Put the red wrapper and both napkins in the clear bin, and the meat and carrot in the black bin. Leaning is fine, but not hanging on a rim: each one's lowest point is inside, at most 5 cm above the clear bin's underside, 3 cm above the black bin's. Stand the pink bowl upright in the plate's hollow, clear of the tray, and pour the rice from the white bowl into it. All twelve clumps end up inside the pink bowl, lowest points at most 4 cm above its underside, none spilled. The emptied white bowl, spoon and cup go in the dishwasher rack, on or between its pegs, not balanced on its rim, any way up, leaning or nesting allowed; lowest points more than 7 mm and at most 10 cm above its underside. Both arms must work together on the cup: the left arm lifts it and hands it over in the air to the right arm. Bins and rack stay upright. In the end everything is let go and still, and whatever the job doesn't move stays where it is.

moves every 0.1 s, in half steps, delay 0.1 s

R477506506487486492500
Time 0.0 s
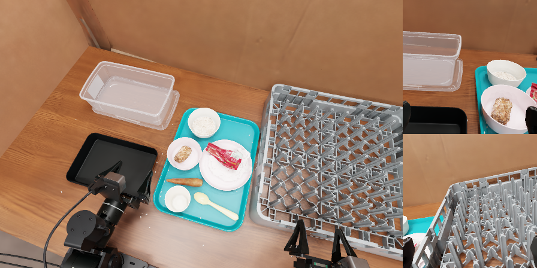C565 R570645259519503598596521481092 L453651297533512593594494467093

R451512513475472483500
R426512519464458475500
R412498522463450466500
R411500524462446463500 L520502514484504510500
R413504524463446460500 L540504529469508521500
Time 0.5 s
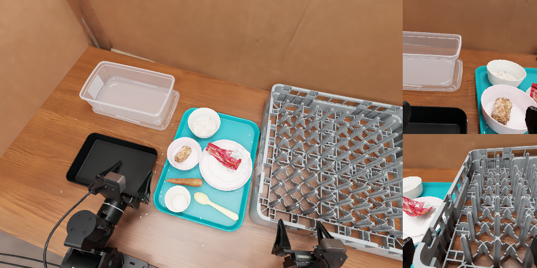C565 R559652262499527596600509498092 L454652297534514593594493467093

R416506525463446462487 L554506540456510532500
R416506525463446462487 L554490551459510540500
R418506526463446462478 L554488558458510542493
R421508528466446463484 L556494559456510543493
R424508531469448464477 L559494560459510540484
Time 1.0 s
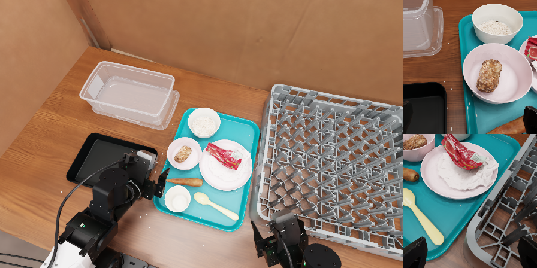C565 R540659265474561575593494537068 L466661303534559573591499458088

R424510533467448465483 L562494563459512540487
R424512533467448465478 L562496563460514537482
R425516534467448467485 L565500564459514535487
R429522533470446468493 L561512561459516535490
R433530534468446469500 L559522560457516534495
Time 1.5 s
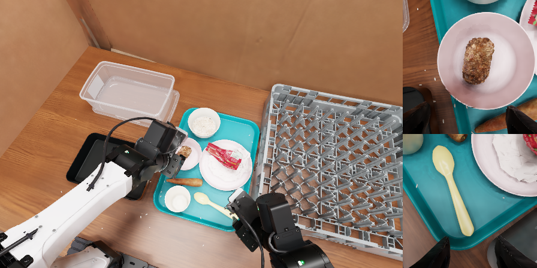C565 R524667269471588537571494570035 L477668311515592537586506449061

R454536526472452474500 L540528548464514530500
R472538522478458480500 L526532538470514523500
R486522515492472488500 L516516526486510513500
R490506514500484494500 L514502523499508504500
R491492511503490497500 L512490517504506501500
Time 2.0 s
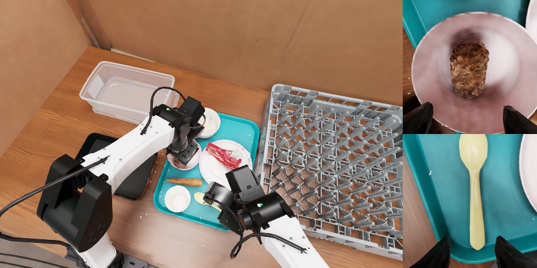C565 R518675271478597511551502586034 L482676317498600509581507441057

R492492513504494499500 L509488514504504501500
R493494511 L510488516504504501500
R493496511 L509490514504504501500
R494496508 L508494510
R496498506 L503500503
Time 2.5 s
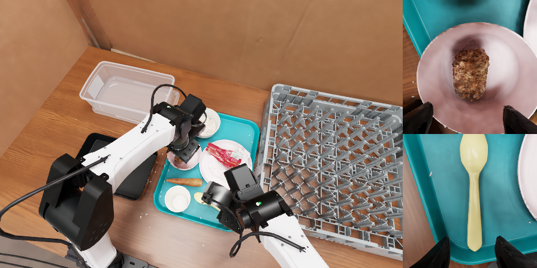C565 R517674272478597511548501588034 L483674318499599511580508440057

hold
hold
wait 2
R506532498 L495528504
R512564498497502499500 L489558506498498501500
R515588488495504498500 L486576503
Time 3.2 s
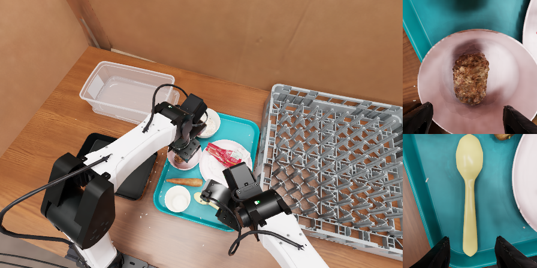C565 R516675274477596514547498588034 L484675320499599513579508440057

R521598474488504496500 L479584488491498505500
R517576475490502497500 L482566489492498503500
R512556479493502498500 L485548493
R509538482 L488534496
R507532483 L490528495496498501500
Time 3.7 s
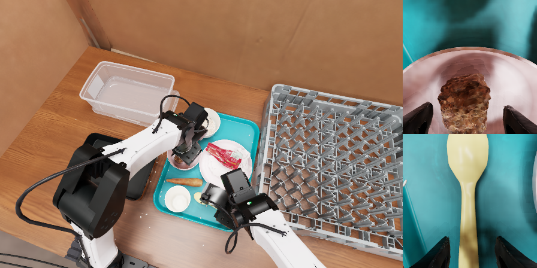C565 R516688274478597514547498588034 L484686321499599512579508439057

R509524484 L489524493
R512522481493502498500 L489518493
R512518481 L489516491
R511518482 L487514492
R511518482 L487514492
R511518482 L489514491
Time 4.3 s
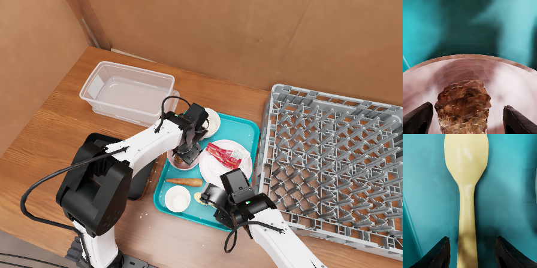C565 R516690274478597513547499588034 L484688321499599512579508439057

R510514486 L489512493
R506508492 L490508497
R503504497 L494504500
L497502499
hold
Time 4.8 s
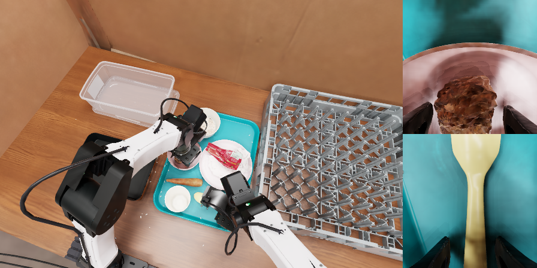C565 R517691272479597511547500588034 L483689320498599511579508439057

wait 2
R500500500500500500494 L502500499500500500494
R500500500500500500494 L502500499500500500494
R500500500500500500488 L502500499500500500488
R500500500500500500488 L502500499500500500488
R500500500500500500488 L502500499500500500488
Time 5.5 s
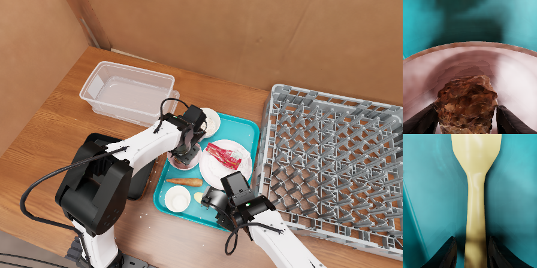C565 R517692272479597511547500588021 L483689320498599510579508439044

R500500500500500500490 L502500499500500500488
R500500500501500502490 L502500499500500500488
R500500500500500500494 L500500500500500500488
R501500497500500500494 L500500500500500500494
R501500497500500500494 L502500499500500500494
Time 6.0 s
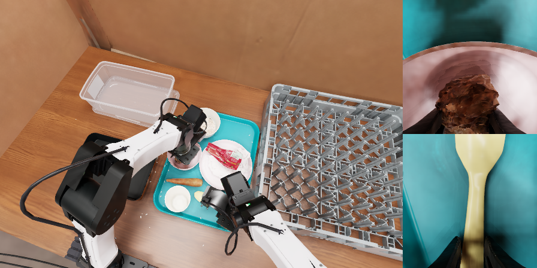C565 R517692272479597511547500588017 L483689320498599510579508439033

R498470507504500501504 L505468507503500497494
R493440517508500504500 L509436514507500495504
R493418517508500504500 L509412514507500495500
R492404520510500505500 L510394518511500494500
R491412522512500504500 L510400516512500492500
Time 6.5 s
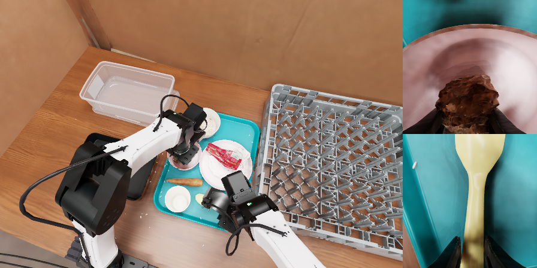C565 R518687270480598507547503588017 L482686319495600507579508439034

R492424520510500505500 L506410511510500492500
R491446518510500503500 L508432510510500492500
R490458520510500505500 L509448514511500494500
R491462522512500504500 L509454514511500494500
R491462522512500504500 L510454516510500492500
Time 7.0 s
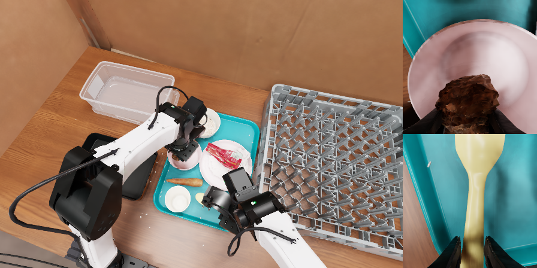C565 R518681269481598506547504588017 L482679318495600506579508439034

R491462522512500504500 L509456514510500492500
R491462522512500504500 L509456514510500492500
R492468520510500505500 L508462510511500494500
R495482510 L505472507507500495500
R499496503 L501488502
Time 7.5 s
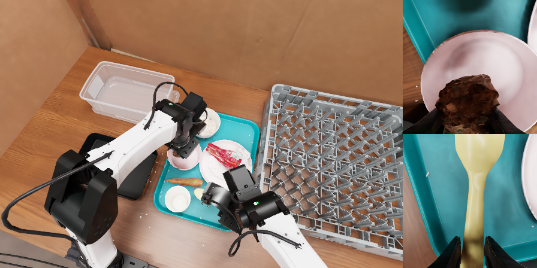C565 R517677272479597511547500588017 L483674320498599510579508439034

hold
hold
hold
R503458501499498498500
R508414504499496496500
R528386526503492490500
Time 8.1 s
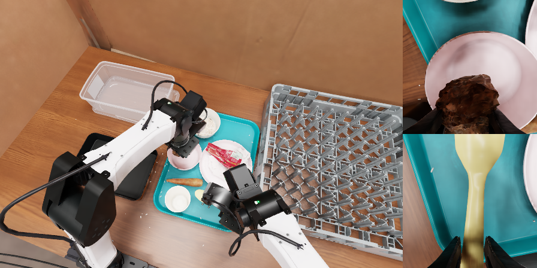C565 R518674270480598508547503588017 L483673320498599511579508439034

R551380544506486487500
R585402555506482481500 L469492485496500501500
R607428564505478477500 L438482473495500504500
R624460569500476475500 L397482466
R632476569497474473500 L374490465
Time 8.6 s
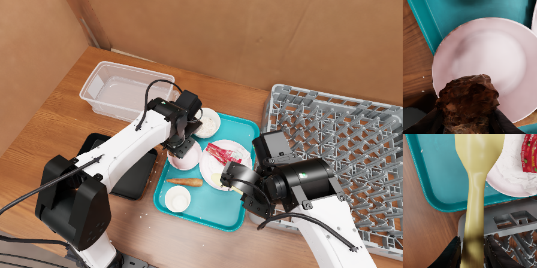C565 R532648279487599509544498590017 L477671318498599510580508440034

R636488569497472473500 L364508461
R638494569497470473500 L365522460499508503500
R640512568495470472500 L374542459498510501500
R642524567495470472500 L379556457496512501500
R637554565493474475500 L410584461492512503500
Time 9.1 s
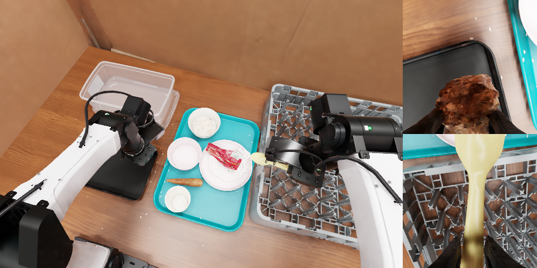C565 R560642294499600510535491593017 L449671312497599512582509444034

R631576560493476479500 L441604465490512501500
R593602537491482486500 L474594473490512501500
R562618521490486491500 L488580477490510501500
R527610497487488494500 L497560484492506501500
R509596489484492497500 L497548491494504500500
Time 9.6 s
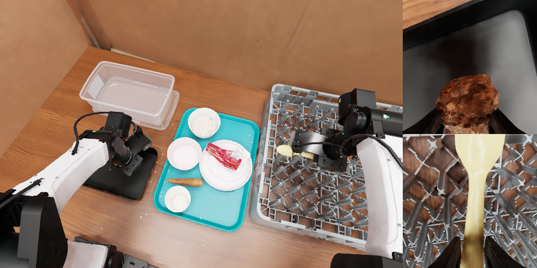C565 R581654305508599513526486595017 L440684310497599514580511441034

R504564486487494498500 L496538489492502501500
R502544489489496498500 L496534482489502499500
R502536489490496497500 L497530480489502499500
R502534489490498497500 L495530480489502499500
R502534487489498498500 L495530480489500499500
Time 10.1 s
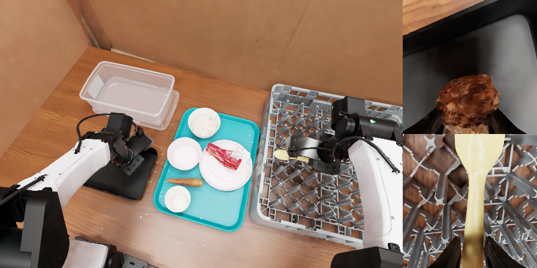C565 R581661305507599511524487596017 L440686311497599515579511440034

R502530489490498497500 L495528480490500501500
R501526491491498499500 L498524482492500501500
R501522496493498498500 L499514490
R499516498 L499506498
R499512498
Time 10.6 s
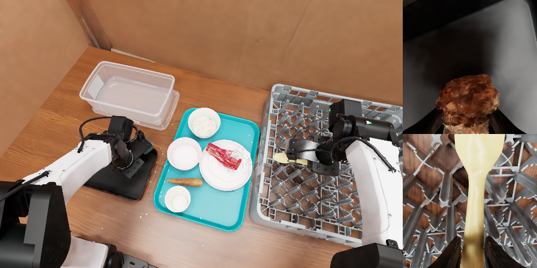C565 R582663303508599508523490597017 L439689309497599510579509440034

R499506498
hold
hold
hold
R502524506494500502500 L503490508504502499516
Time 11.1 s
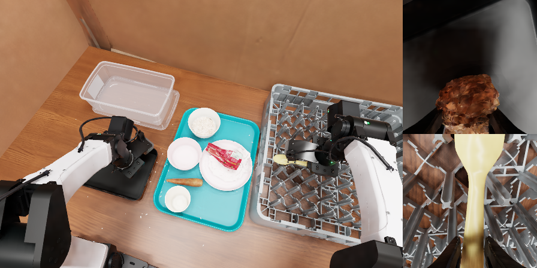C565 R582664303508599507523491597017 L439689309497599510579509440034

R503546509489500504500 L508480516506502500516
R501560508485500505500 L507480514506502500510
R501552508489500504500 L505478515506502500500
R502524512 L505456515508502499500
R503508514 L507434514508504497500
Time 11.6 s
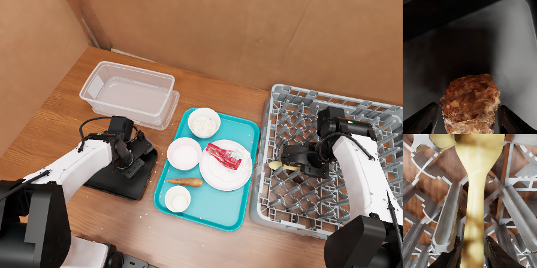C565 R582677302506600496523503597017 L439689309497599510579508439049

R500500513506500500500 L523408492512506492500
R499502509 L540392474518510485500
R496502501 L565394450523512479500
R496502501 L586408432521514476500
L600430410517514475522
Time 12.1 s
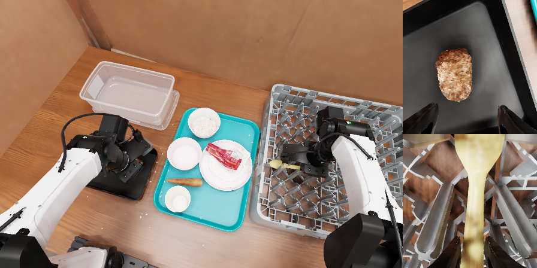C565 R583678304508600498523500597017 L445674302504599515576507436049

L603442401514510474522
R496500499 L605450400514506472529
R496500499 L602456399512504473520
R496500499 L596474410508500474512
R496498499 L587488421505496477500
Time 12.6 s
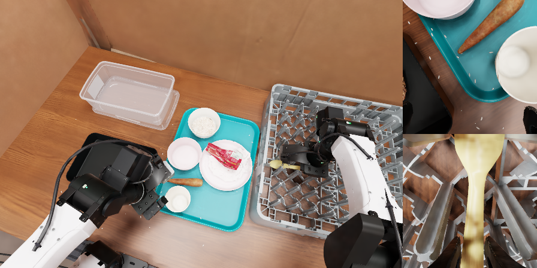C565 R583678304508600498523500597017 L467663282523594524566504425091

R496498501 L560514458503490484500
R496498501 L536530488505486490500
R496498501 L509526501503486497500
R496498501 L497512499500490500500
R496498501 L496500501503492501500
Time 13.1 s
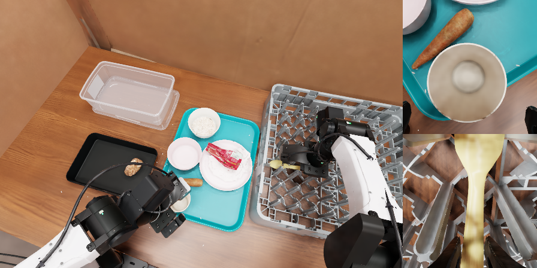C565 R583678304507600498523500597017 L478666275532591526566498425092

hold
hold
hold
hold
hold
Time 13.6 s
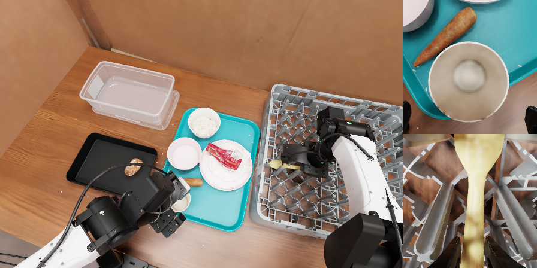C565 R583678304507600498524500597017 L478666275531591527568499427092

hold
hold
hold
hold
hold
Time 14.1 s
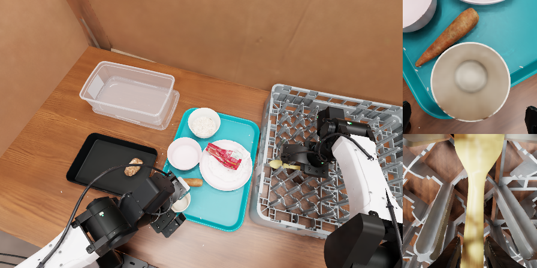C565 R583678304507600498524500597017 L478666275531591528568500427092

hold
R500488506504500499514 L509524507
R501480510506500498510 L518548515
R501478510506500498505 L515562514495502504500
R501478510506500498500 L510564509494502506500
R503454508506500498500 L507546508495502504500
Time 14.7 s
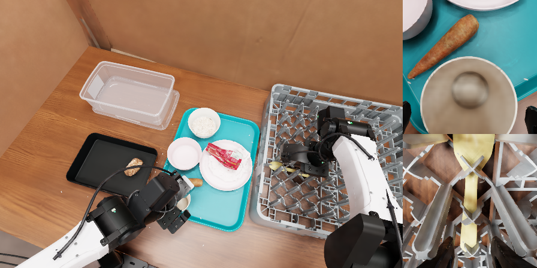C565 R582677304506600499524500597028 L481672278532590530569499427092

R504430505505500496500 L504536505495502504500
R506410506513500494500 L503526503
R509404507516500490500 L503522501
R509412501514500491500 L500516500
R510414503516500490500 L499512498
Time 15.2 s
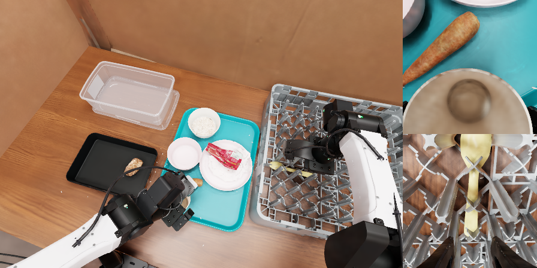C565 R581668304504600499524500597028 L483677279532590529569499427092

R510436503514500491500 L497508499
R509454501509500490500 L498508501
R511464501507500491500 L497508499
R511466501507500491500 L499508498
R511466501507500491500 L499504498
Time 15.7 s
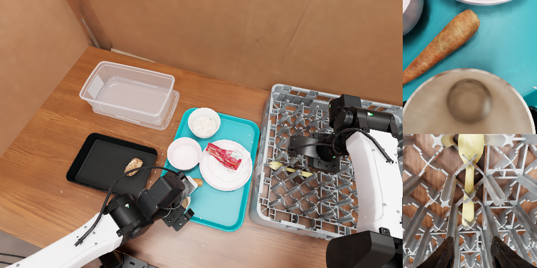C565 R581663304505600502524496597028 L483678279531591529568499427092

R511466501507500491500
R509470501507500491500
R509478501504500492500
R506490500
R504502499
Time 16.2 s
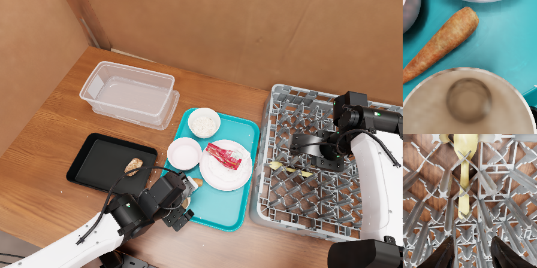C565 R582658305507600506524492597028 L483679279531591528567500426093

R501506497
R499506498
R497506499
R497506499
R497506499
R499506498
R499506498
R499506498
R499506498
R499506498 L501500502502500499460
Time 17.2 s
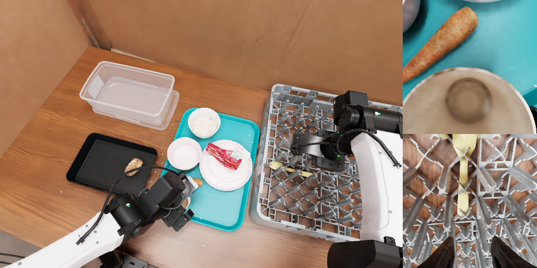C565 R582658305509599506523492597028 L483679279531591528568499426093

R499506498 L501500502502500499460
R499504498 L500500500502500499460
R499504498 L500500500500500500460
R500504500 L500500500500500500460
R500504500 L506474506503500497490
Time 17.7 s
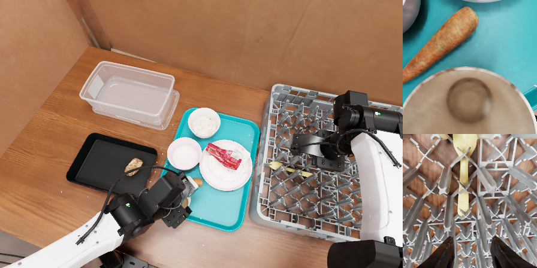C565 R582658304509599506523492597028 L483679279531591528568499426074

R500504500 L510446511506500494490
R501504502 L510426509506500494490
R500504500 L510410511508500493490
R501504502 L510418509506498494490
L506430506505498496490
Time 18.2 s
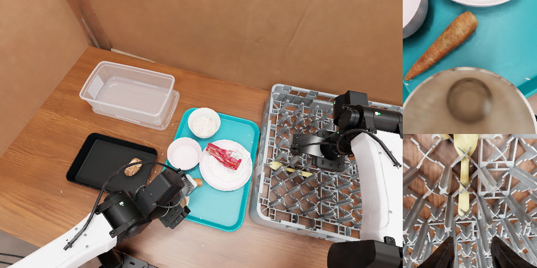C565 R582658304509599506523492597028 L482671278529592526567500426074

R500504500 L508452506
L509464507504500494490
L509472507504498494490
L509476507504500494490
L509476507506498494490
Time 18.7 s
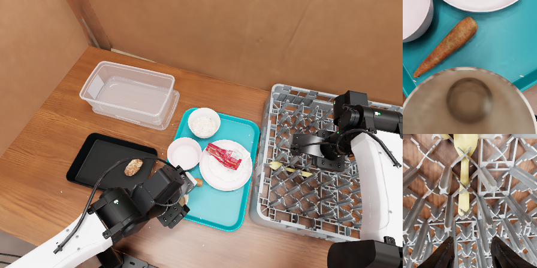C565 R582658304509599506523492597028 L481667278529592526567500426074

L509476507506500494490
L508480506504500494490
L506486504
L503494501
hold
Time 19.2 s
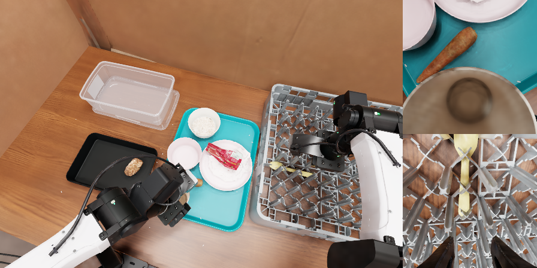C565 R582658304509599506523492597028 L483664279531591528567500426074

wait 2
R499492498511518509500
R497482499523538517500
R495458498534556526500
R494422500545566533500
R489408499549572538500
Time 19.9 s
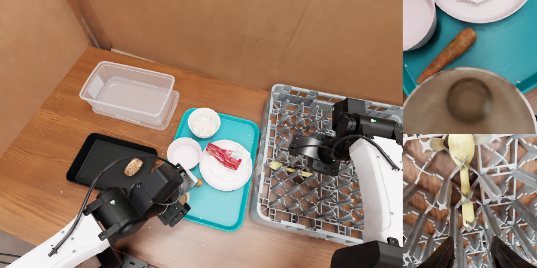C565 R582661304503599511539489591028 L483664279531591528567500426074

R480414496547572545500
R468428492544570553500
R460436488541570558500
R452442485537566565500
R450442484535564570500
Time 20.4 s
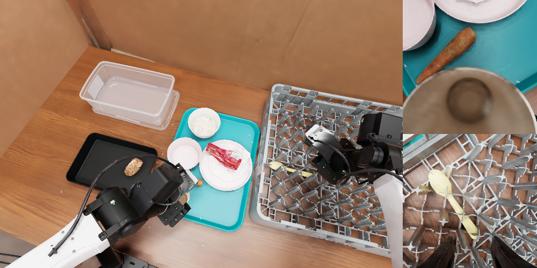C565 R579651303491591540577481561028 L483664279531591528567499426074

R447448482533558576507 L503496503495486485490
R442452480529556579507 L506492506491474467490
R439456477525550584515 L521486512485464450490
R438458475523544590512 L528494507475460441490
R435460476518538593517 L535502503465462436490
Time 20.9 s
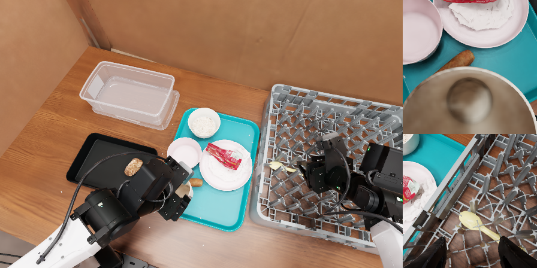C565 R569648300474572564596510528043 L486658283546582533575485435074

R427464472514530595512 L539504501462466433490
R426466471509522599519 L542506500457470430490
R428468468503516601514 L544510498450476430490
R427476466496508603519 L546510497446482430490
R426484464487502604513 L548510498442488431490
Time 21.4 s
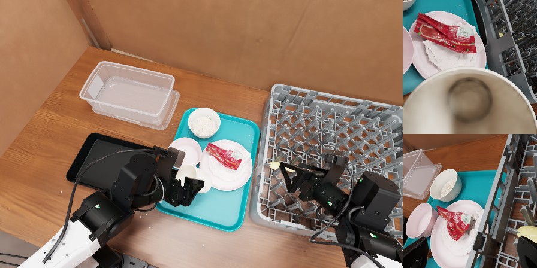C565 R558647297455544578581557514073 L495651290574556537567440456074

R426484462481494604516 L550514497436496431490
R420484460476486601510 L549516496434502432490
R419486461468476598505 L554506498433514434490
R421498462459468595500 L559498501431522435490
R432496469454464582500 L554504498433530447490
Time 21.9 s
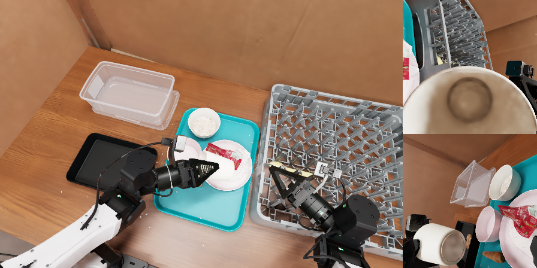C565 R545644292435512575536592517092 L508642296594516529524407472074

R441494476454464569500 L548514492434534462490
R462492483465474546500 L531518487449526480490
R478496486474484528500 L517510488467516490490
R490494489486492513500 L505510490482510498490
R493488492496496506500 L502512495489506499490
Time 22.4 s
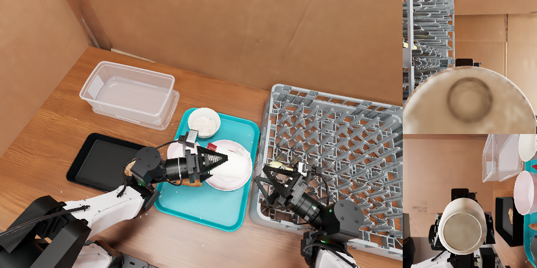C565 R537645290422501563501600500092 L515641297599499514499400497074

R494490494 L503514497494504500490
R494488494 L503514497
R496488495 L501512497
R499488496 L501506497
R499490496506498498500 L499504498
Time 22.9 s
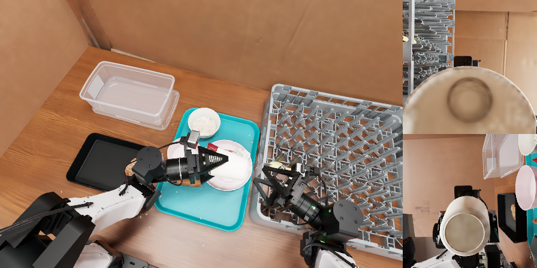C565 R536645289421501562499600497092 L515642297599499512499400501074

R499492498 L500504500
R500496500 L500504500
L499504498
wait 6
R481492511
R460486520504502499500
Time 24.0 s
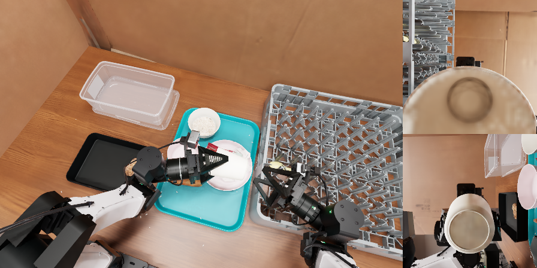C565 R535644289421500561499600498092 L515642297599499512499400501074

R446486527
R449486535504506499500
R462488537504510499500
R472492535502510499500
R483498531500512500500
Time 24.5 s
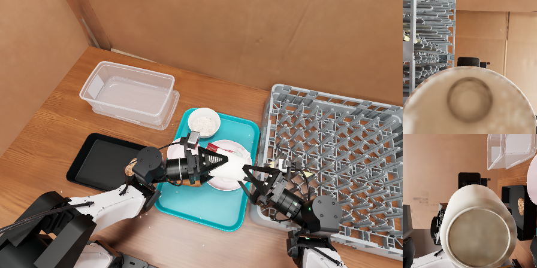C565 R523643290418500558500600500092 L515643297599499512499400501074

R486502528500510500500
R496504525498508501496
R502504523498508501500
R505504521498506501500
R503504520
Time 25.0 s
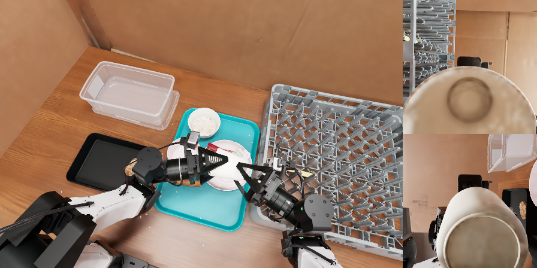C565 R520643292420500559500600500089 L515643297599499512499400501074

R502502518
R502502518
R503502514500504500493
R501502508500504500493
R501500504
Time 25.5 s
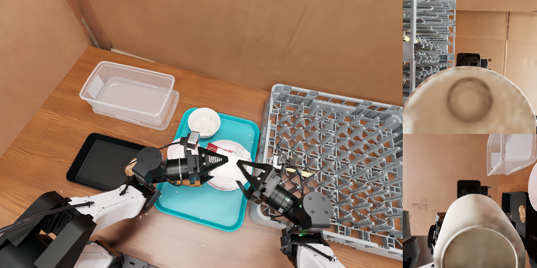C565 R521643293421500561500600500084 L515643297599499512499400501074

hold
hold
hold
R500500500500498500460
R500500500500498500460
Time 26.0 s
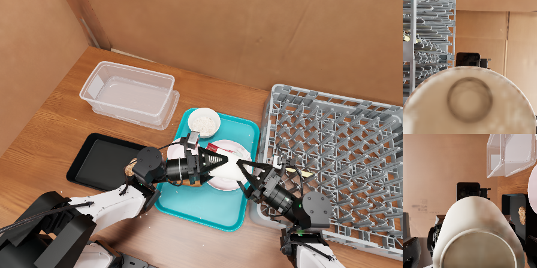C565 R521643294421500562500600500073 L515642297599499512499400500074

R499496498500498500460
R499496498500498500460
R499496498500498500460
hold
hold
hold
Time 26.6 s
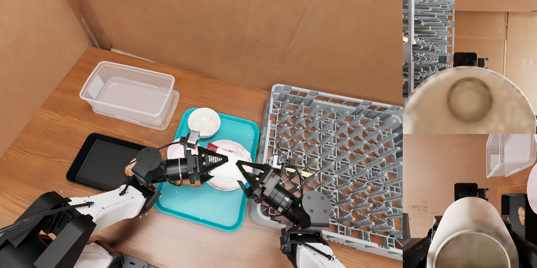C565 R521643294421501562500600499064 L515642297599499512499400500074

R500496500
R500496500
R500496500
R500496500
R499496498
R499496498
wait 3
R499496498
L497506497499500503520
L493512492497500503520
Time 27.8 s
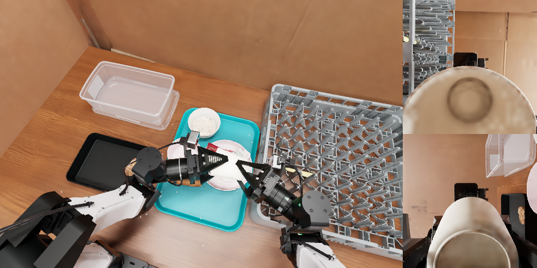C565 R521644294421501561500600498064 L515642297599499513499400501075

L494512494499500503517
L492500496
L470500506
L447500512
R537504491 L430494524490496501500
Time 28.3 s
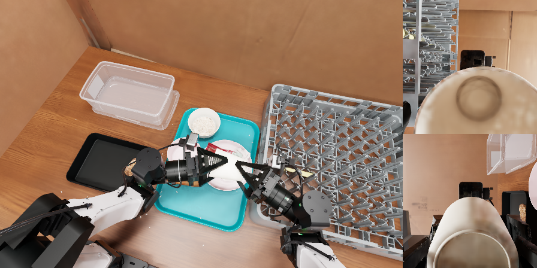C565 R520643293420501560500600499064 L513644296599501512501400501093

R574506481498506501490 L425486534485492505500
R607500478494518489490 L446496540467484516500
R614496475486526479490 L471502546455478524500
R592500472481528462490 L497490554459474529500
R582494480484532448490 L505482575465464533500
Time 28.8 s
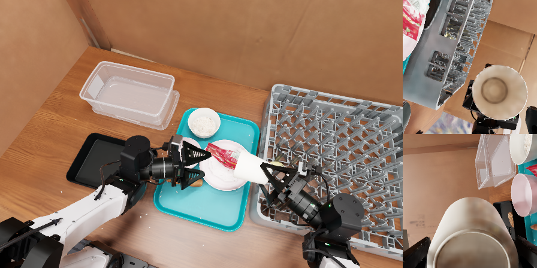C565 R538644291429513569503599485064 L503651299597522514516407532093

R582486493490534434490 L509490581467460539493
R592492502488538428490 L514496582466458543493
R596508507476536426490 L514506584466456548482
R597522505464534428490 L512518585463454553485
R602522503460532427490 L512522585467454556478
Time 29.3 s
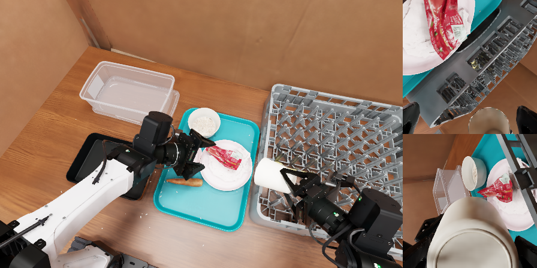C565 R552642285455550574530587460064 L504655307579559517536432564076

R604524502454532429490 L512524585470456559484
R605528497448528429490 L511528581474456564478
R604528494445526432490 L509532580476458565485
R605526491441522434490 L507538576481460568492
R606524489437520435490 L502544573486462568500
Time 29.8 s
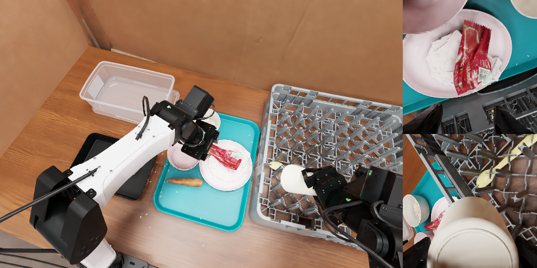C565 R569642283493583556550551430064 L507662315540592505547475585042

R607524486440518443490 L498542562492466562500
R609522483444516448490 L494538555500470555500
R626522479458512459490 L493522547507476533500
R643522480472508469490 L497512541512482517500
R646536468479504482490 L496504531511484507500
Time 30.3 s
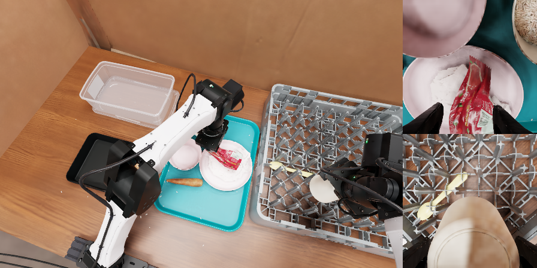C565 R588643281523594526552511415064 L507669321504600497542501591041

R631548467482498489490 L498504526508486504500
R586558479483492495490 L499508522506488504500
R549564489485490499490 L499508522505488502500
R516560490486490503490 L497508516503490503500
R500560487484494508490 L498506511503494501500
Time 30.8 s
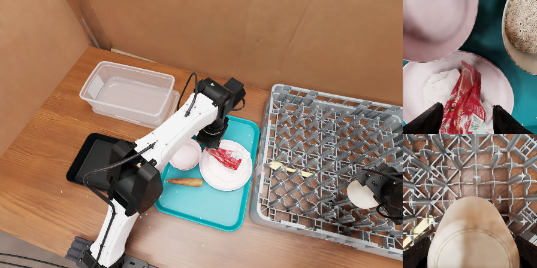C565 R610645278533591525551505414064 L507669323502600500539499592041

R497554484484498510490 L501502508
R497548486486500509490
R497548486486502509490
R497548486486502507490
R498540488487502506490
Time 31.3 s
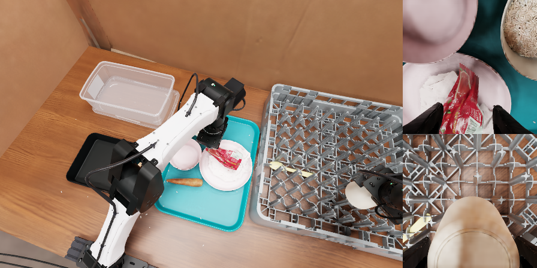C565 R610647278531592523553503415064 L506669324501600501537499593041

R499524490493502505490
R500508494
R499502496
hold
hold
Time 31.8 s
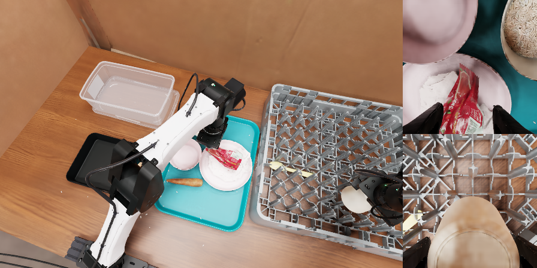C565 R610652277529594519553501415064 L506669324501600501537499593041

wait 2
R502528499 L494528506501504502500
R504556499 L488556513499508503500
R504576499 L480574503494510506500
R504582499 L475578494493512509500
R502574499 L478562493494508508500
R501568497 L483546489494506506500
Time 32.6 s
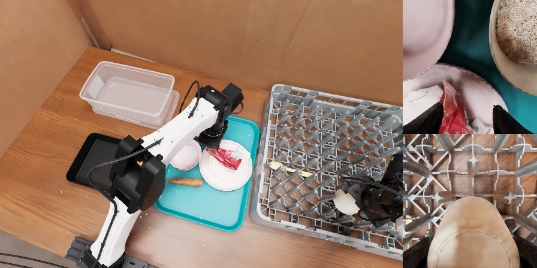C565 R610664277529594520553501415064 L507678326503600503541496591041

R502548499 L488532489496504506500
R503536501 L490526489496504506500
R503524503 L490522489496504506500
R503518503 L489518487496502506500
R503512503 L487518488496502506500
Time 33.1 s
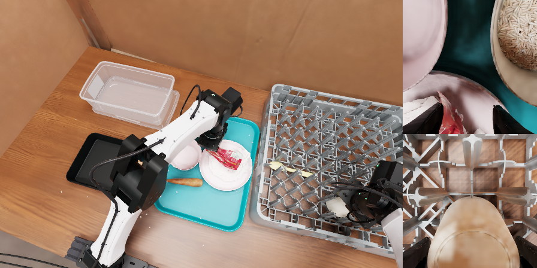C565 R610673276529594519553501415064 L508681327503600503542496591041

R503506503 L487516488496502506500
R503504503 L488516489496502506500
R504502505 L488514489496502506500
R504502505 L490512491
R504502505 L494508494
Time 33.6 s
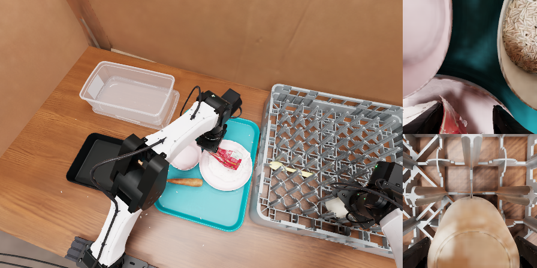C565 R610674276529594518553501415064 L507683326501600502543498590041

R503502503 L496504495
L497500499
hold
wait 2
L500498500500500500495
L500498500500500500495
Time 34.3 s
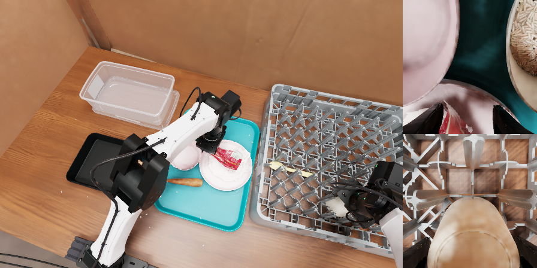C565 R610674277529594519553501415064 L506684325500600501543499590040

L500498500500500500490
L503498501501500497490
L503498501501500497490
L500498500500500500490
L502496499500500500490
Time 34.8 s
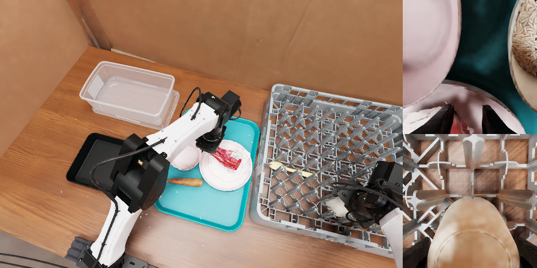C565 R610674277529594519553501415064 L506684325500600501543499590023

L503496501502500499490
L503496503501500497492
L501496502502500499494
L501496502500500500494
L501496502500500500495
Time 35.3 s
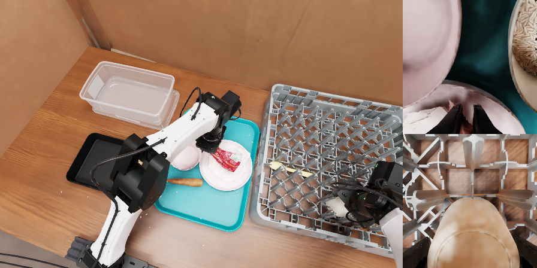C565 R610674277529594519553501415064 L506684325500600501543499590011

L501496502501500497495
L503496503501500497505
hold
L503462501
L506428504503500497500
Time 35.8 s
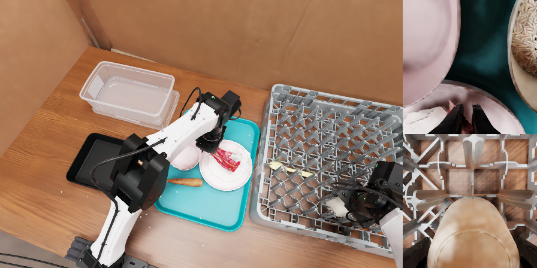C565 R610674277529594519553501415064 L506684325500600500543500590010

L507414508505500496500
L506420504
L503448501
L503468503
L503476503
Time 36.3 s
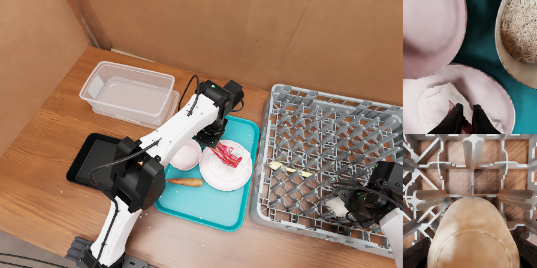C565 R610674277529594519553501415064 L506673325500600500543500590010

L503478503
L503478503
L503480503
L503482503
L501484502
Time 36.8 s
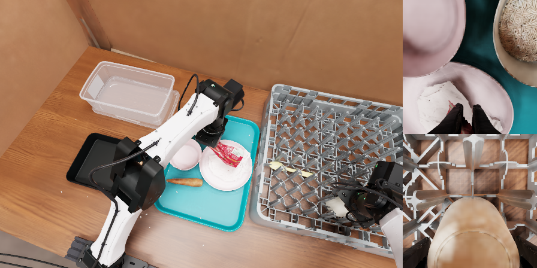C565 R610675277529594519553501415064 L506672325500600501543499590010

L500486500
L502488499
L502490499
L500494500
hold
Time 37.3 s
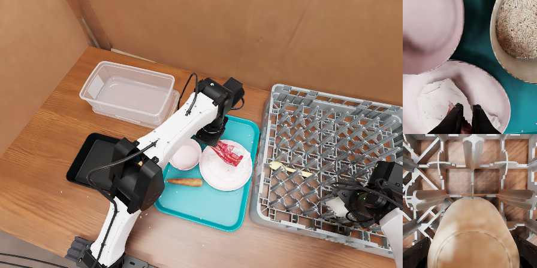C565 R610675277529594519553501415064 L506670326501600502543498590010

hold
hold
hold
R502488506501500497514 L474476517511514501500
R506474511505500496514 L449448535524528502500
R506474511505500496512 L420420557538544506500
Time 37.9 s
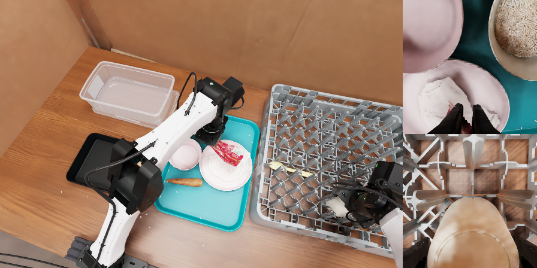C565 R610675277529594519553501415071 L505668326502600504546495589010

R506472511505500496500 L401408575546552511500
R506450511505500496500 L390414580547558520500
R505426509505500496500 L389426577543560527500
R503412501508484493500 L392426580541562532500
R497408492512468492500 L394422585540562535500
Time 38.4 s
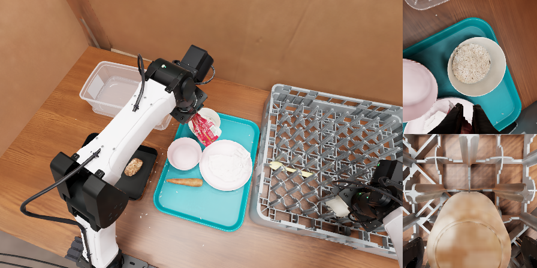C565 R609672275528595516553499415077 L488645342508593536568469566010

R488398472514444491500 L394434590531562536500
R477396459516426492500 L396440596528562537500
R466406446516414492489 L397456599521564537500
R456418441514406493489 L401490604512566540500
R454418446514400491481 L418572605499568540500
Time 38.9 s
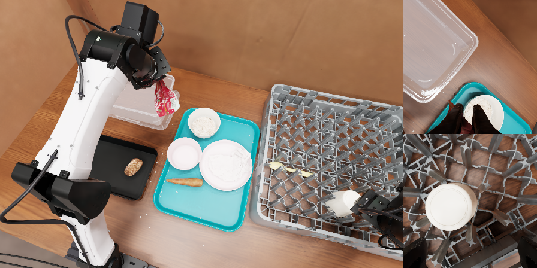C565 R610655266524592531576501435069 L465624360507583556590470533010

R454410452517398488486 L434630603495570540500
R455412454521396486486 L466672579490572537500
R459408461526396484492 L485696554485572535500
R463418473526406484500 L502704529480566533500
R468430481527418486500 L505700520480562528500
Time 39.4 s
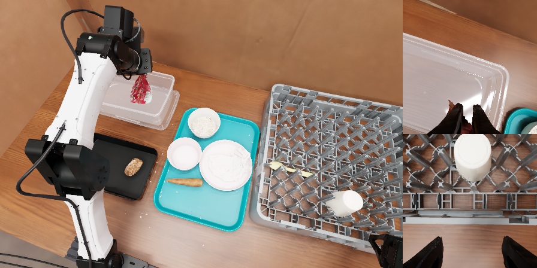C565 R604645249502592540598506483046 L453640377510582556600491496010

R477446500524442485500 L505688513481544519500
R488460513521462486500 L502682512485528512500
R489468518516478492500 L500656506486514507500
R493470515513486495500 L498634501487508505500
R494472513511492496500 L498600501488506502500
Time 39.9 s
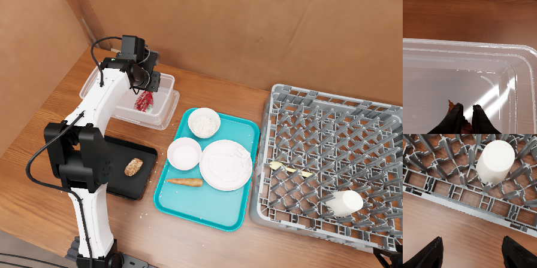C565 R601641247493589546599502511046 L455664381513584552597500476010

R494474513509494497500 L499580503490504501500
R495478510508496497500 L498572501490504501500
R494484506 L497568499490502501500
R495490504 L497568497490502501500
R496494501 L497568497490502501500
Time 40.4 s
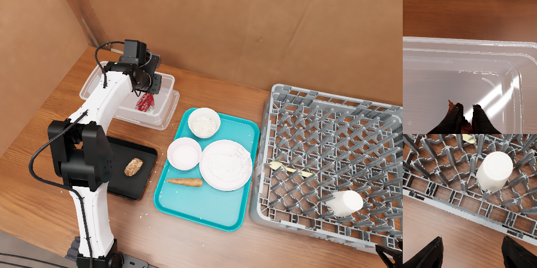C565 R601638248493587549599501514046 L455667382513584553597501475010

R498494501 L496568495487502500500
R500496500 L497570492487502500500
L497562492487502500500
L496538495492502501500
L497512499
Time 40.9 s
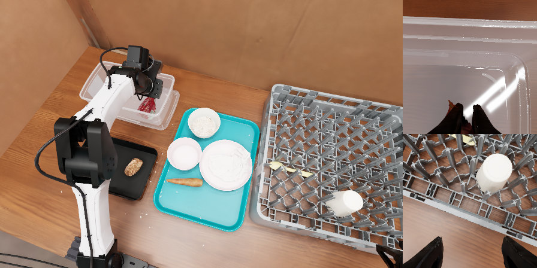C565 R601637248493587549599500514046 L455675381513586549597500474010

hold
hold
hold
L503488503503500501540
L511476507506502500540
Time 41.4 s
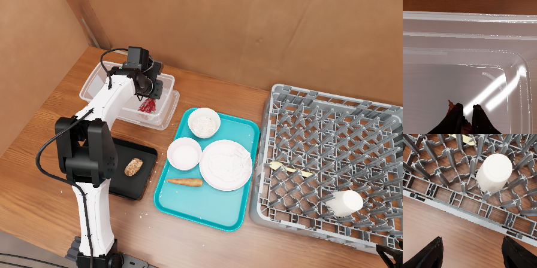C565 R601637248493587549599500514046 L455676381514587548596500473020

L509474507506502500520
L509474507
L509450501
L508424497
L507376491506500500500
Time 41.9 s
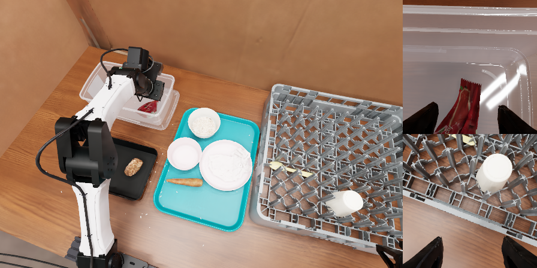C565 R601637248493587549599500514046 L455676380513588546596500473049

L509328495512498498500
L546342467512496498500
L581376436509492497500
L610416407501490497500
L628448392495488498500
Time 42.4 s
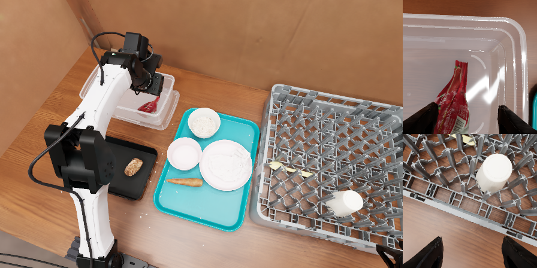C565 R601637248493587549599500514046 L460660372513590542596499474049

L622468394494484500500
L608474397496480499500
L603474401497478499500
L603470401497478499500
L609472405499478498506
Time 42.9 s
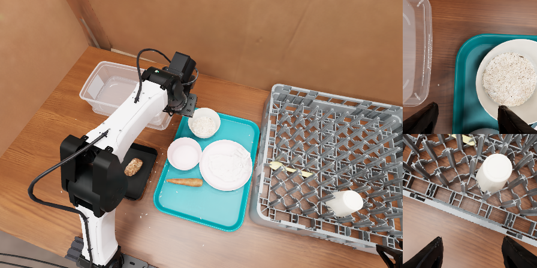C565 R601637248493587549599500514046 L486663350511594532597497476049

L612476408499478496506
L611482406499476496505
L610488407497476497500
L611498411497476497500
L614508414497476497500
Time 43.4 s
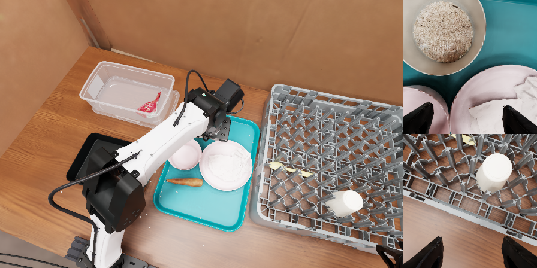C565 R601637248493587549599500514046 L510664328508597525598497482057

L602524422497476497500
L594530429497476497500
L561532456499478498500
L535534477499480498500
L516514497503486497500
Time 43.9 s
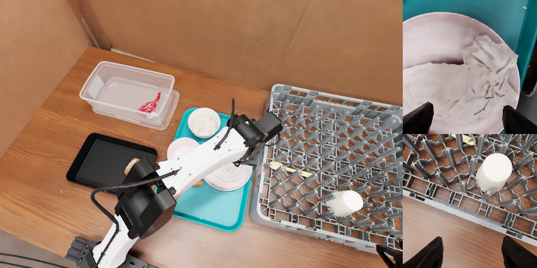C565 R601637248493587549599500514046 L528674312505598519599496490057

L508504499504490499500
L503498497504494501500
L503498497504494501500
L502498499504496501500
hold
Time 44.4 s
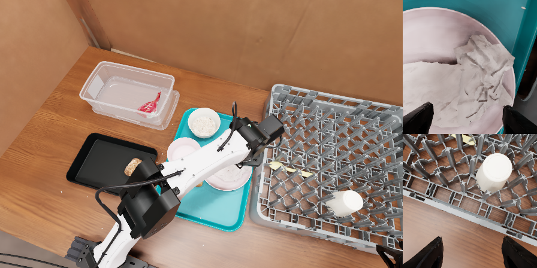C565 R601637248493587549599500514046 L529675312506598519600495494057

hold
hold
L501496497
L503496497
L503496497
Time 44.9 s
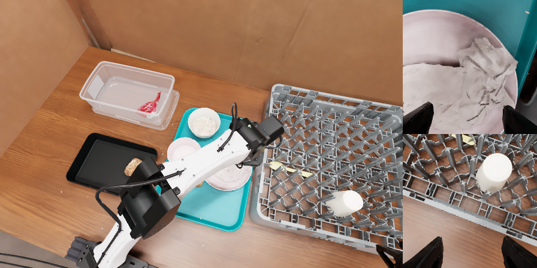C565 R601637248493587549599500514046 L529675313505598521600496496057

L504494499
L502494499
L502494499
L505524496500508500500
L508556493500518500500
L501572491497522503500
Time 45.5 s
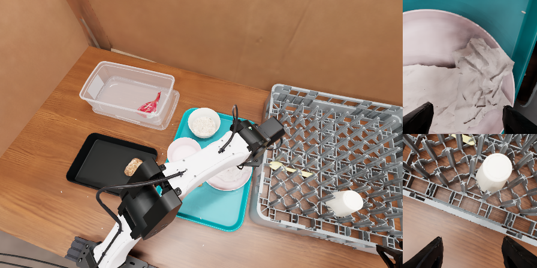C565 R601637248493587549599500514046 L530678313506597522600495495057

L496572489496524506500
L497560492495518504500
L497554492495512504500
L497546492493508505500
L497540492493506505500
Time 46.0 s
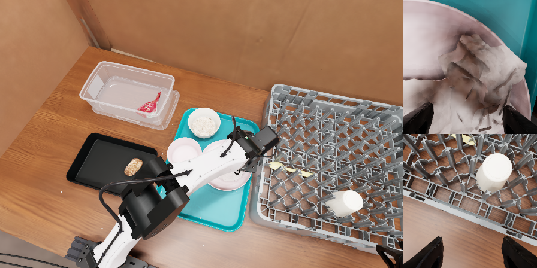C565 R601637248493587549599500514046 L531687312508597523599495486057

L498532494492504503500
L498526494494504502500
L497524492494504502500
L497522492492504503500
L497520492492504503500
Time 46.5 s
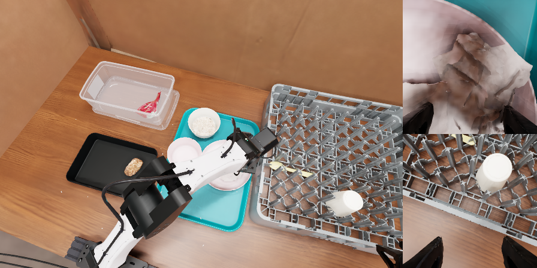C565 R601637248493587549599500514046 L531689312508597523599495485057

L498520494494504502500
L498516494494504502500
L499512496
L497510499
L497508499
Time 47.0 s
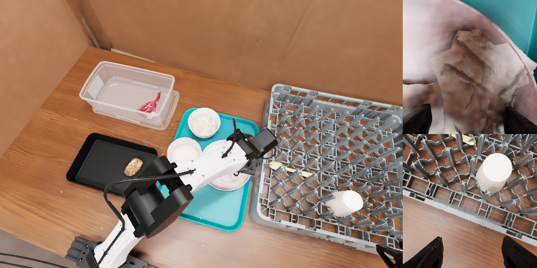C565 R601637248493587549599500514046 L531690312508597521599496484057

L499508498
L499508498
L499506498
L499506498
L501506496
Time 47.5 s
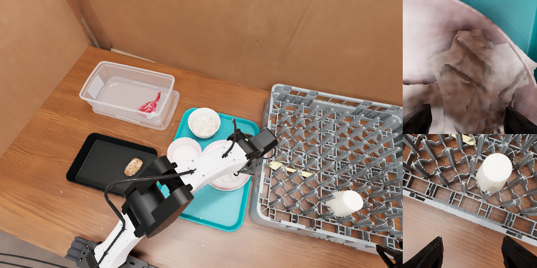C565 R601637248493587549599500514046 L531690312508597521598496483057

L501506496
L499506496
L499506498
L499506498
L499506496
L499506496
L499506496
L499506496498500501495
L499506496498500501495
L499506496498500501495
L497506497501500502495
L497506499501498502495
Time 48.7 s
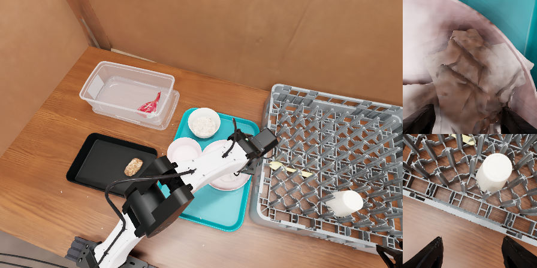C565 R601637248493587549599500514046 L531690312508598520598495483051

L496506499501498502495
L494506500501498502495
L494506500501498502495
L494506500501498502495
L494506500501498502495
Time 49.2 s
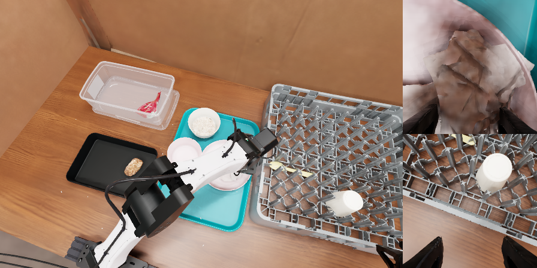C565 R601637248493587549599500514046 L531690312509598520598495483047

L501476504502498499508
L508446510505498496500
L507426508505498496500
L506410511509498495500
L508406516511498494500
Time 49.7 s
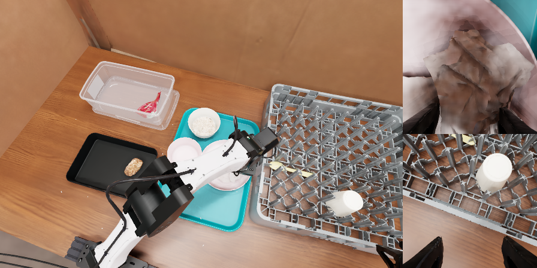C565 R601637248493587549599500514046 L530689309505599515598497483047

L506406517513498494500
L511416519514498491500
L512428521515496488500
L512434523515496488500
L512436521515496488500
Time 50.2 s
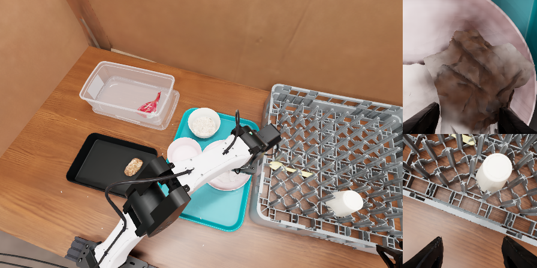C565 R601637248493587549599500514046 L529685309503599513598499483047

L512434521516498490500
L512434521516498490500
L510440522516498490500
L504448518514498491500
L503458514511498494500
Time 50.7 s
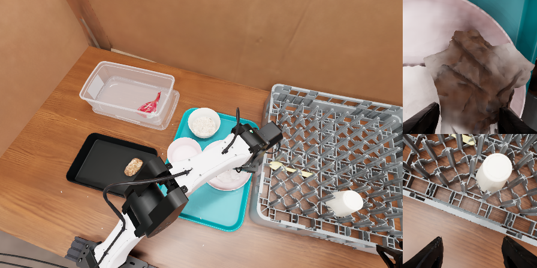C565 R601637248493587549599500514046 L530681310505599516598497483047

L503476509507498495500
L501496504
L500506500
L499506498
L497506499
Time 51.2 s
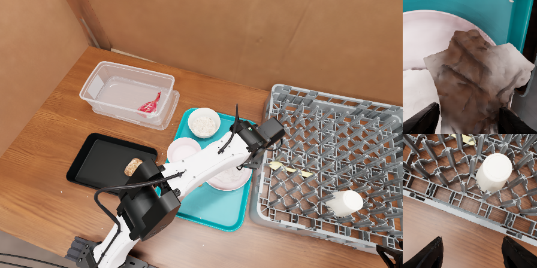C565 R601637248493587549599500514046 L531676312508598520598495483047

L497506499
L497506497
L499508496
L497506497
L497508497
L497506497
L497506497
L499504498
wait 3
L467484520501500502500
L435466539503500503500
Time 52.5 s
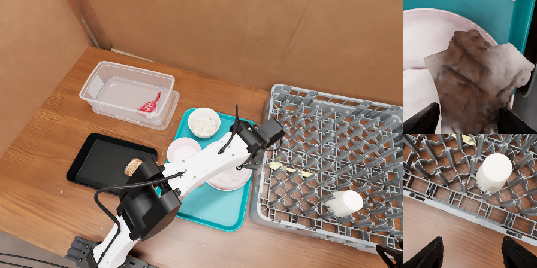C565 R601637248493587549599500514046 L530677311508598520599496483047

L403450563507502502500
L388436581512504498500
L381438584512508498500
L384448580513512500500
L385458576511514502500
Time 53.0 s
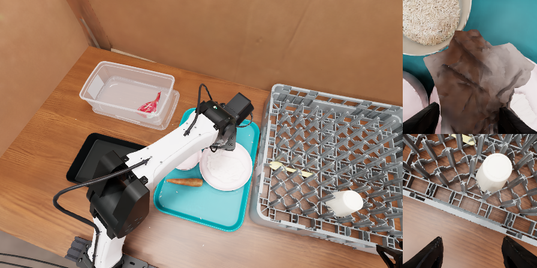C565 R601637248493587549599500514046 L510668325507597525599496487047

L386464574509514501500
L388456575511516501500
L390448579512516498500
L392456578510518499500
L393462584510518499500
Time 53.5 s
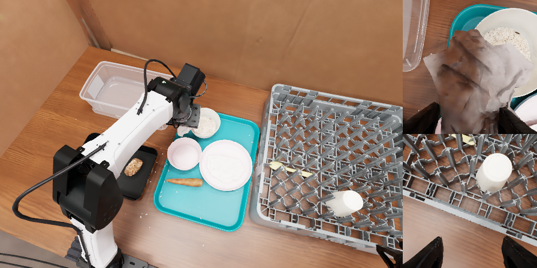C565 R601637248493587549599500514046 L484661342506595530599498486047

L394462585512518498500
L394468585511518501500
L393486584507518502500
L393500584504518501500
L393512582504518501500
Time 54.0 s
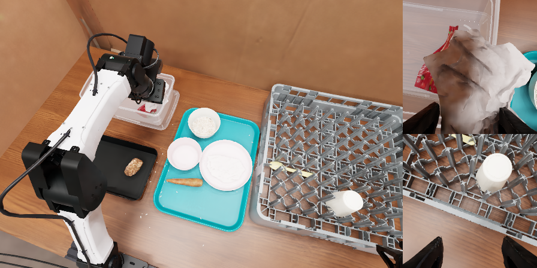C565 R601637248493587549599500514046 L458652360507592540599499484047

L393516584504518499500
L398532584506518498500
L401550587508518499500
L434602561504516499500
L466644542503516497500
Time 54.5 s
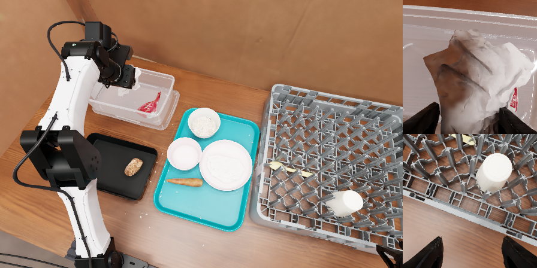C565 R601637248493587549599500514046 L433655377507589545598502481047

L497660510494514496500
L512660492485512494500
L516622492488510496500
L516592497492508496500
L518562498495508498500
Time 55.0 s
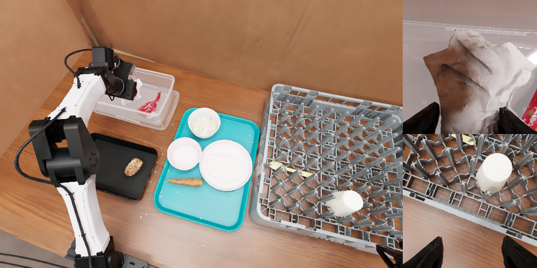C565 R601637248493587549599500514046 L430677381509588547597502478047

L521548499495508498500
L516542499494508496500
L516542497492508496500
L515542495492508496500
L515542495492508496500
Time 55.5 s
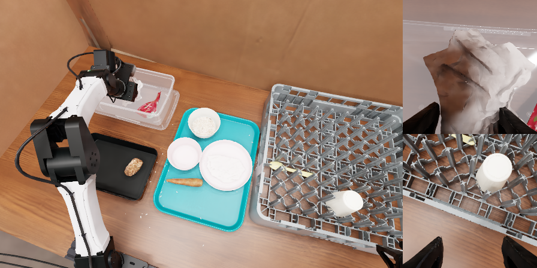C565 R601637248493587549599500514046 L430679382509587548597502477047

L515542495492508496500
L515540495492508496500
L513534495495506498500
L510518499
L509504501
L504500501
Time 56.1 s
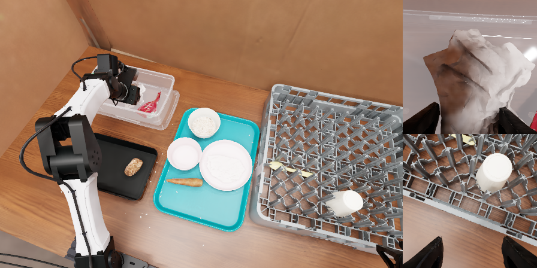C565 R601637248493587549599500514046 L431684381512588545597500474047

hold
hold
hold
hold
L505488502502500499520
L511476507504502501520
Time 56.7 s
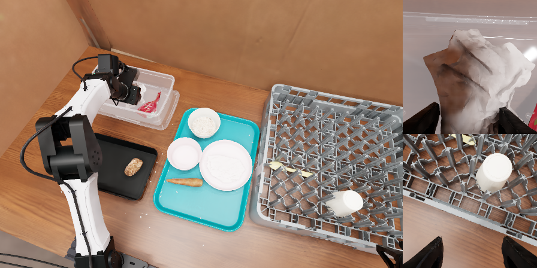C565 R601637248493587549599500514046 L432684381512588546597500474052

L509474507504502501510
L507472508
L502448506
L499422503
L498372507509500501500
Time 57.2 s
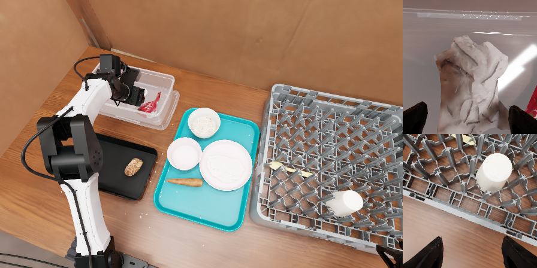C565 R601637248493587549599500514046 L433684379513589543596499473066

L497328510513500502500
L520322491515500501500
L545332465517500500500
L580368436515500501500
L600402417513498500500
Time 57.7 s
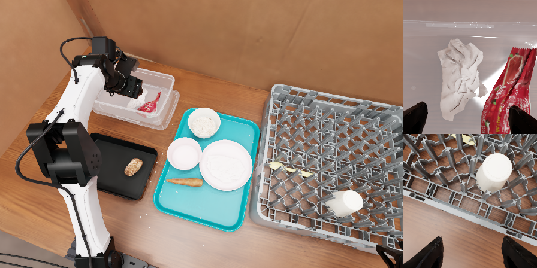C565 R601637248493587549599500514046 L438665374514590541596498471066

L604440404505512507500
L598462398498526513500
L592474400496544520506
L590476401496560525506
L591482403495570527509
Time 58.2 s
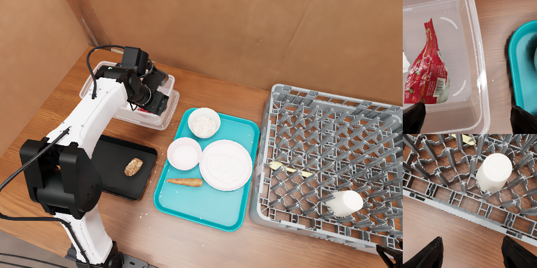C565 R601637248493587549599500514046 L463661354518593533588500452071

L592490407493576528507
L596484412497578527510
L599478419502578525507
L600482421502578525509
L598488422500578523506
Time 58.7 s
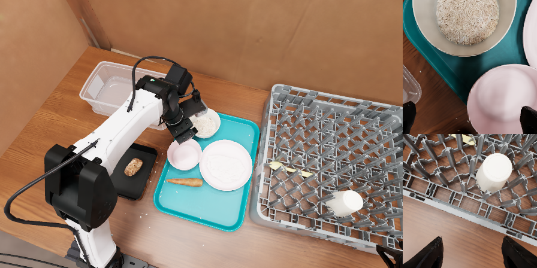C565 R601637248493587549599500514046 L486664331515598513551504414086

L597500426498578524505
L598516428496578525500
L586528436496566520500
L577530446499554515500
L545530470501532510500
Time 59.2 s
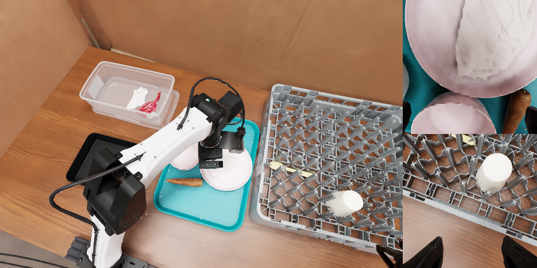C565 R601637248493587549599500514046 L508670312504600500500500400092

L522532490505516507500
L504518505506506504500
L494510508504502505500
L492504507
L492500507
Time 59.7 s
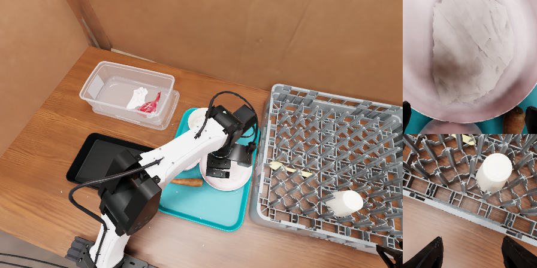C565 R601637248493587549599500514046 L513675308501600499489499401092

L494498506
L494498506
L494498506
L495498504
L497498503
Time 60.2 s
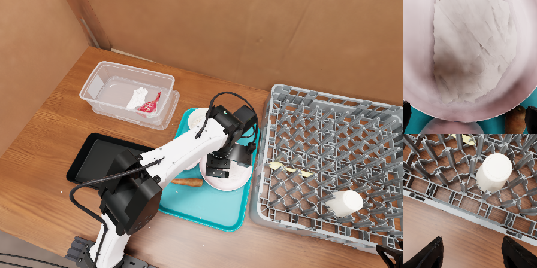C565 R601637248493587549599500514046 L513675308500600500489500401092

hold
hold
hold
L499526504500504500500
L500554506500508500500
L499574503499508503500
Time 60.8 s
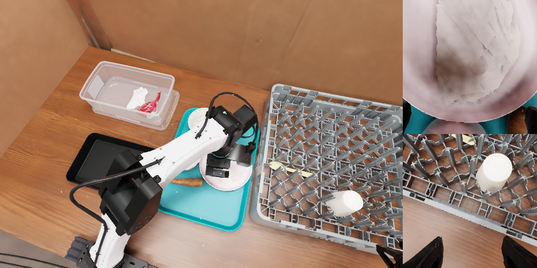C565 R601637248493587549599500514046 L513677309501600501488501401092

L492580496496508506500
L492564496497506503500
L495546498
L496530499
L496526499
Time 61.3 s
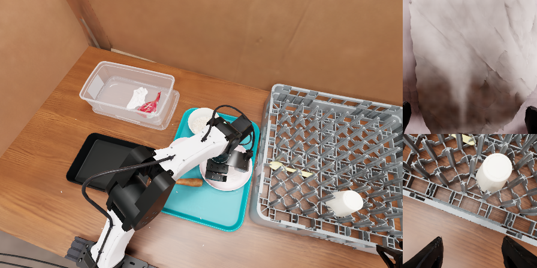C565 R601637248493587549599500514045 L513689309500600501483501401092

L496518499
L495514498
L496510499
L496510499
L496508499
L496510499
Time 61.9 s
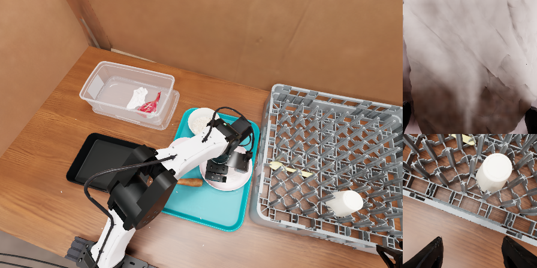C565 R601637248493587549599500514045 L513691309500600501483501401092

L496508499
L496506499
L496506499
L496506499
L496506499
L496506499
L495506498
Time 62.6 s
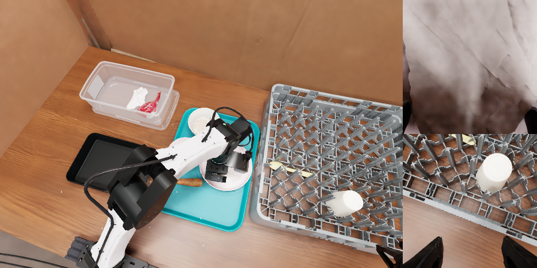C565 R601637248493587549599500514045 L513691309500600500483500401092

L496506499
L496506499
L495506498
L495504498
L497504497499500503460
L497506497499500503460
L498504505503500503460
L498504507503500503460
L496504508505500502460
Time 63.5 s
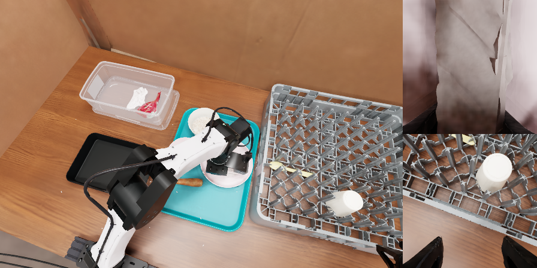C565 R601637248493587549599500514045 L513691308501600498483498402033

L496504508503500503476
L496504506503500503476
L496502506503500503476
L502470512506500500490
L508434516509500497490
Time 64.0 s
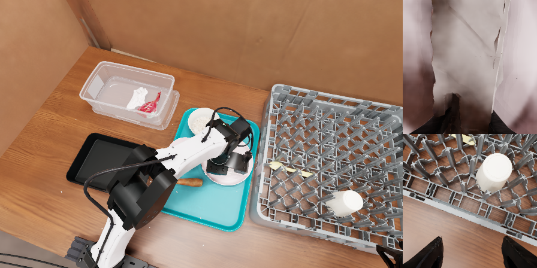C565 R601637248493587549599500514045 L513691308501600498483498402025

L505410515508500497490
L511388513507500495490
L514394510507500491490
L513406508507500489490
L513422506507498489490
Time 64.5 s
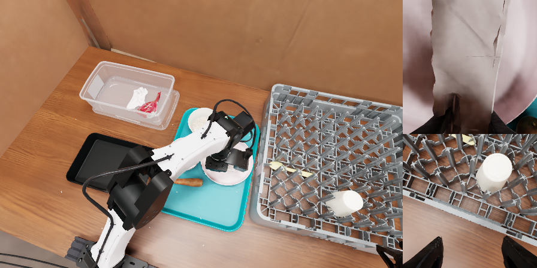C565 R601637248493587549599500514045 L511684308495600497483496402025

L518428509508498487490
L518434511510498486490
L518436509508498487490
L518436509508498487490
L518438509508500487490
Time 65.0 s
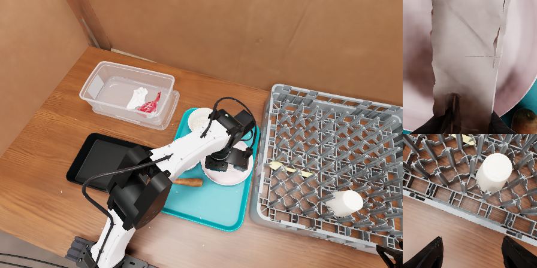C565 R601637248493587549599500514045 L511682308494600497483496402025

L515446507508500487490
L511462502505500490490
L508482497
L504498494
L501504496
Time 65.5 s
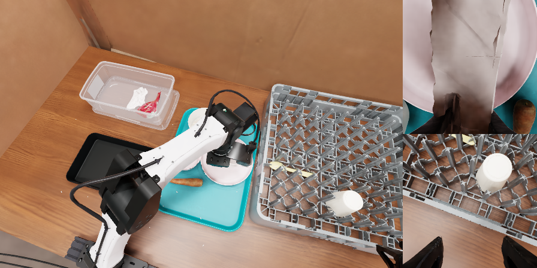C565 R601637248493587549599500514045 L513674310500600502483502402025

L501504496
L501504497
L499504498
L499504498
L499504498
L499504498
L499504498
L499504498
L476476515499498503490
L454446531
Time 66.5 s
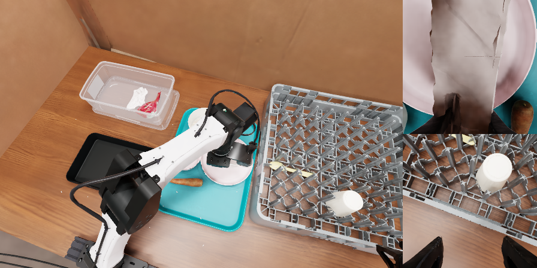C565 R601637248493587549599500514045 L512674309500600500483500401025

L426434562
L406436583507500495490
L390452587505502496490
L388462585503506497490
L392460586507492491490
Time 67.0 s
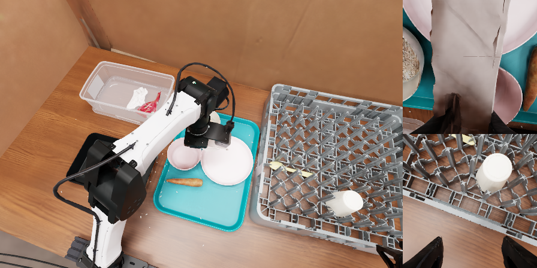C565 R601637248493587549599500514045 L493665322498600498489497401025

L395458587512478485490
L395464583514458480490
L397466580515444476490
L400474579514436474490
L400480579514430474490
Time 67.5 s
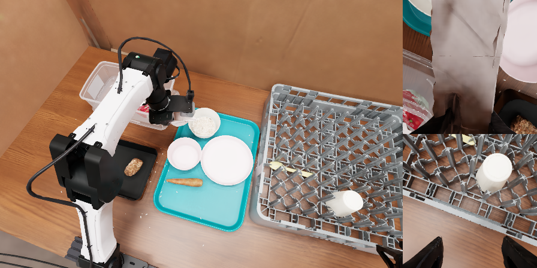C565 R601637248493587549599500514045 L469660339507600504515503401025

L401480581516426473490
L400480583515424471490
L398484584515422471490
L397494587515422471490
L397514587513422470490
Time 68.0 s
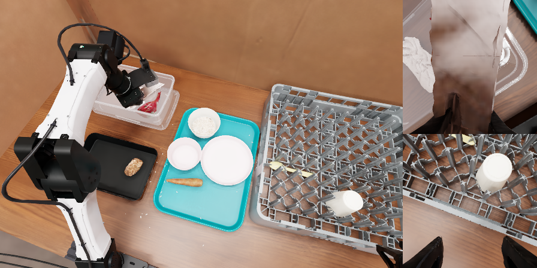C565 R601637248493587549599500514045 L445653356516596525562510422025

L395530587510424469490
L396542585509426471490
L398548584512428473490
L424590567505444477490
L449632547498458482490
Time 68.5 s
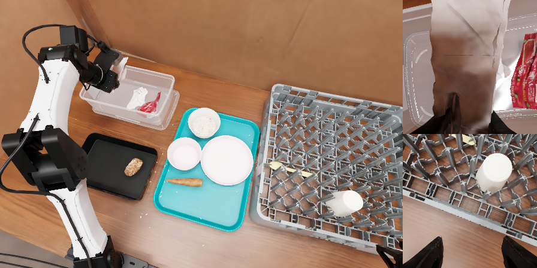C565 R601637248493587549599500514045 L422655375513588546592507461025

L478656522488476485490
L497670503483488489490
L504636499485494493490
L506600500490496495490
L508562506495498498490
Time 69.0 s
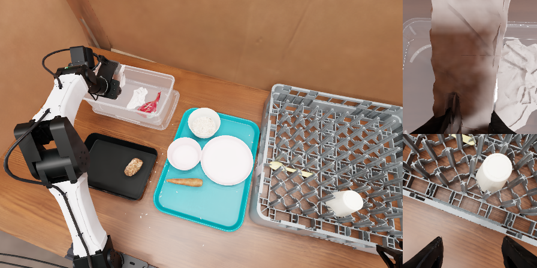C565 R601637248493587549599500514045 L418676381512586549596501473025

L513546506497500499490
L511544501
L508548497493500498490
L508550493491500499490
L508548493491500499490
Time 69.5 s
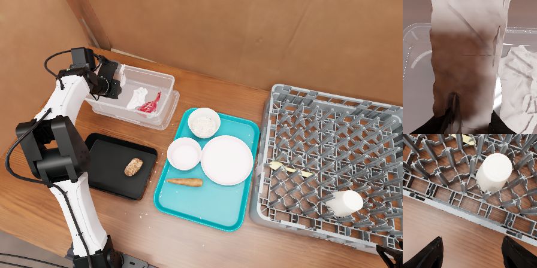C565 R601637248493587549599500514045 L417676383512585551597502474025

L508548493491500499490
L508548493491500499490
L508544493491500499490
L507530495
L502510499
L501498502
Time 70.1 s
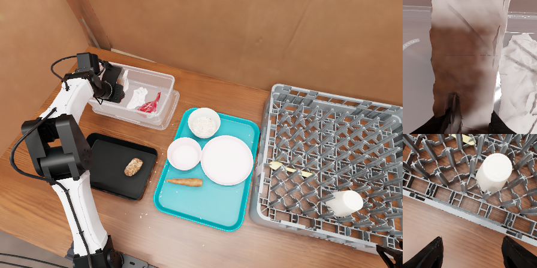C565 R601637248493587549599500514045 L419682382513587547597500474025

L499496503
L499496503
L498496501
L498496501
L498496501
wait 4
L505480507504502501540
L511466513509504501540
L508464512507504502531
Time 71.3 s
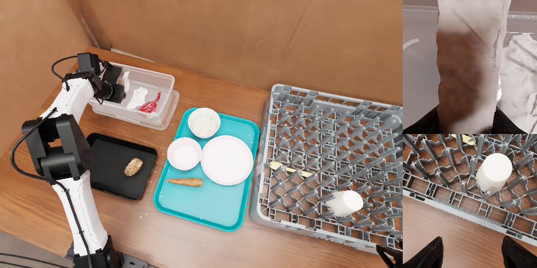C565 R601637248493587549599500514045 L419683382513587548597500474049

L506462511507502502500
L500438506509502501500
L496412501509500501500
L496366495509500501500
L498320494515500501500
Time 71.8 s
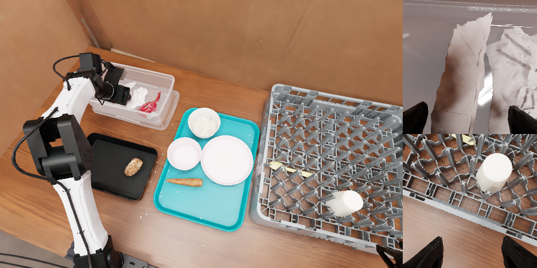C565 R601637248493587549599500514045 L420682379514589543596498473066

L534320476520500502500
L570344452522500501500
L606390421509510501500
L621430409497520503500
L614454414487538506492
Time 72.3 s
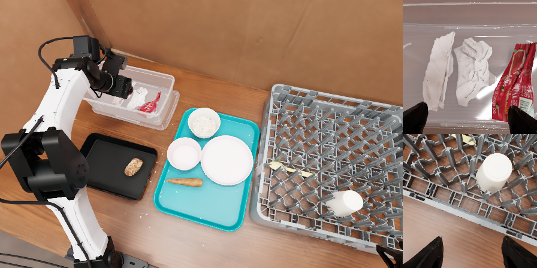C565 R601637248493587549599500514045 L433658370515587546595500469066

L605460419482554510492
L603460424483568512484
L610450432489578510488
L617464436489584506482
L619490433485586505487
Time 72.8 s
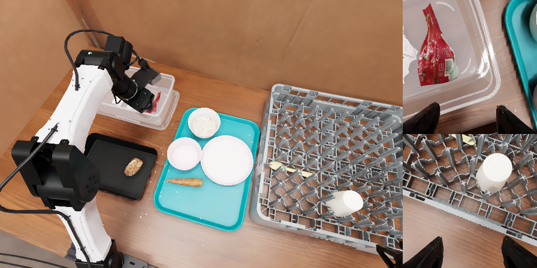C565 R601637248493587549599500514045 L456654350521596520577497437043

L611532436480586505487
L605558436477586506492
L578582450478574503500
L553594463482564502500
L526582476487542500500
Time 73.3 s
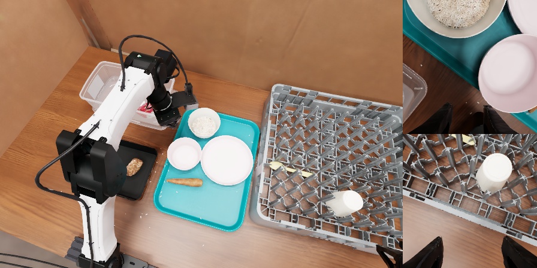C565 R601637248493587549599500514045 L478663336518598493536486408027

L509572484491526499500
L503542490493514498500
L501520491495510498500
L502510493497506497500
L502508493497504497500
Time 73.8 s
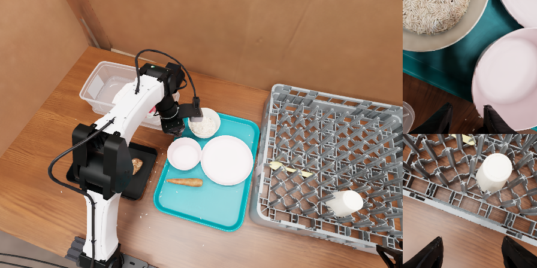C565 R601637248493587549599500514045 L479673334516598487523483404027

L502506495
L502504495
L503504497
L503504497
L503502497
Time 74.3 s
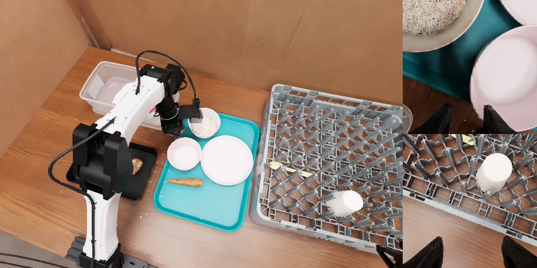C565 R601637248493587549599500514045 L479674333516598486522482404027

hold
hold
hold
hold
hold
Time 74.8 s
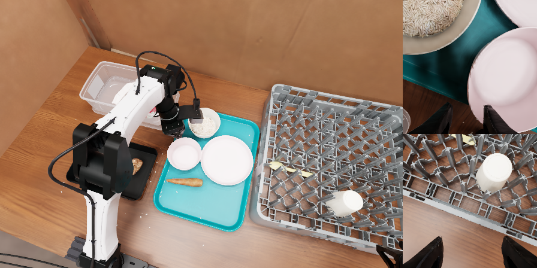C565 R601637248493587549599500514045 L480674333517597485521481404027

L503524497
L508548493498500501500
L510554486
L512548487
L511538490
L507530491
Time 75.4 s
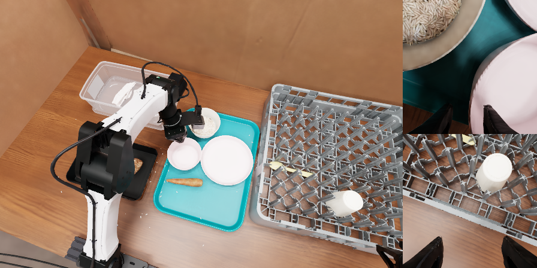C565 R601637248493587549599500514045 L481683332518597485520482404027

L506520494
L505516496
L505510496
L503506497
L503504497
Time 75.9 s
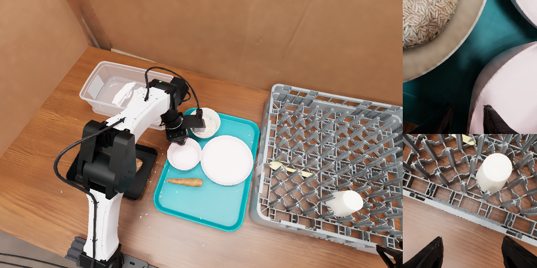C565 R601637248493587549599500514045 L482686331517597485520481404027

L504504499
L504504499
L504502499
hold
hold
hold
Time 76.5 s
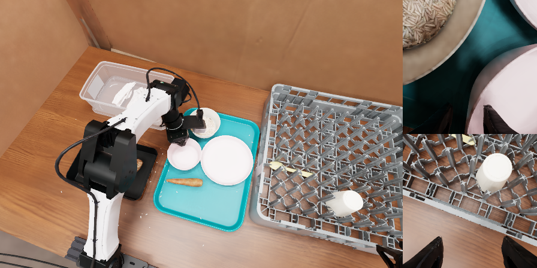C565 R601637248493587549599500514045 L482687331517597484521480404027

hold
hold
L501498502500500500491
L501498502502500499491
L501498502502500499485
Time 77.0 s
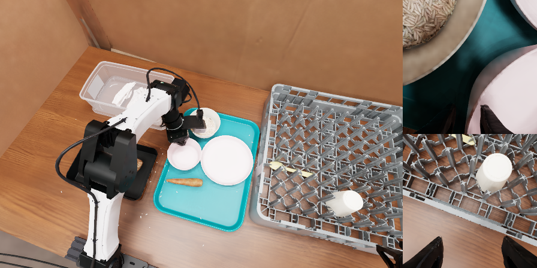C565 R601637248493587549599500514045 L482687331517597484521480404020

L501496502502500499487
L501496502502500499491
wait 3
L503470508506500498497
L503444514508500497497
L502426512508500497497
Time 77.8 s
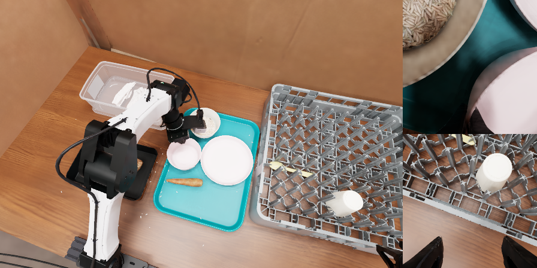C565 R601637248493587549599500514045 L482687331517597484521480404004

L504416511508500497497
L501424504506500498497
L501430502504500499497
L501444502506500498497
L503458508508500497497
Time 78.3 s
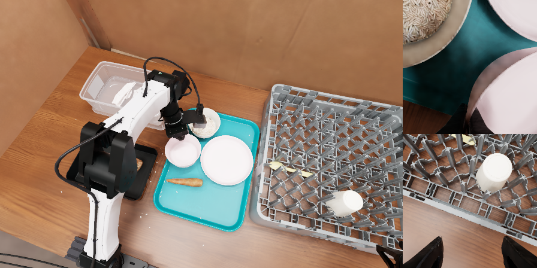C565 R601637248493587549599500514045 L482678330516597481522478405004

L502468506508500497497
L502466506508500497497
L502468506508500497497
L502468506508500497497
L502468506508500497497
L501474504506500498497
L501484502
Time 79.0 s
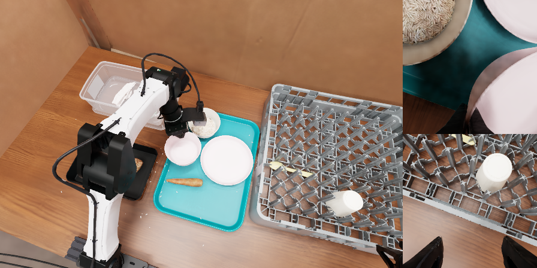C565 R601637248493587549599500514045 L482674331517597484521480404003

hold
L499504498
L499504498
L499504498
L499504498
L499504498
L500504500
L500504500
hold
L500504500
L500504500
L523514488498482501497
L545522478496466501497
L566526464494448500497
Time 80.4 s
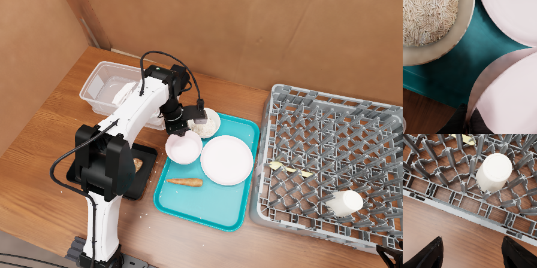C565 R601637248493587549599500514045 L484674331518597486525482405003

L573518460494438500497
L574510462496430499497
L572508464495426498497
L568522464492426501497
L562536466489424504497
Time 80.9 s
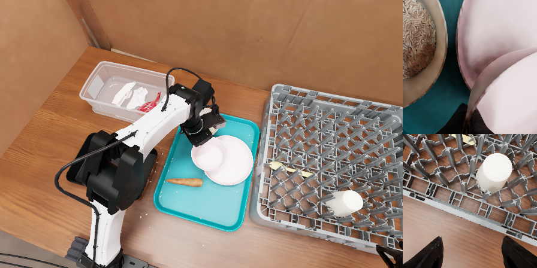C565 R601637248493587549599500514045 L502679326522597493555482419003

L543544472491432505497
L523550481493438505497
L501544489494454506497
L490534497496470506497
L491520505501484502497
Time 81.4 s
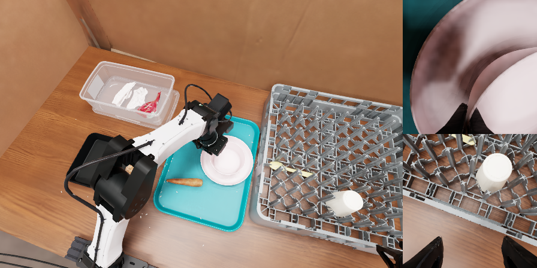C565 R601637248493587549599500514045 L511685322524597499580480443003

L494514506503492501497
L490512501
L489512499
L489512499
L489512499
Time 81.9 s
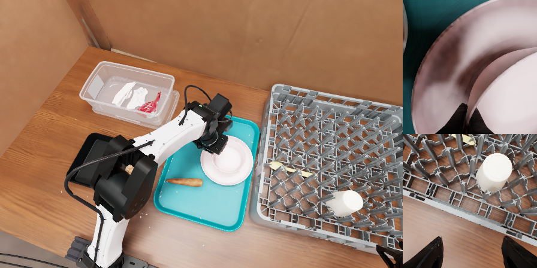C565 R601637248493587549599500514045 L512685323525597500582479446003

L489512499
L489512499
L489510499
L493506498
L496502501
hold
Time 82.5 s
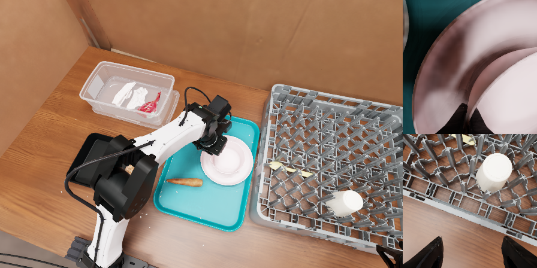C565 R601637248493587549599500514045 L511686323524597501582480447003

hold
L502488506502500499533
L506476511505500496533
L506476511505500496520
L507474508505500496500
L507474508
L505474509
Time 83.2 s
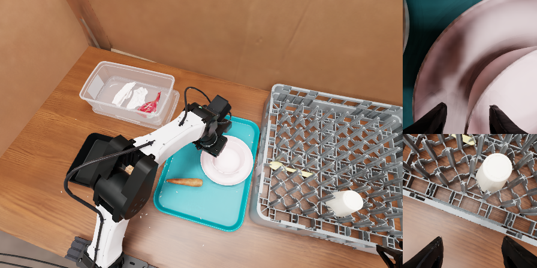C565 R601637248493587549599500514045 L511686323524597501582480447036

L503454508
L498432507
L497398510509498497500
L501370516516498497500
L516384545534490505500
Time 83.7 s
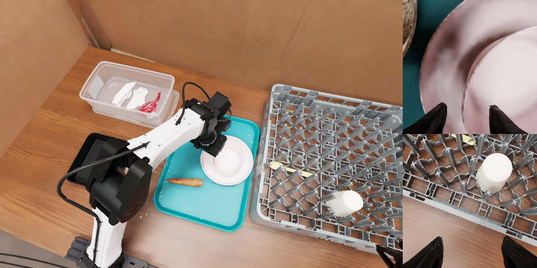C565 R601637248493587549599500514045 L509679321522598499583481447036

L533410576551482512500
L533468588557476523491
L532510593559474528491
L511552575547474530495
L489578555534474531500
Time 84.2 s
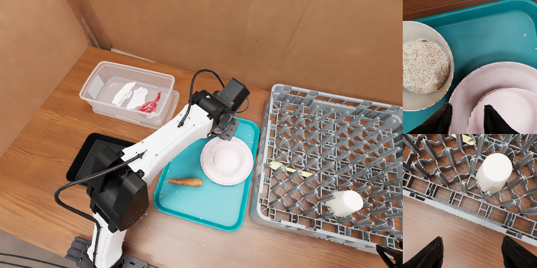C565 R601637248493587549599500514045 L516665335516593534588503453027

L478564529517482526500
L479548512507488521500
L489534504501494515500
L496530501499498509500
L499532498496500508500
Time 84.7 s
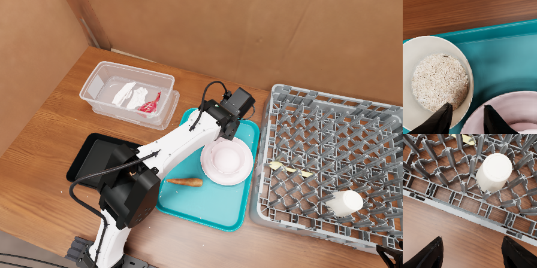C565 R601637248493587549599500514045 L514670341503588546591516462027

L501532497496500508500
L501528497496500508500
L501516497
hold
L501492504
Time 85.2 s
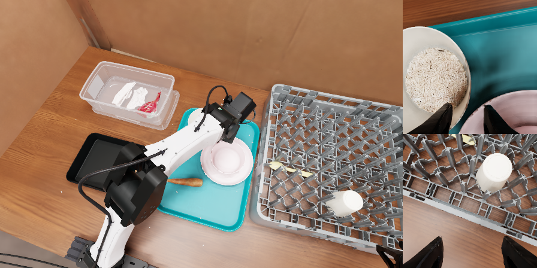C565 R601637248493587549599500514045 L514675340500590545590519462027

L501490504
L503490503
L504492505
L503494503
hold
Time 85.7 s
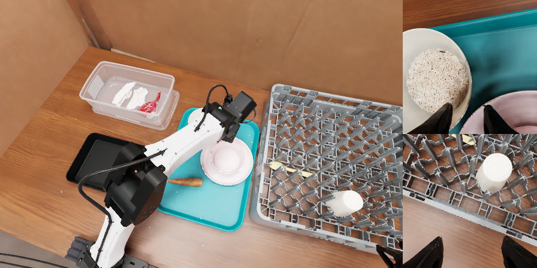C565 R601637248493587549599500514045 L514674340500589545591519462027

hold
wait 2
L496526514
L493550528
L493558536500498500500
L490556533498500501500
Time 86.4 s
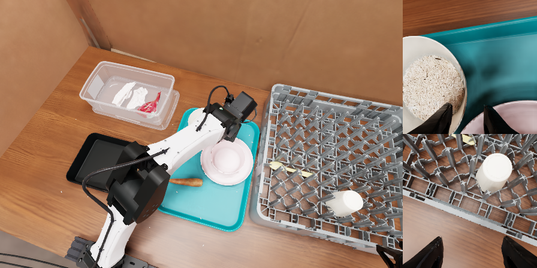C565 R601637248493587549599500514045 L516677342501589546591519463027

L491542529
L496526525
L499520515
L501518508500504500500
L498514507
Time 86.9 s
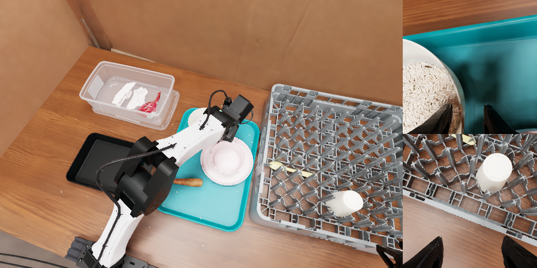C565 R601637248493587549599500514045 L515685345500589546591519463027

L498510505
L498508505
L498506505
L498504505
L498504505
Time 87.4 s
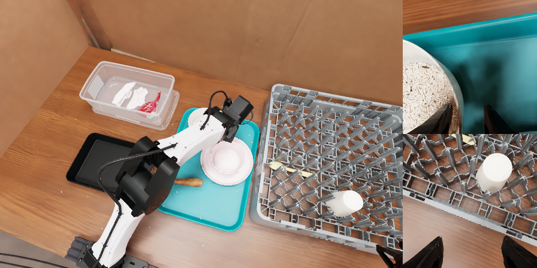C565 R601637248493587549599500514045 L516686346500589546591519463027

L495506504
L494506502
L494506502
L497506499
L499506496
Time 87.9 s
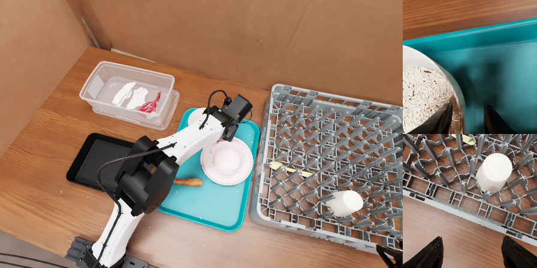C565 R601637248493587549599500514045 L515685347500589546590519462027

L499504496
L499504496
L499504496
L499504496
L497504497
L497502497
hold
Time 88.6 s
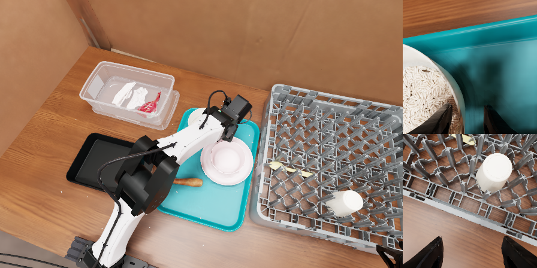C565 R601637248493587549599500514045 L515686346500589546590519462027

hold
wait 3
L501498502499500498491
L501496502499500498491
L501496502499500498485
L501496502500500500487
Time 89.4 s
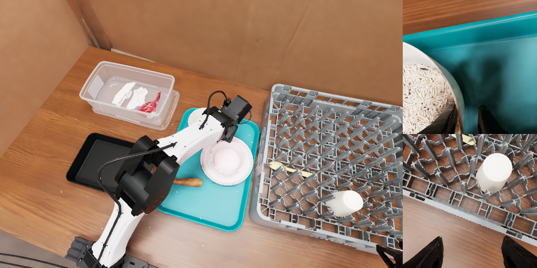C565 R601637248493587549599500514045 L515687346501589545590519462015

L501496502500500500491
L503496501500500500495
L504496501
L504496501
L502476499
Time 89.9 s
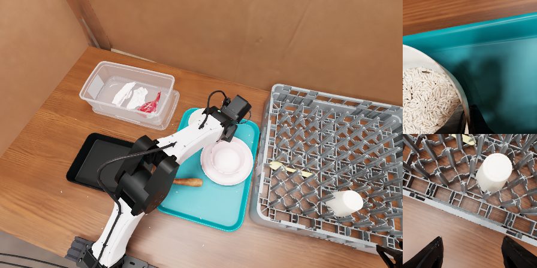C565 R601637248493587549599500514045 L515687346500589545590519462005

L503454501503500497496
L506434504505500496496
L507414508507500495496
L510404516511498494496
L513404519512498492496
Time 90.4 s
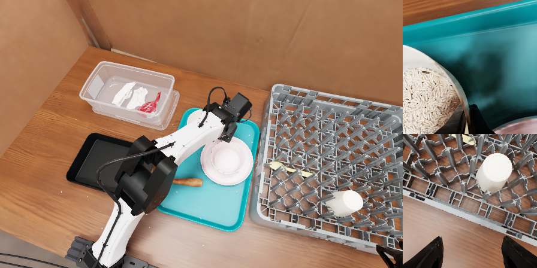C565 R601637248493587549599500514045 L514684344498592540590520460005

L510422516512498492496
L509438514513498494496
L506450511511498494496
L506450511511498494496
L506450511511498494496
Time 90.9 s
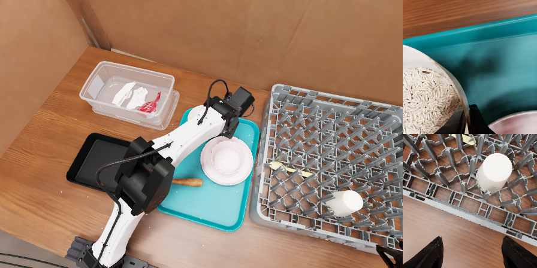C565 R601637248493587549599500514045 L514679345498591541590519460005

L506452511511498494496
L505456509511498494496
L503462508509500495496
L502470506508500497496
L499486504
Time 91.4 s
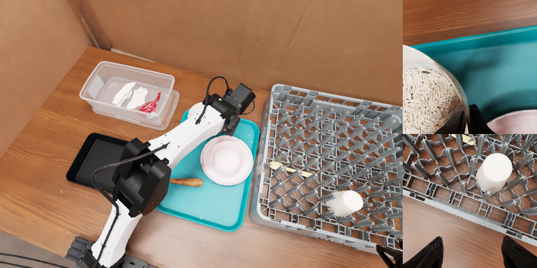C565 R601637248493587549599500514045 L515674346501590544590518461005

hold
L499506503
L500506500
L499506498
L497506499
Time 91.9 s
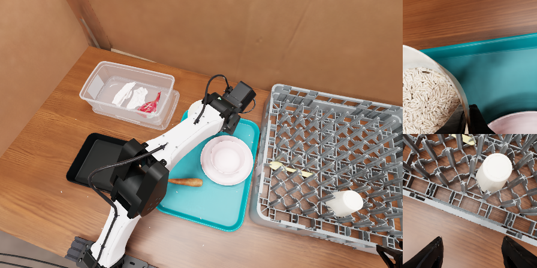C565 R601637248493587549599500514045 L515672346501589545591519462005

L499506498
L499506498
L499506498
L499506498
L499506498
L516484480
L532460459
L554440437498502494496
L579428424499500485496
L574438419490498470496
L566448426480492456496
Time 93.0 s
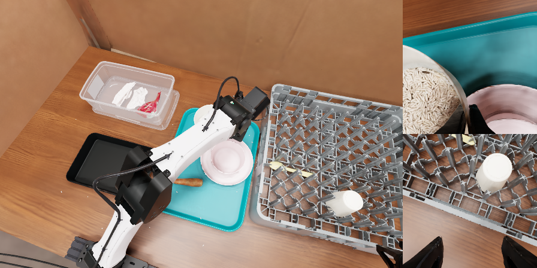C565 R601637248493587549599500514045 L522667336501591542589518459005

L556454430473492446496
L553466427465492442496
L554478418461494442496
L559482414459496442496
L558482410457496443496
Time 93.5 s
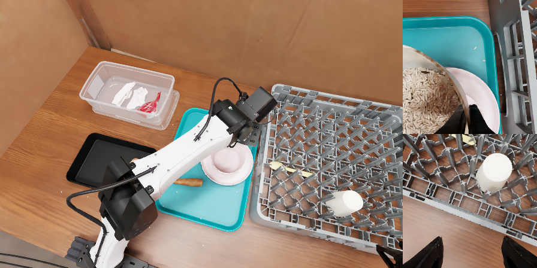C565 R601637248493587549599500514045 L533657325530589533591483463005

L559478408455498444496
L559478408456500447496
L559478408459502449496
L549486422468502462496
L537492434473502476496
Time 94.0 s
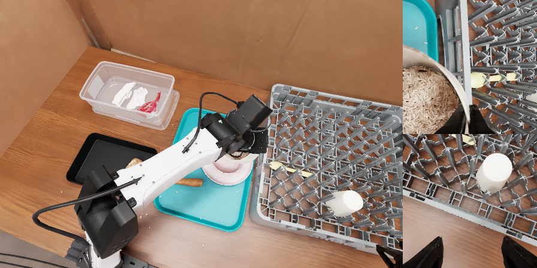C565 R601637248493587549599500514045 L543653314559578521580447473005

L522498454481502488496
L512500468485504493496
L506498475490504495496
L507496477490506495496
L507498477492506494496
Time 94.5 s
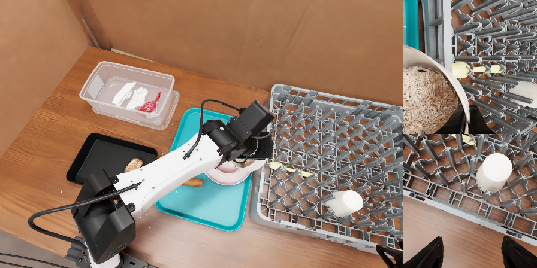C565 R601637248493587549599500514045 L546652310563576517577441478005

L505496477492506494496
L504498480492504496496
L504498486495504498496
L503500490
L501502496
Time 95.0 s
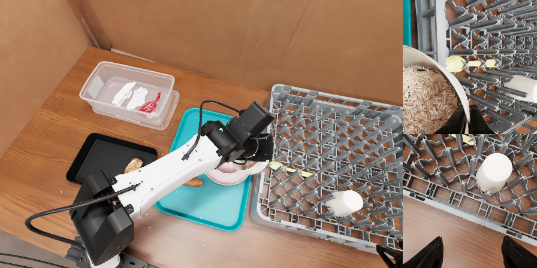C565 R601637248493587549599500514045 L547652308565575513575438478005

hold
hold
hold
L490502508494498489496
L482502515490498478496
L478500516485498469496
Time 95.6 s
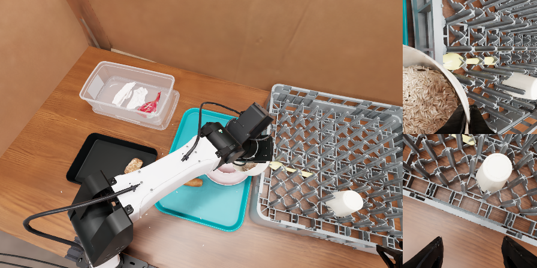C565 R601637248493587549599500514045 L547652307568573512573435478005

L471498521479498465496
L470496517479500465496
L474494509477502464496
L477492506477504465496
L476490504479504469496
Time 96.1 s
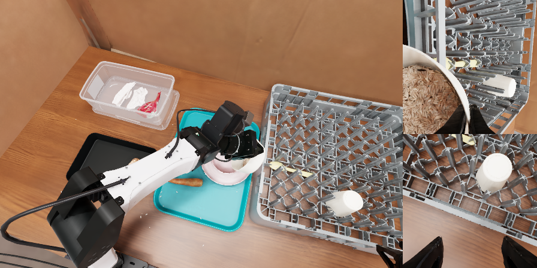C565 R601637248493587549599500514045 L543652311583555507556418486005

L478496503478504474496
L480504505479504477496
L481502507482502479496
L480502509482502479496
L480504509482502479496
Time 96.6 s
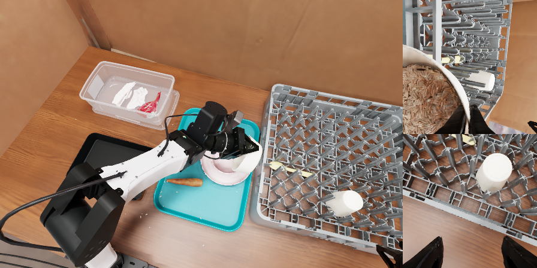C565 R601637248493587549599500514045 L540652311592540502540409493005

L478506510483502481496
L478510510481502481496
L478514510479502482496
L476518510479502482496
L474528511478502484496
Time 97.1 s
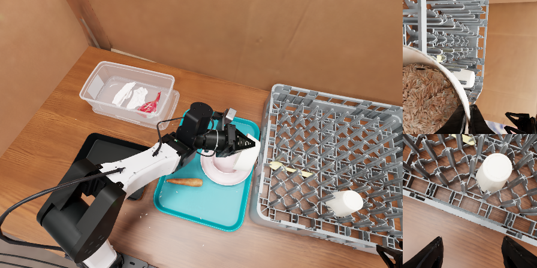C565 R601637248493587549599500514045 L536647313597524500524403497005

L475536513474502486496
L476542515473502488496
L474544516471502489496
L474544516473502488496
L474542516472502486496
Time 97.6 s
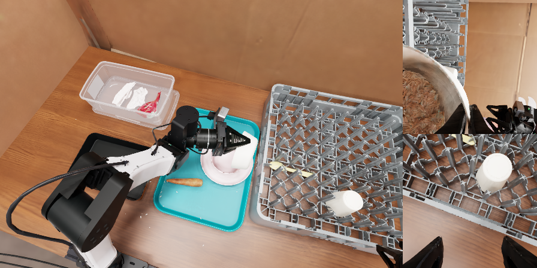C565 R601637248493587549599500514045 L533645314600508498508400501005

L475544513470502487496
L477542512469502490496
L479544512469502490496
L483544512473502495496
L488548515473500503496
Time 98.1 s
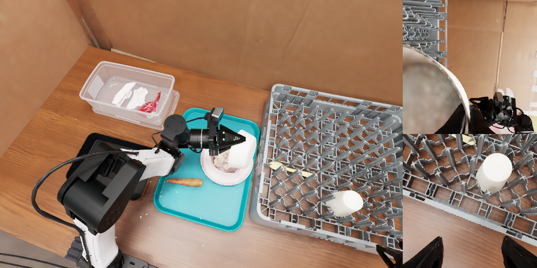C565 R601637248493587549599500514045 L529644315600493495493400506005

L491546516479498505496
L493540515485496505496
L491540518489496506496
L491540518491496505496
L493534515493496505496
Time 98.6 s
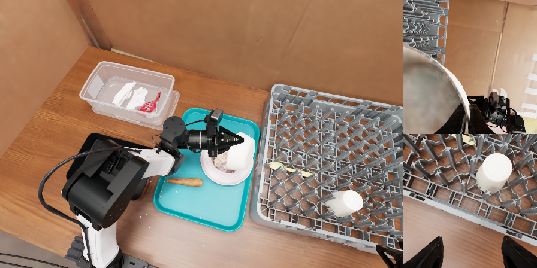C565 R601637248493587549599500514045 L528646315600493494493401514005

L496522508494496502496
L499508503
hold
hold
hold
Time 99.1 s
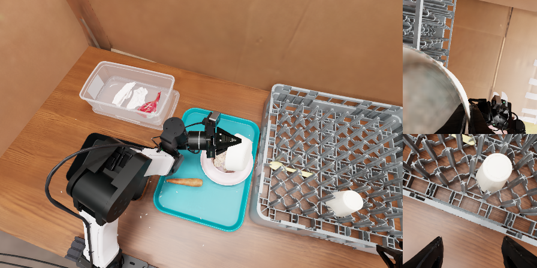C565 R601637248493587549599500514045 L528650316600494496495402517005

hold
hold
hold
hold
hold
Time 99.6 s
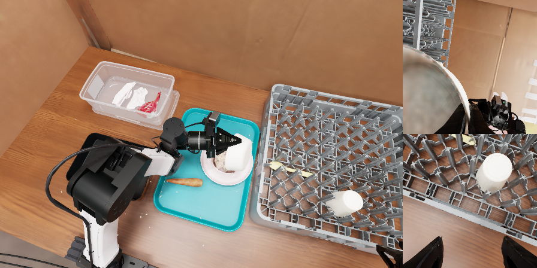C565 R601637248493587549599500514045 L528650316600494496495402517005

hold
hold
L516452492504502499496
L531402485506504498496
L542352475519506500496
L553300463542510498496
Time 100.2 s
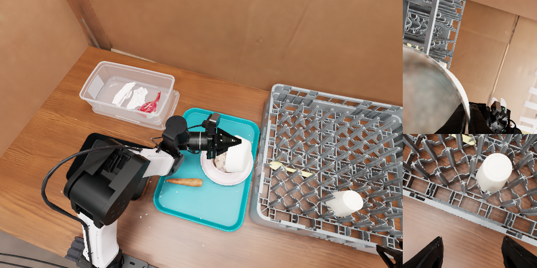C565 R601637248493587549599500514045 L529650316600500497500403526005

L552308454563516506496
L549340451576520512496
L549388447584524517496
L554416443589526518496
L557432438590530515496
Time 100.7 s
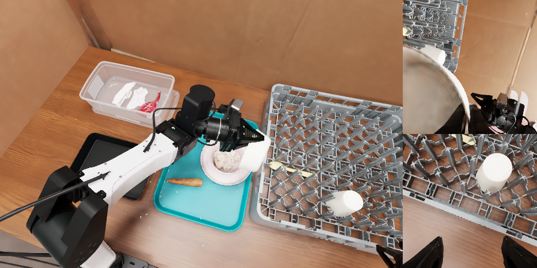C565 R601637248493587549599500514045 L539631308597521486523403509005

L557438440592530515496
L557456444588530516496
L556480449583530520496
L556506453578528524496
L553516458574526525496
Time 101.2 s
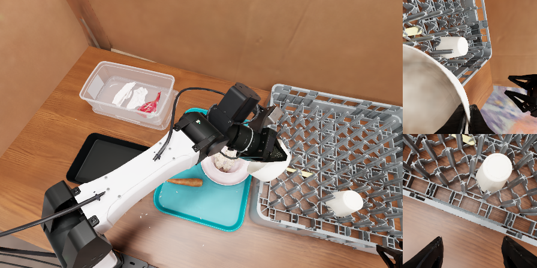C565 R601637248493587549599500514045 L550628294586548481539416463005

L549518460572526526496
L548518460571526526496
L546520463569526529496
L544524463567526530496
L542528468567524530496
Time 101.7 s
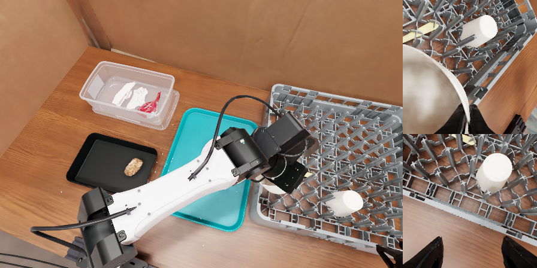C565 R601637248493587549599500514045 L559637282568573490546447429005

L538528470566524530496
L536530470566524532496
L537532472564524533496
L536538475564522531496
L534542476562522532496
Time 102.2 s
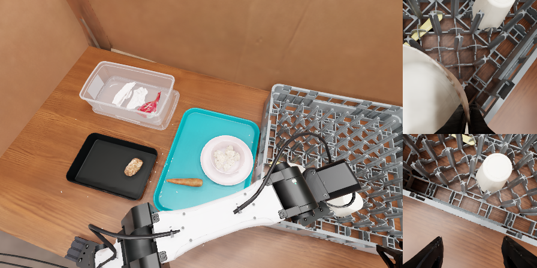C565 R601637248493587549599500514045 L567649272547588509540488409005

L524548483551518525496
L518552490540514518496
L508536504527508510496
L497532510516502509496
L495526510510502505496
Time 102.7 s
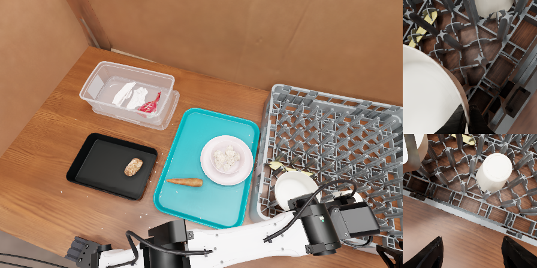C565 R601637248493587549599500514045 L571661268536589526531515406005

L497520510506502504496
L495510504504502505496
L496504499
L495504498
L496504499
L496504499
L497504497
L497504497
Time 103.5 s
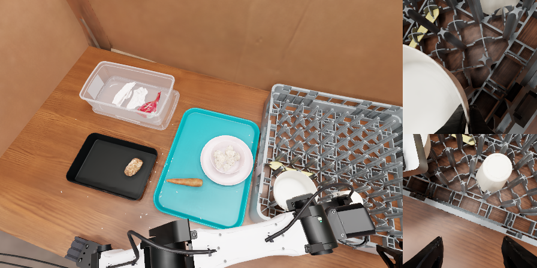C565 R601637248493587549599500514045 L571664269535589529530518406005

L496502499
hold
hold
hold
hold
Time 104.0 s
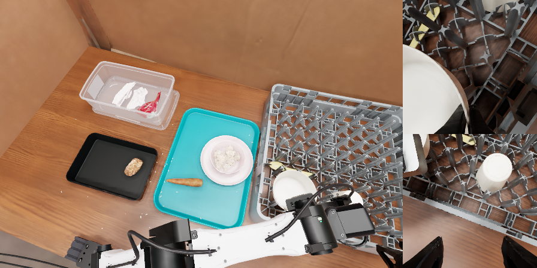C565 R601637248493587549599500514045 L570664270534589529530519406005

L504486501501500496532
L506470500502500493532
L506472500502500493520
L507470502502500493500
L507468502501500491500
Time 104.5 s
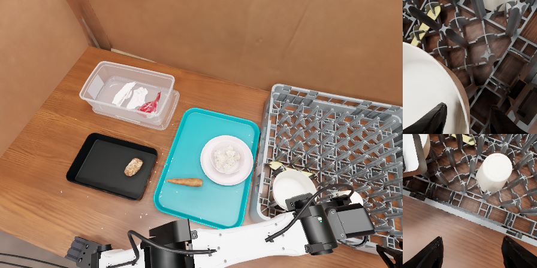C565 R601637248493587549599500514045 L570664270534589530530520407036

L508468499499500492500
L502444495499500492500
L497422492501500491500
L492388494499500490500
L481368494497500492500
L448388509495506493500
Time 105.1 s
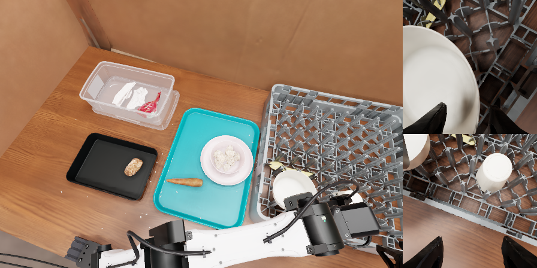C565 R601637248493587549599500514045 L565657269528591529528521406036

L416432525492510496500
L378478534488514508500
L370480545487516505500
L375484543486520503500
L378492538486522503500
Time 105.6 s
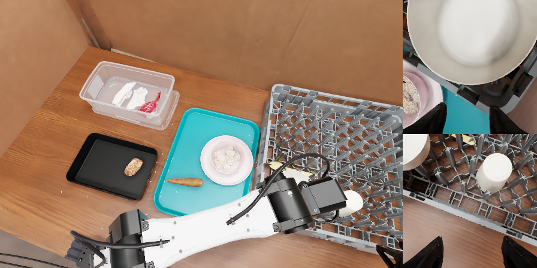C565 R601637248493587549599500514045 L544653276520595523523519404036

L381504535487524505507
L383510534487524505507
L385514536487526505507
L388516537488526502505
L390522538488526502505
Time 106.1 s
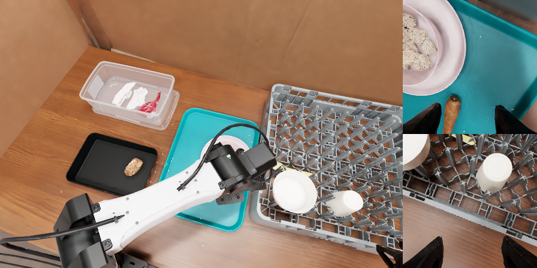C565 R601637248493587549599500514045 L515661286508599512513510401046

L390526538491526503500
L406536533491526503500
L419544528491526503500
L453540516492524501500
L479538505493522498500
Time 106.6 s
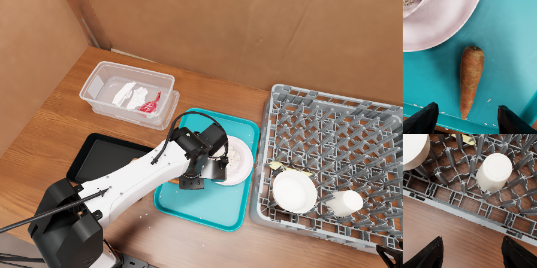C565 R601637248493587549599500514045 L491673295497600502502502400049

L500524500496516495500
L503514497496508495500
L506502498497504492500
L508498499499500492500
L508498499499500492500
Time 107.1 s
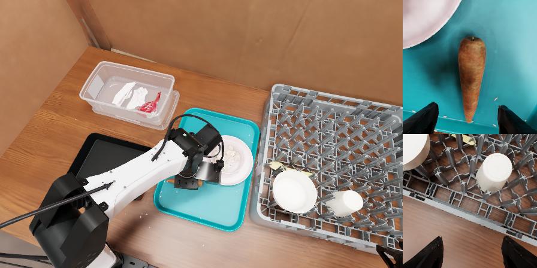C565 R601637248493587549599500514045 L489677295496600500493500400049

L508498499497498492500
L506496498498500494500
L506496498
L504496499
L504496499
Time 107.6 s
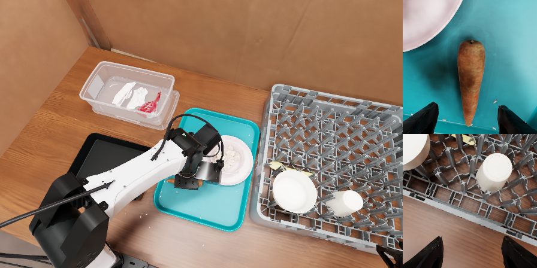C565 R601637248493587549599500514045 L489677295498600499493499400049

L502496499
L500496500
L500496500
L501496502
L501496502
L501496502
L499522503
L499550503
L493564498499502503500
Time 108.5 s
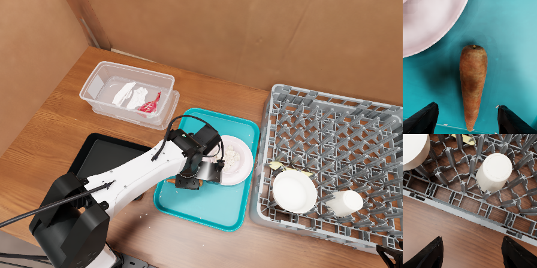C565 R601637248493587549599500514045 L490679295500600501493501400049

L490568495496502506500
L490560495494502506500
L487554494492502507500
L490542495494500506500
L492536496496500506500
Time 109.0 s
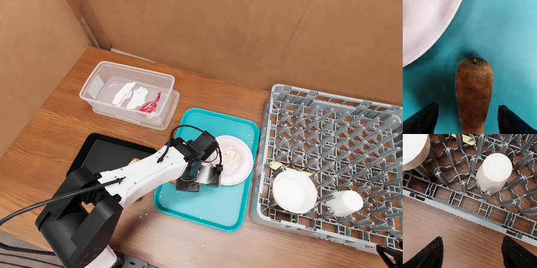C565 R601637248493587549599500514045 L490688296501600502492502400049

L492528494496500506500
L492524494494500506500
L492520494494500506500
L494520496496500506500
L494518496496500506500
L494518496496500506500
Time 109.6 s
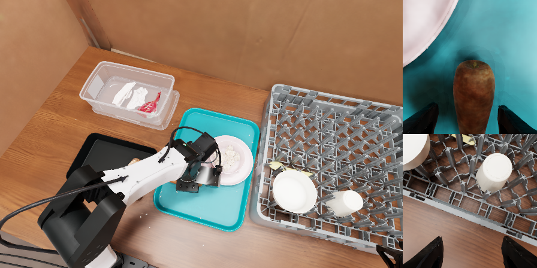C565 R601637248493587549599500514045 L490689295501600502492502400049

L494516496
L496508499
L498504501
hold
hold
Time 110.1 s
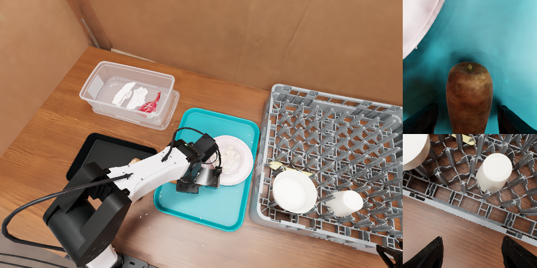C565 R601637248493587549599500514045 L489692295499600500492500400049

hold
L498500501500500500460
L498500501500500500460
L498500501500500500473
L498500501500500500475
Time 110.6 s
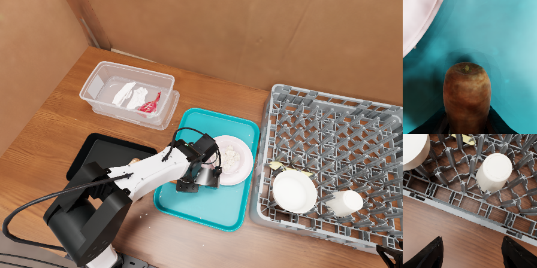C565 R601637248493587549599500514045 L489692295499600500492500400026

L500500500500500500475
L498500501500500500475
L505470509503500497490
L512442515506500494490
L513420512506500494490
L517404518510500492490
L515410514510500492490
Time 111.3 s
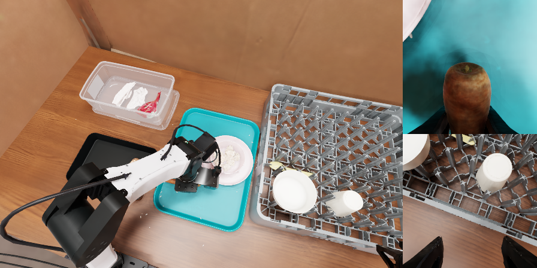C565 R601637248493587549599500514045 L488688294496600497492496400026

L512424511508500493490
L511446509506498494490
L514458510508498493490
L515464512509498490490
L515464512509498490490
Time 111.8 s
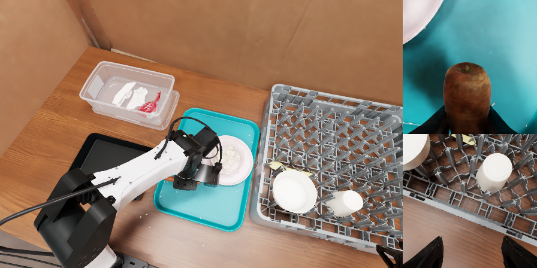C565 R601637248493587549599500514045 L488681294496600496492496400026

L515464512509498490490
L514464510507498491490
L512470511508500493490
L508482506504500494490
L504494501
hold
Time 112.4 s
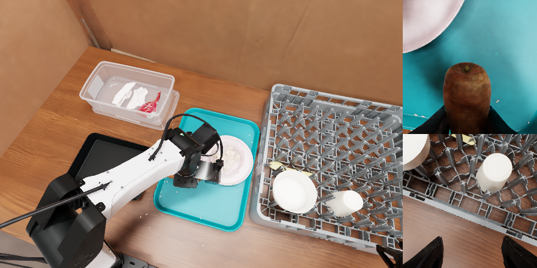C565 R601637248493587549599500514045 L489677295499600500492500400026

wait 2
L461492503496498501490
L419484509495494504490
L383466528498490501490
L371458536502490499490
L363466533500492500490
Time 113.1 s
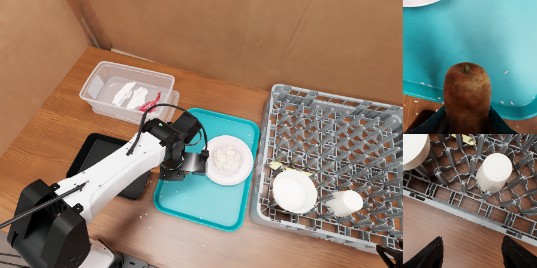C565 R601637248493587549599500514045 L477671300500600501501501400026

L362474529496494501490
L362486529494494502490
L366490534494496502490
L366496540498496501490
L365508545497496499490
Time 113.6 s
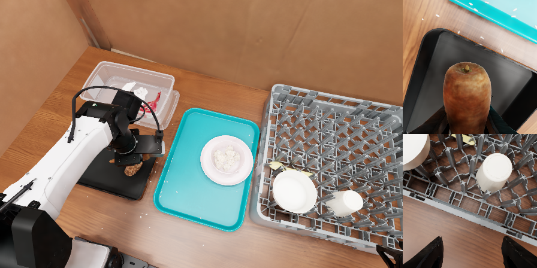C565 R601637248493587549599500514045 L446664308499600501516501401026

L377558530491500499490
L393600516487506498490
L434630500486510496490
L466648480482512496490
L493628475483512495490
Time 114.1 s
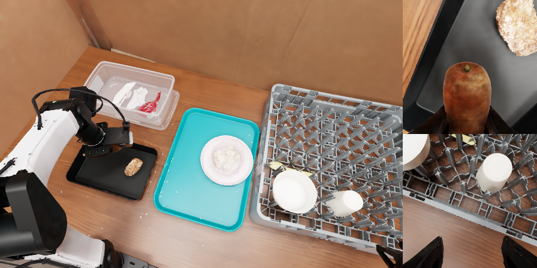C565 R601637248493587549599500514045 L423674317498600504522504403026

L502602474486508496490
L502570480490506497490
L501554485492504496490
L502544480490504497490
L502540476489504498490
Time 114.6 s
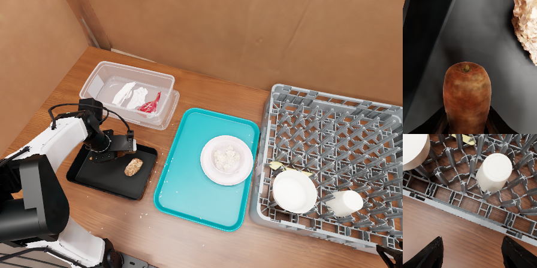C565 R601637248493587549599500514045 L422686318498600505519505402026

L502538474488502496490
L502538476488502496490
L502538476488502496490
L502538476488502496490
L503530478489502498490
L502514489496502499490
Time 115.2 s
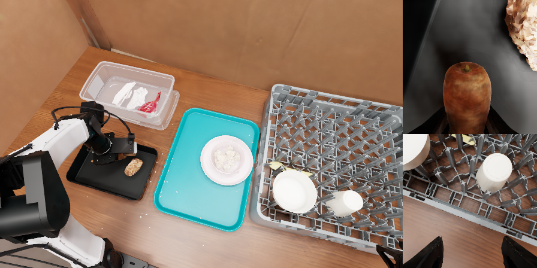C565 R601637248493587549599500514045 L422689316499600501518501402026

L501504496
hold
hold
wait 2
L498490507502500499516
L498482511504500501516
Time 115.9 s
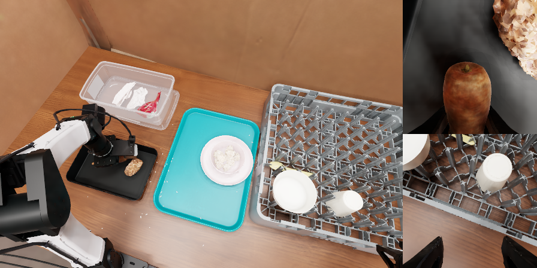C565 R601637248493587549599500514045 L422691315500600499517499402027

L498482511504500501513
L498480513
L498442511
L498404511507500502500
L496364520511500502500
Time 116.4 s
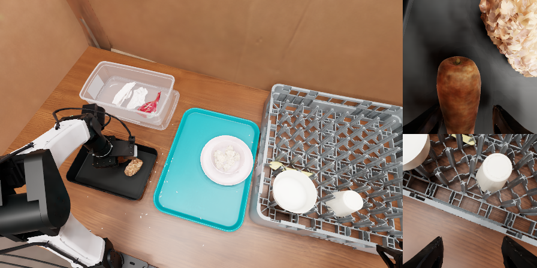C565 R601637248493587549599500514045 L422689313500600495517495402041

L497344527516500503500
L496366525513500502500
L498396518511498501500
L498436513509498501500
L498460511509498501500
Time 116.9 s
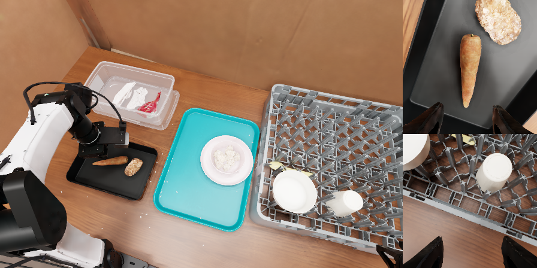C565 R601637248493587549599500514045 L422667314500600496517496402041

L497470510509498501500
L499472509507498502500
L499470509509498501500
L498472511509498501500
L499476509507500502500
L499484504
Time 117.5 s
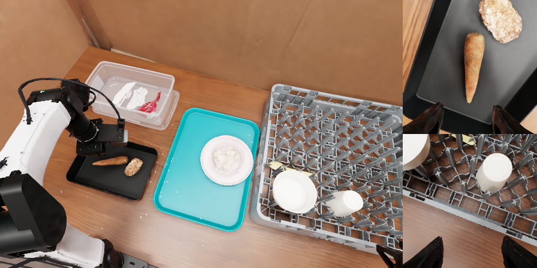C565 R601637248493587549599500514045 L422664315500600498517498401041

L500492500
hold
hold
hold
hold
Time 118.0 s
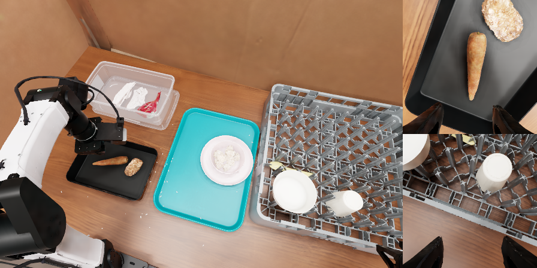C565 R601637248493587549599500514045 L422663315500600500517500401041

hold
hold
hold
hold
hold
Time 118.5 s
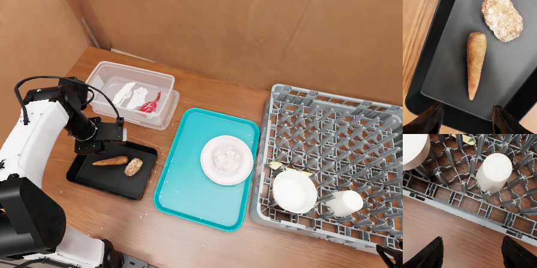C565 R601637248493587549599500514045 L422662315500600500517500401041

hold
hold
hold
hold
hold
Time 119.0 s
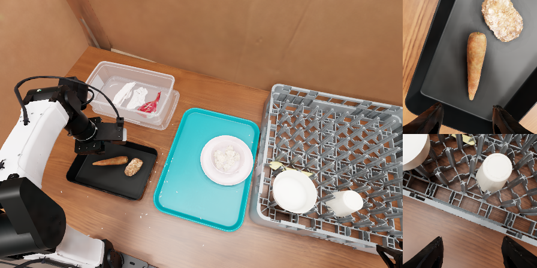C565 R601637248493587549599500514045 L422662315500600500517500401041

done
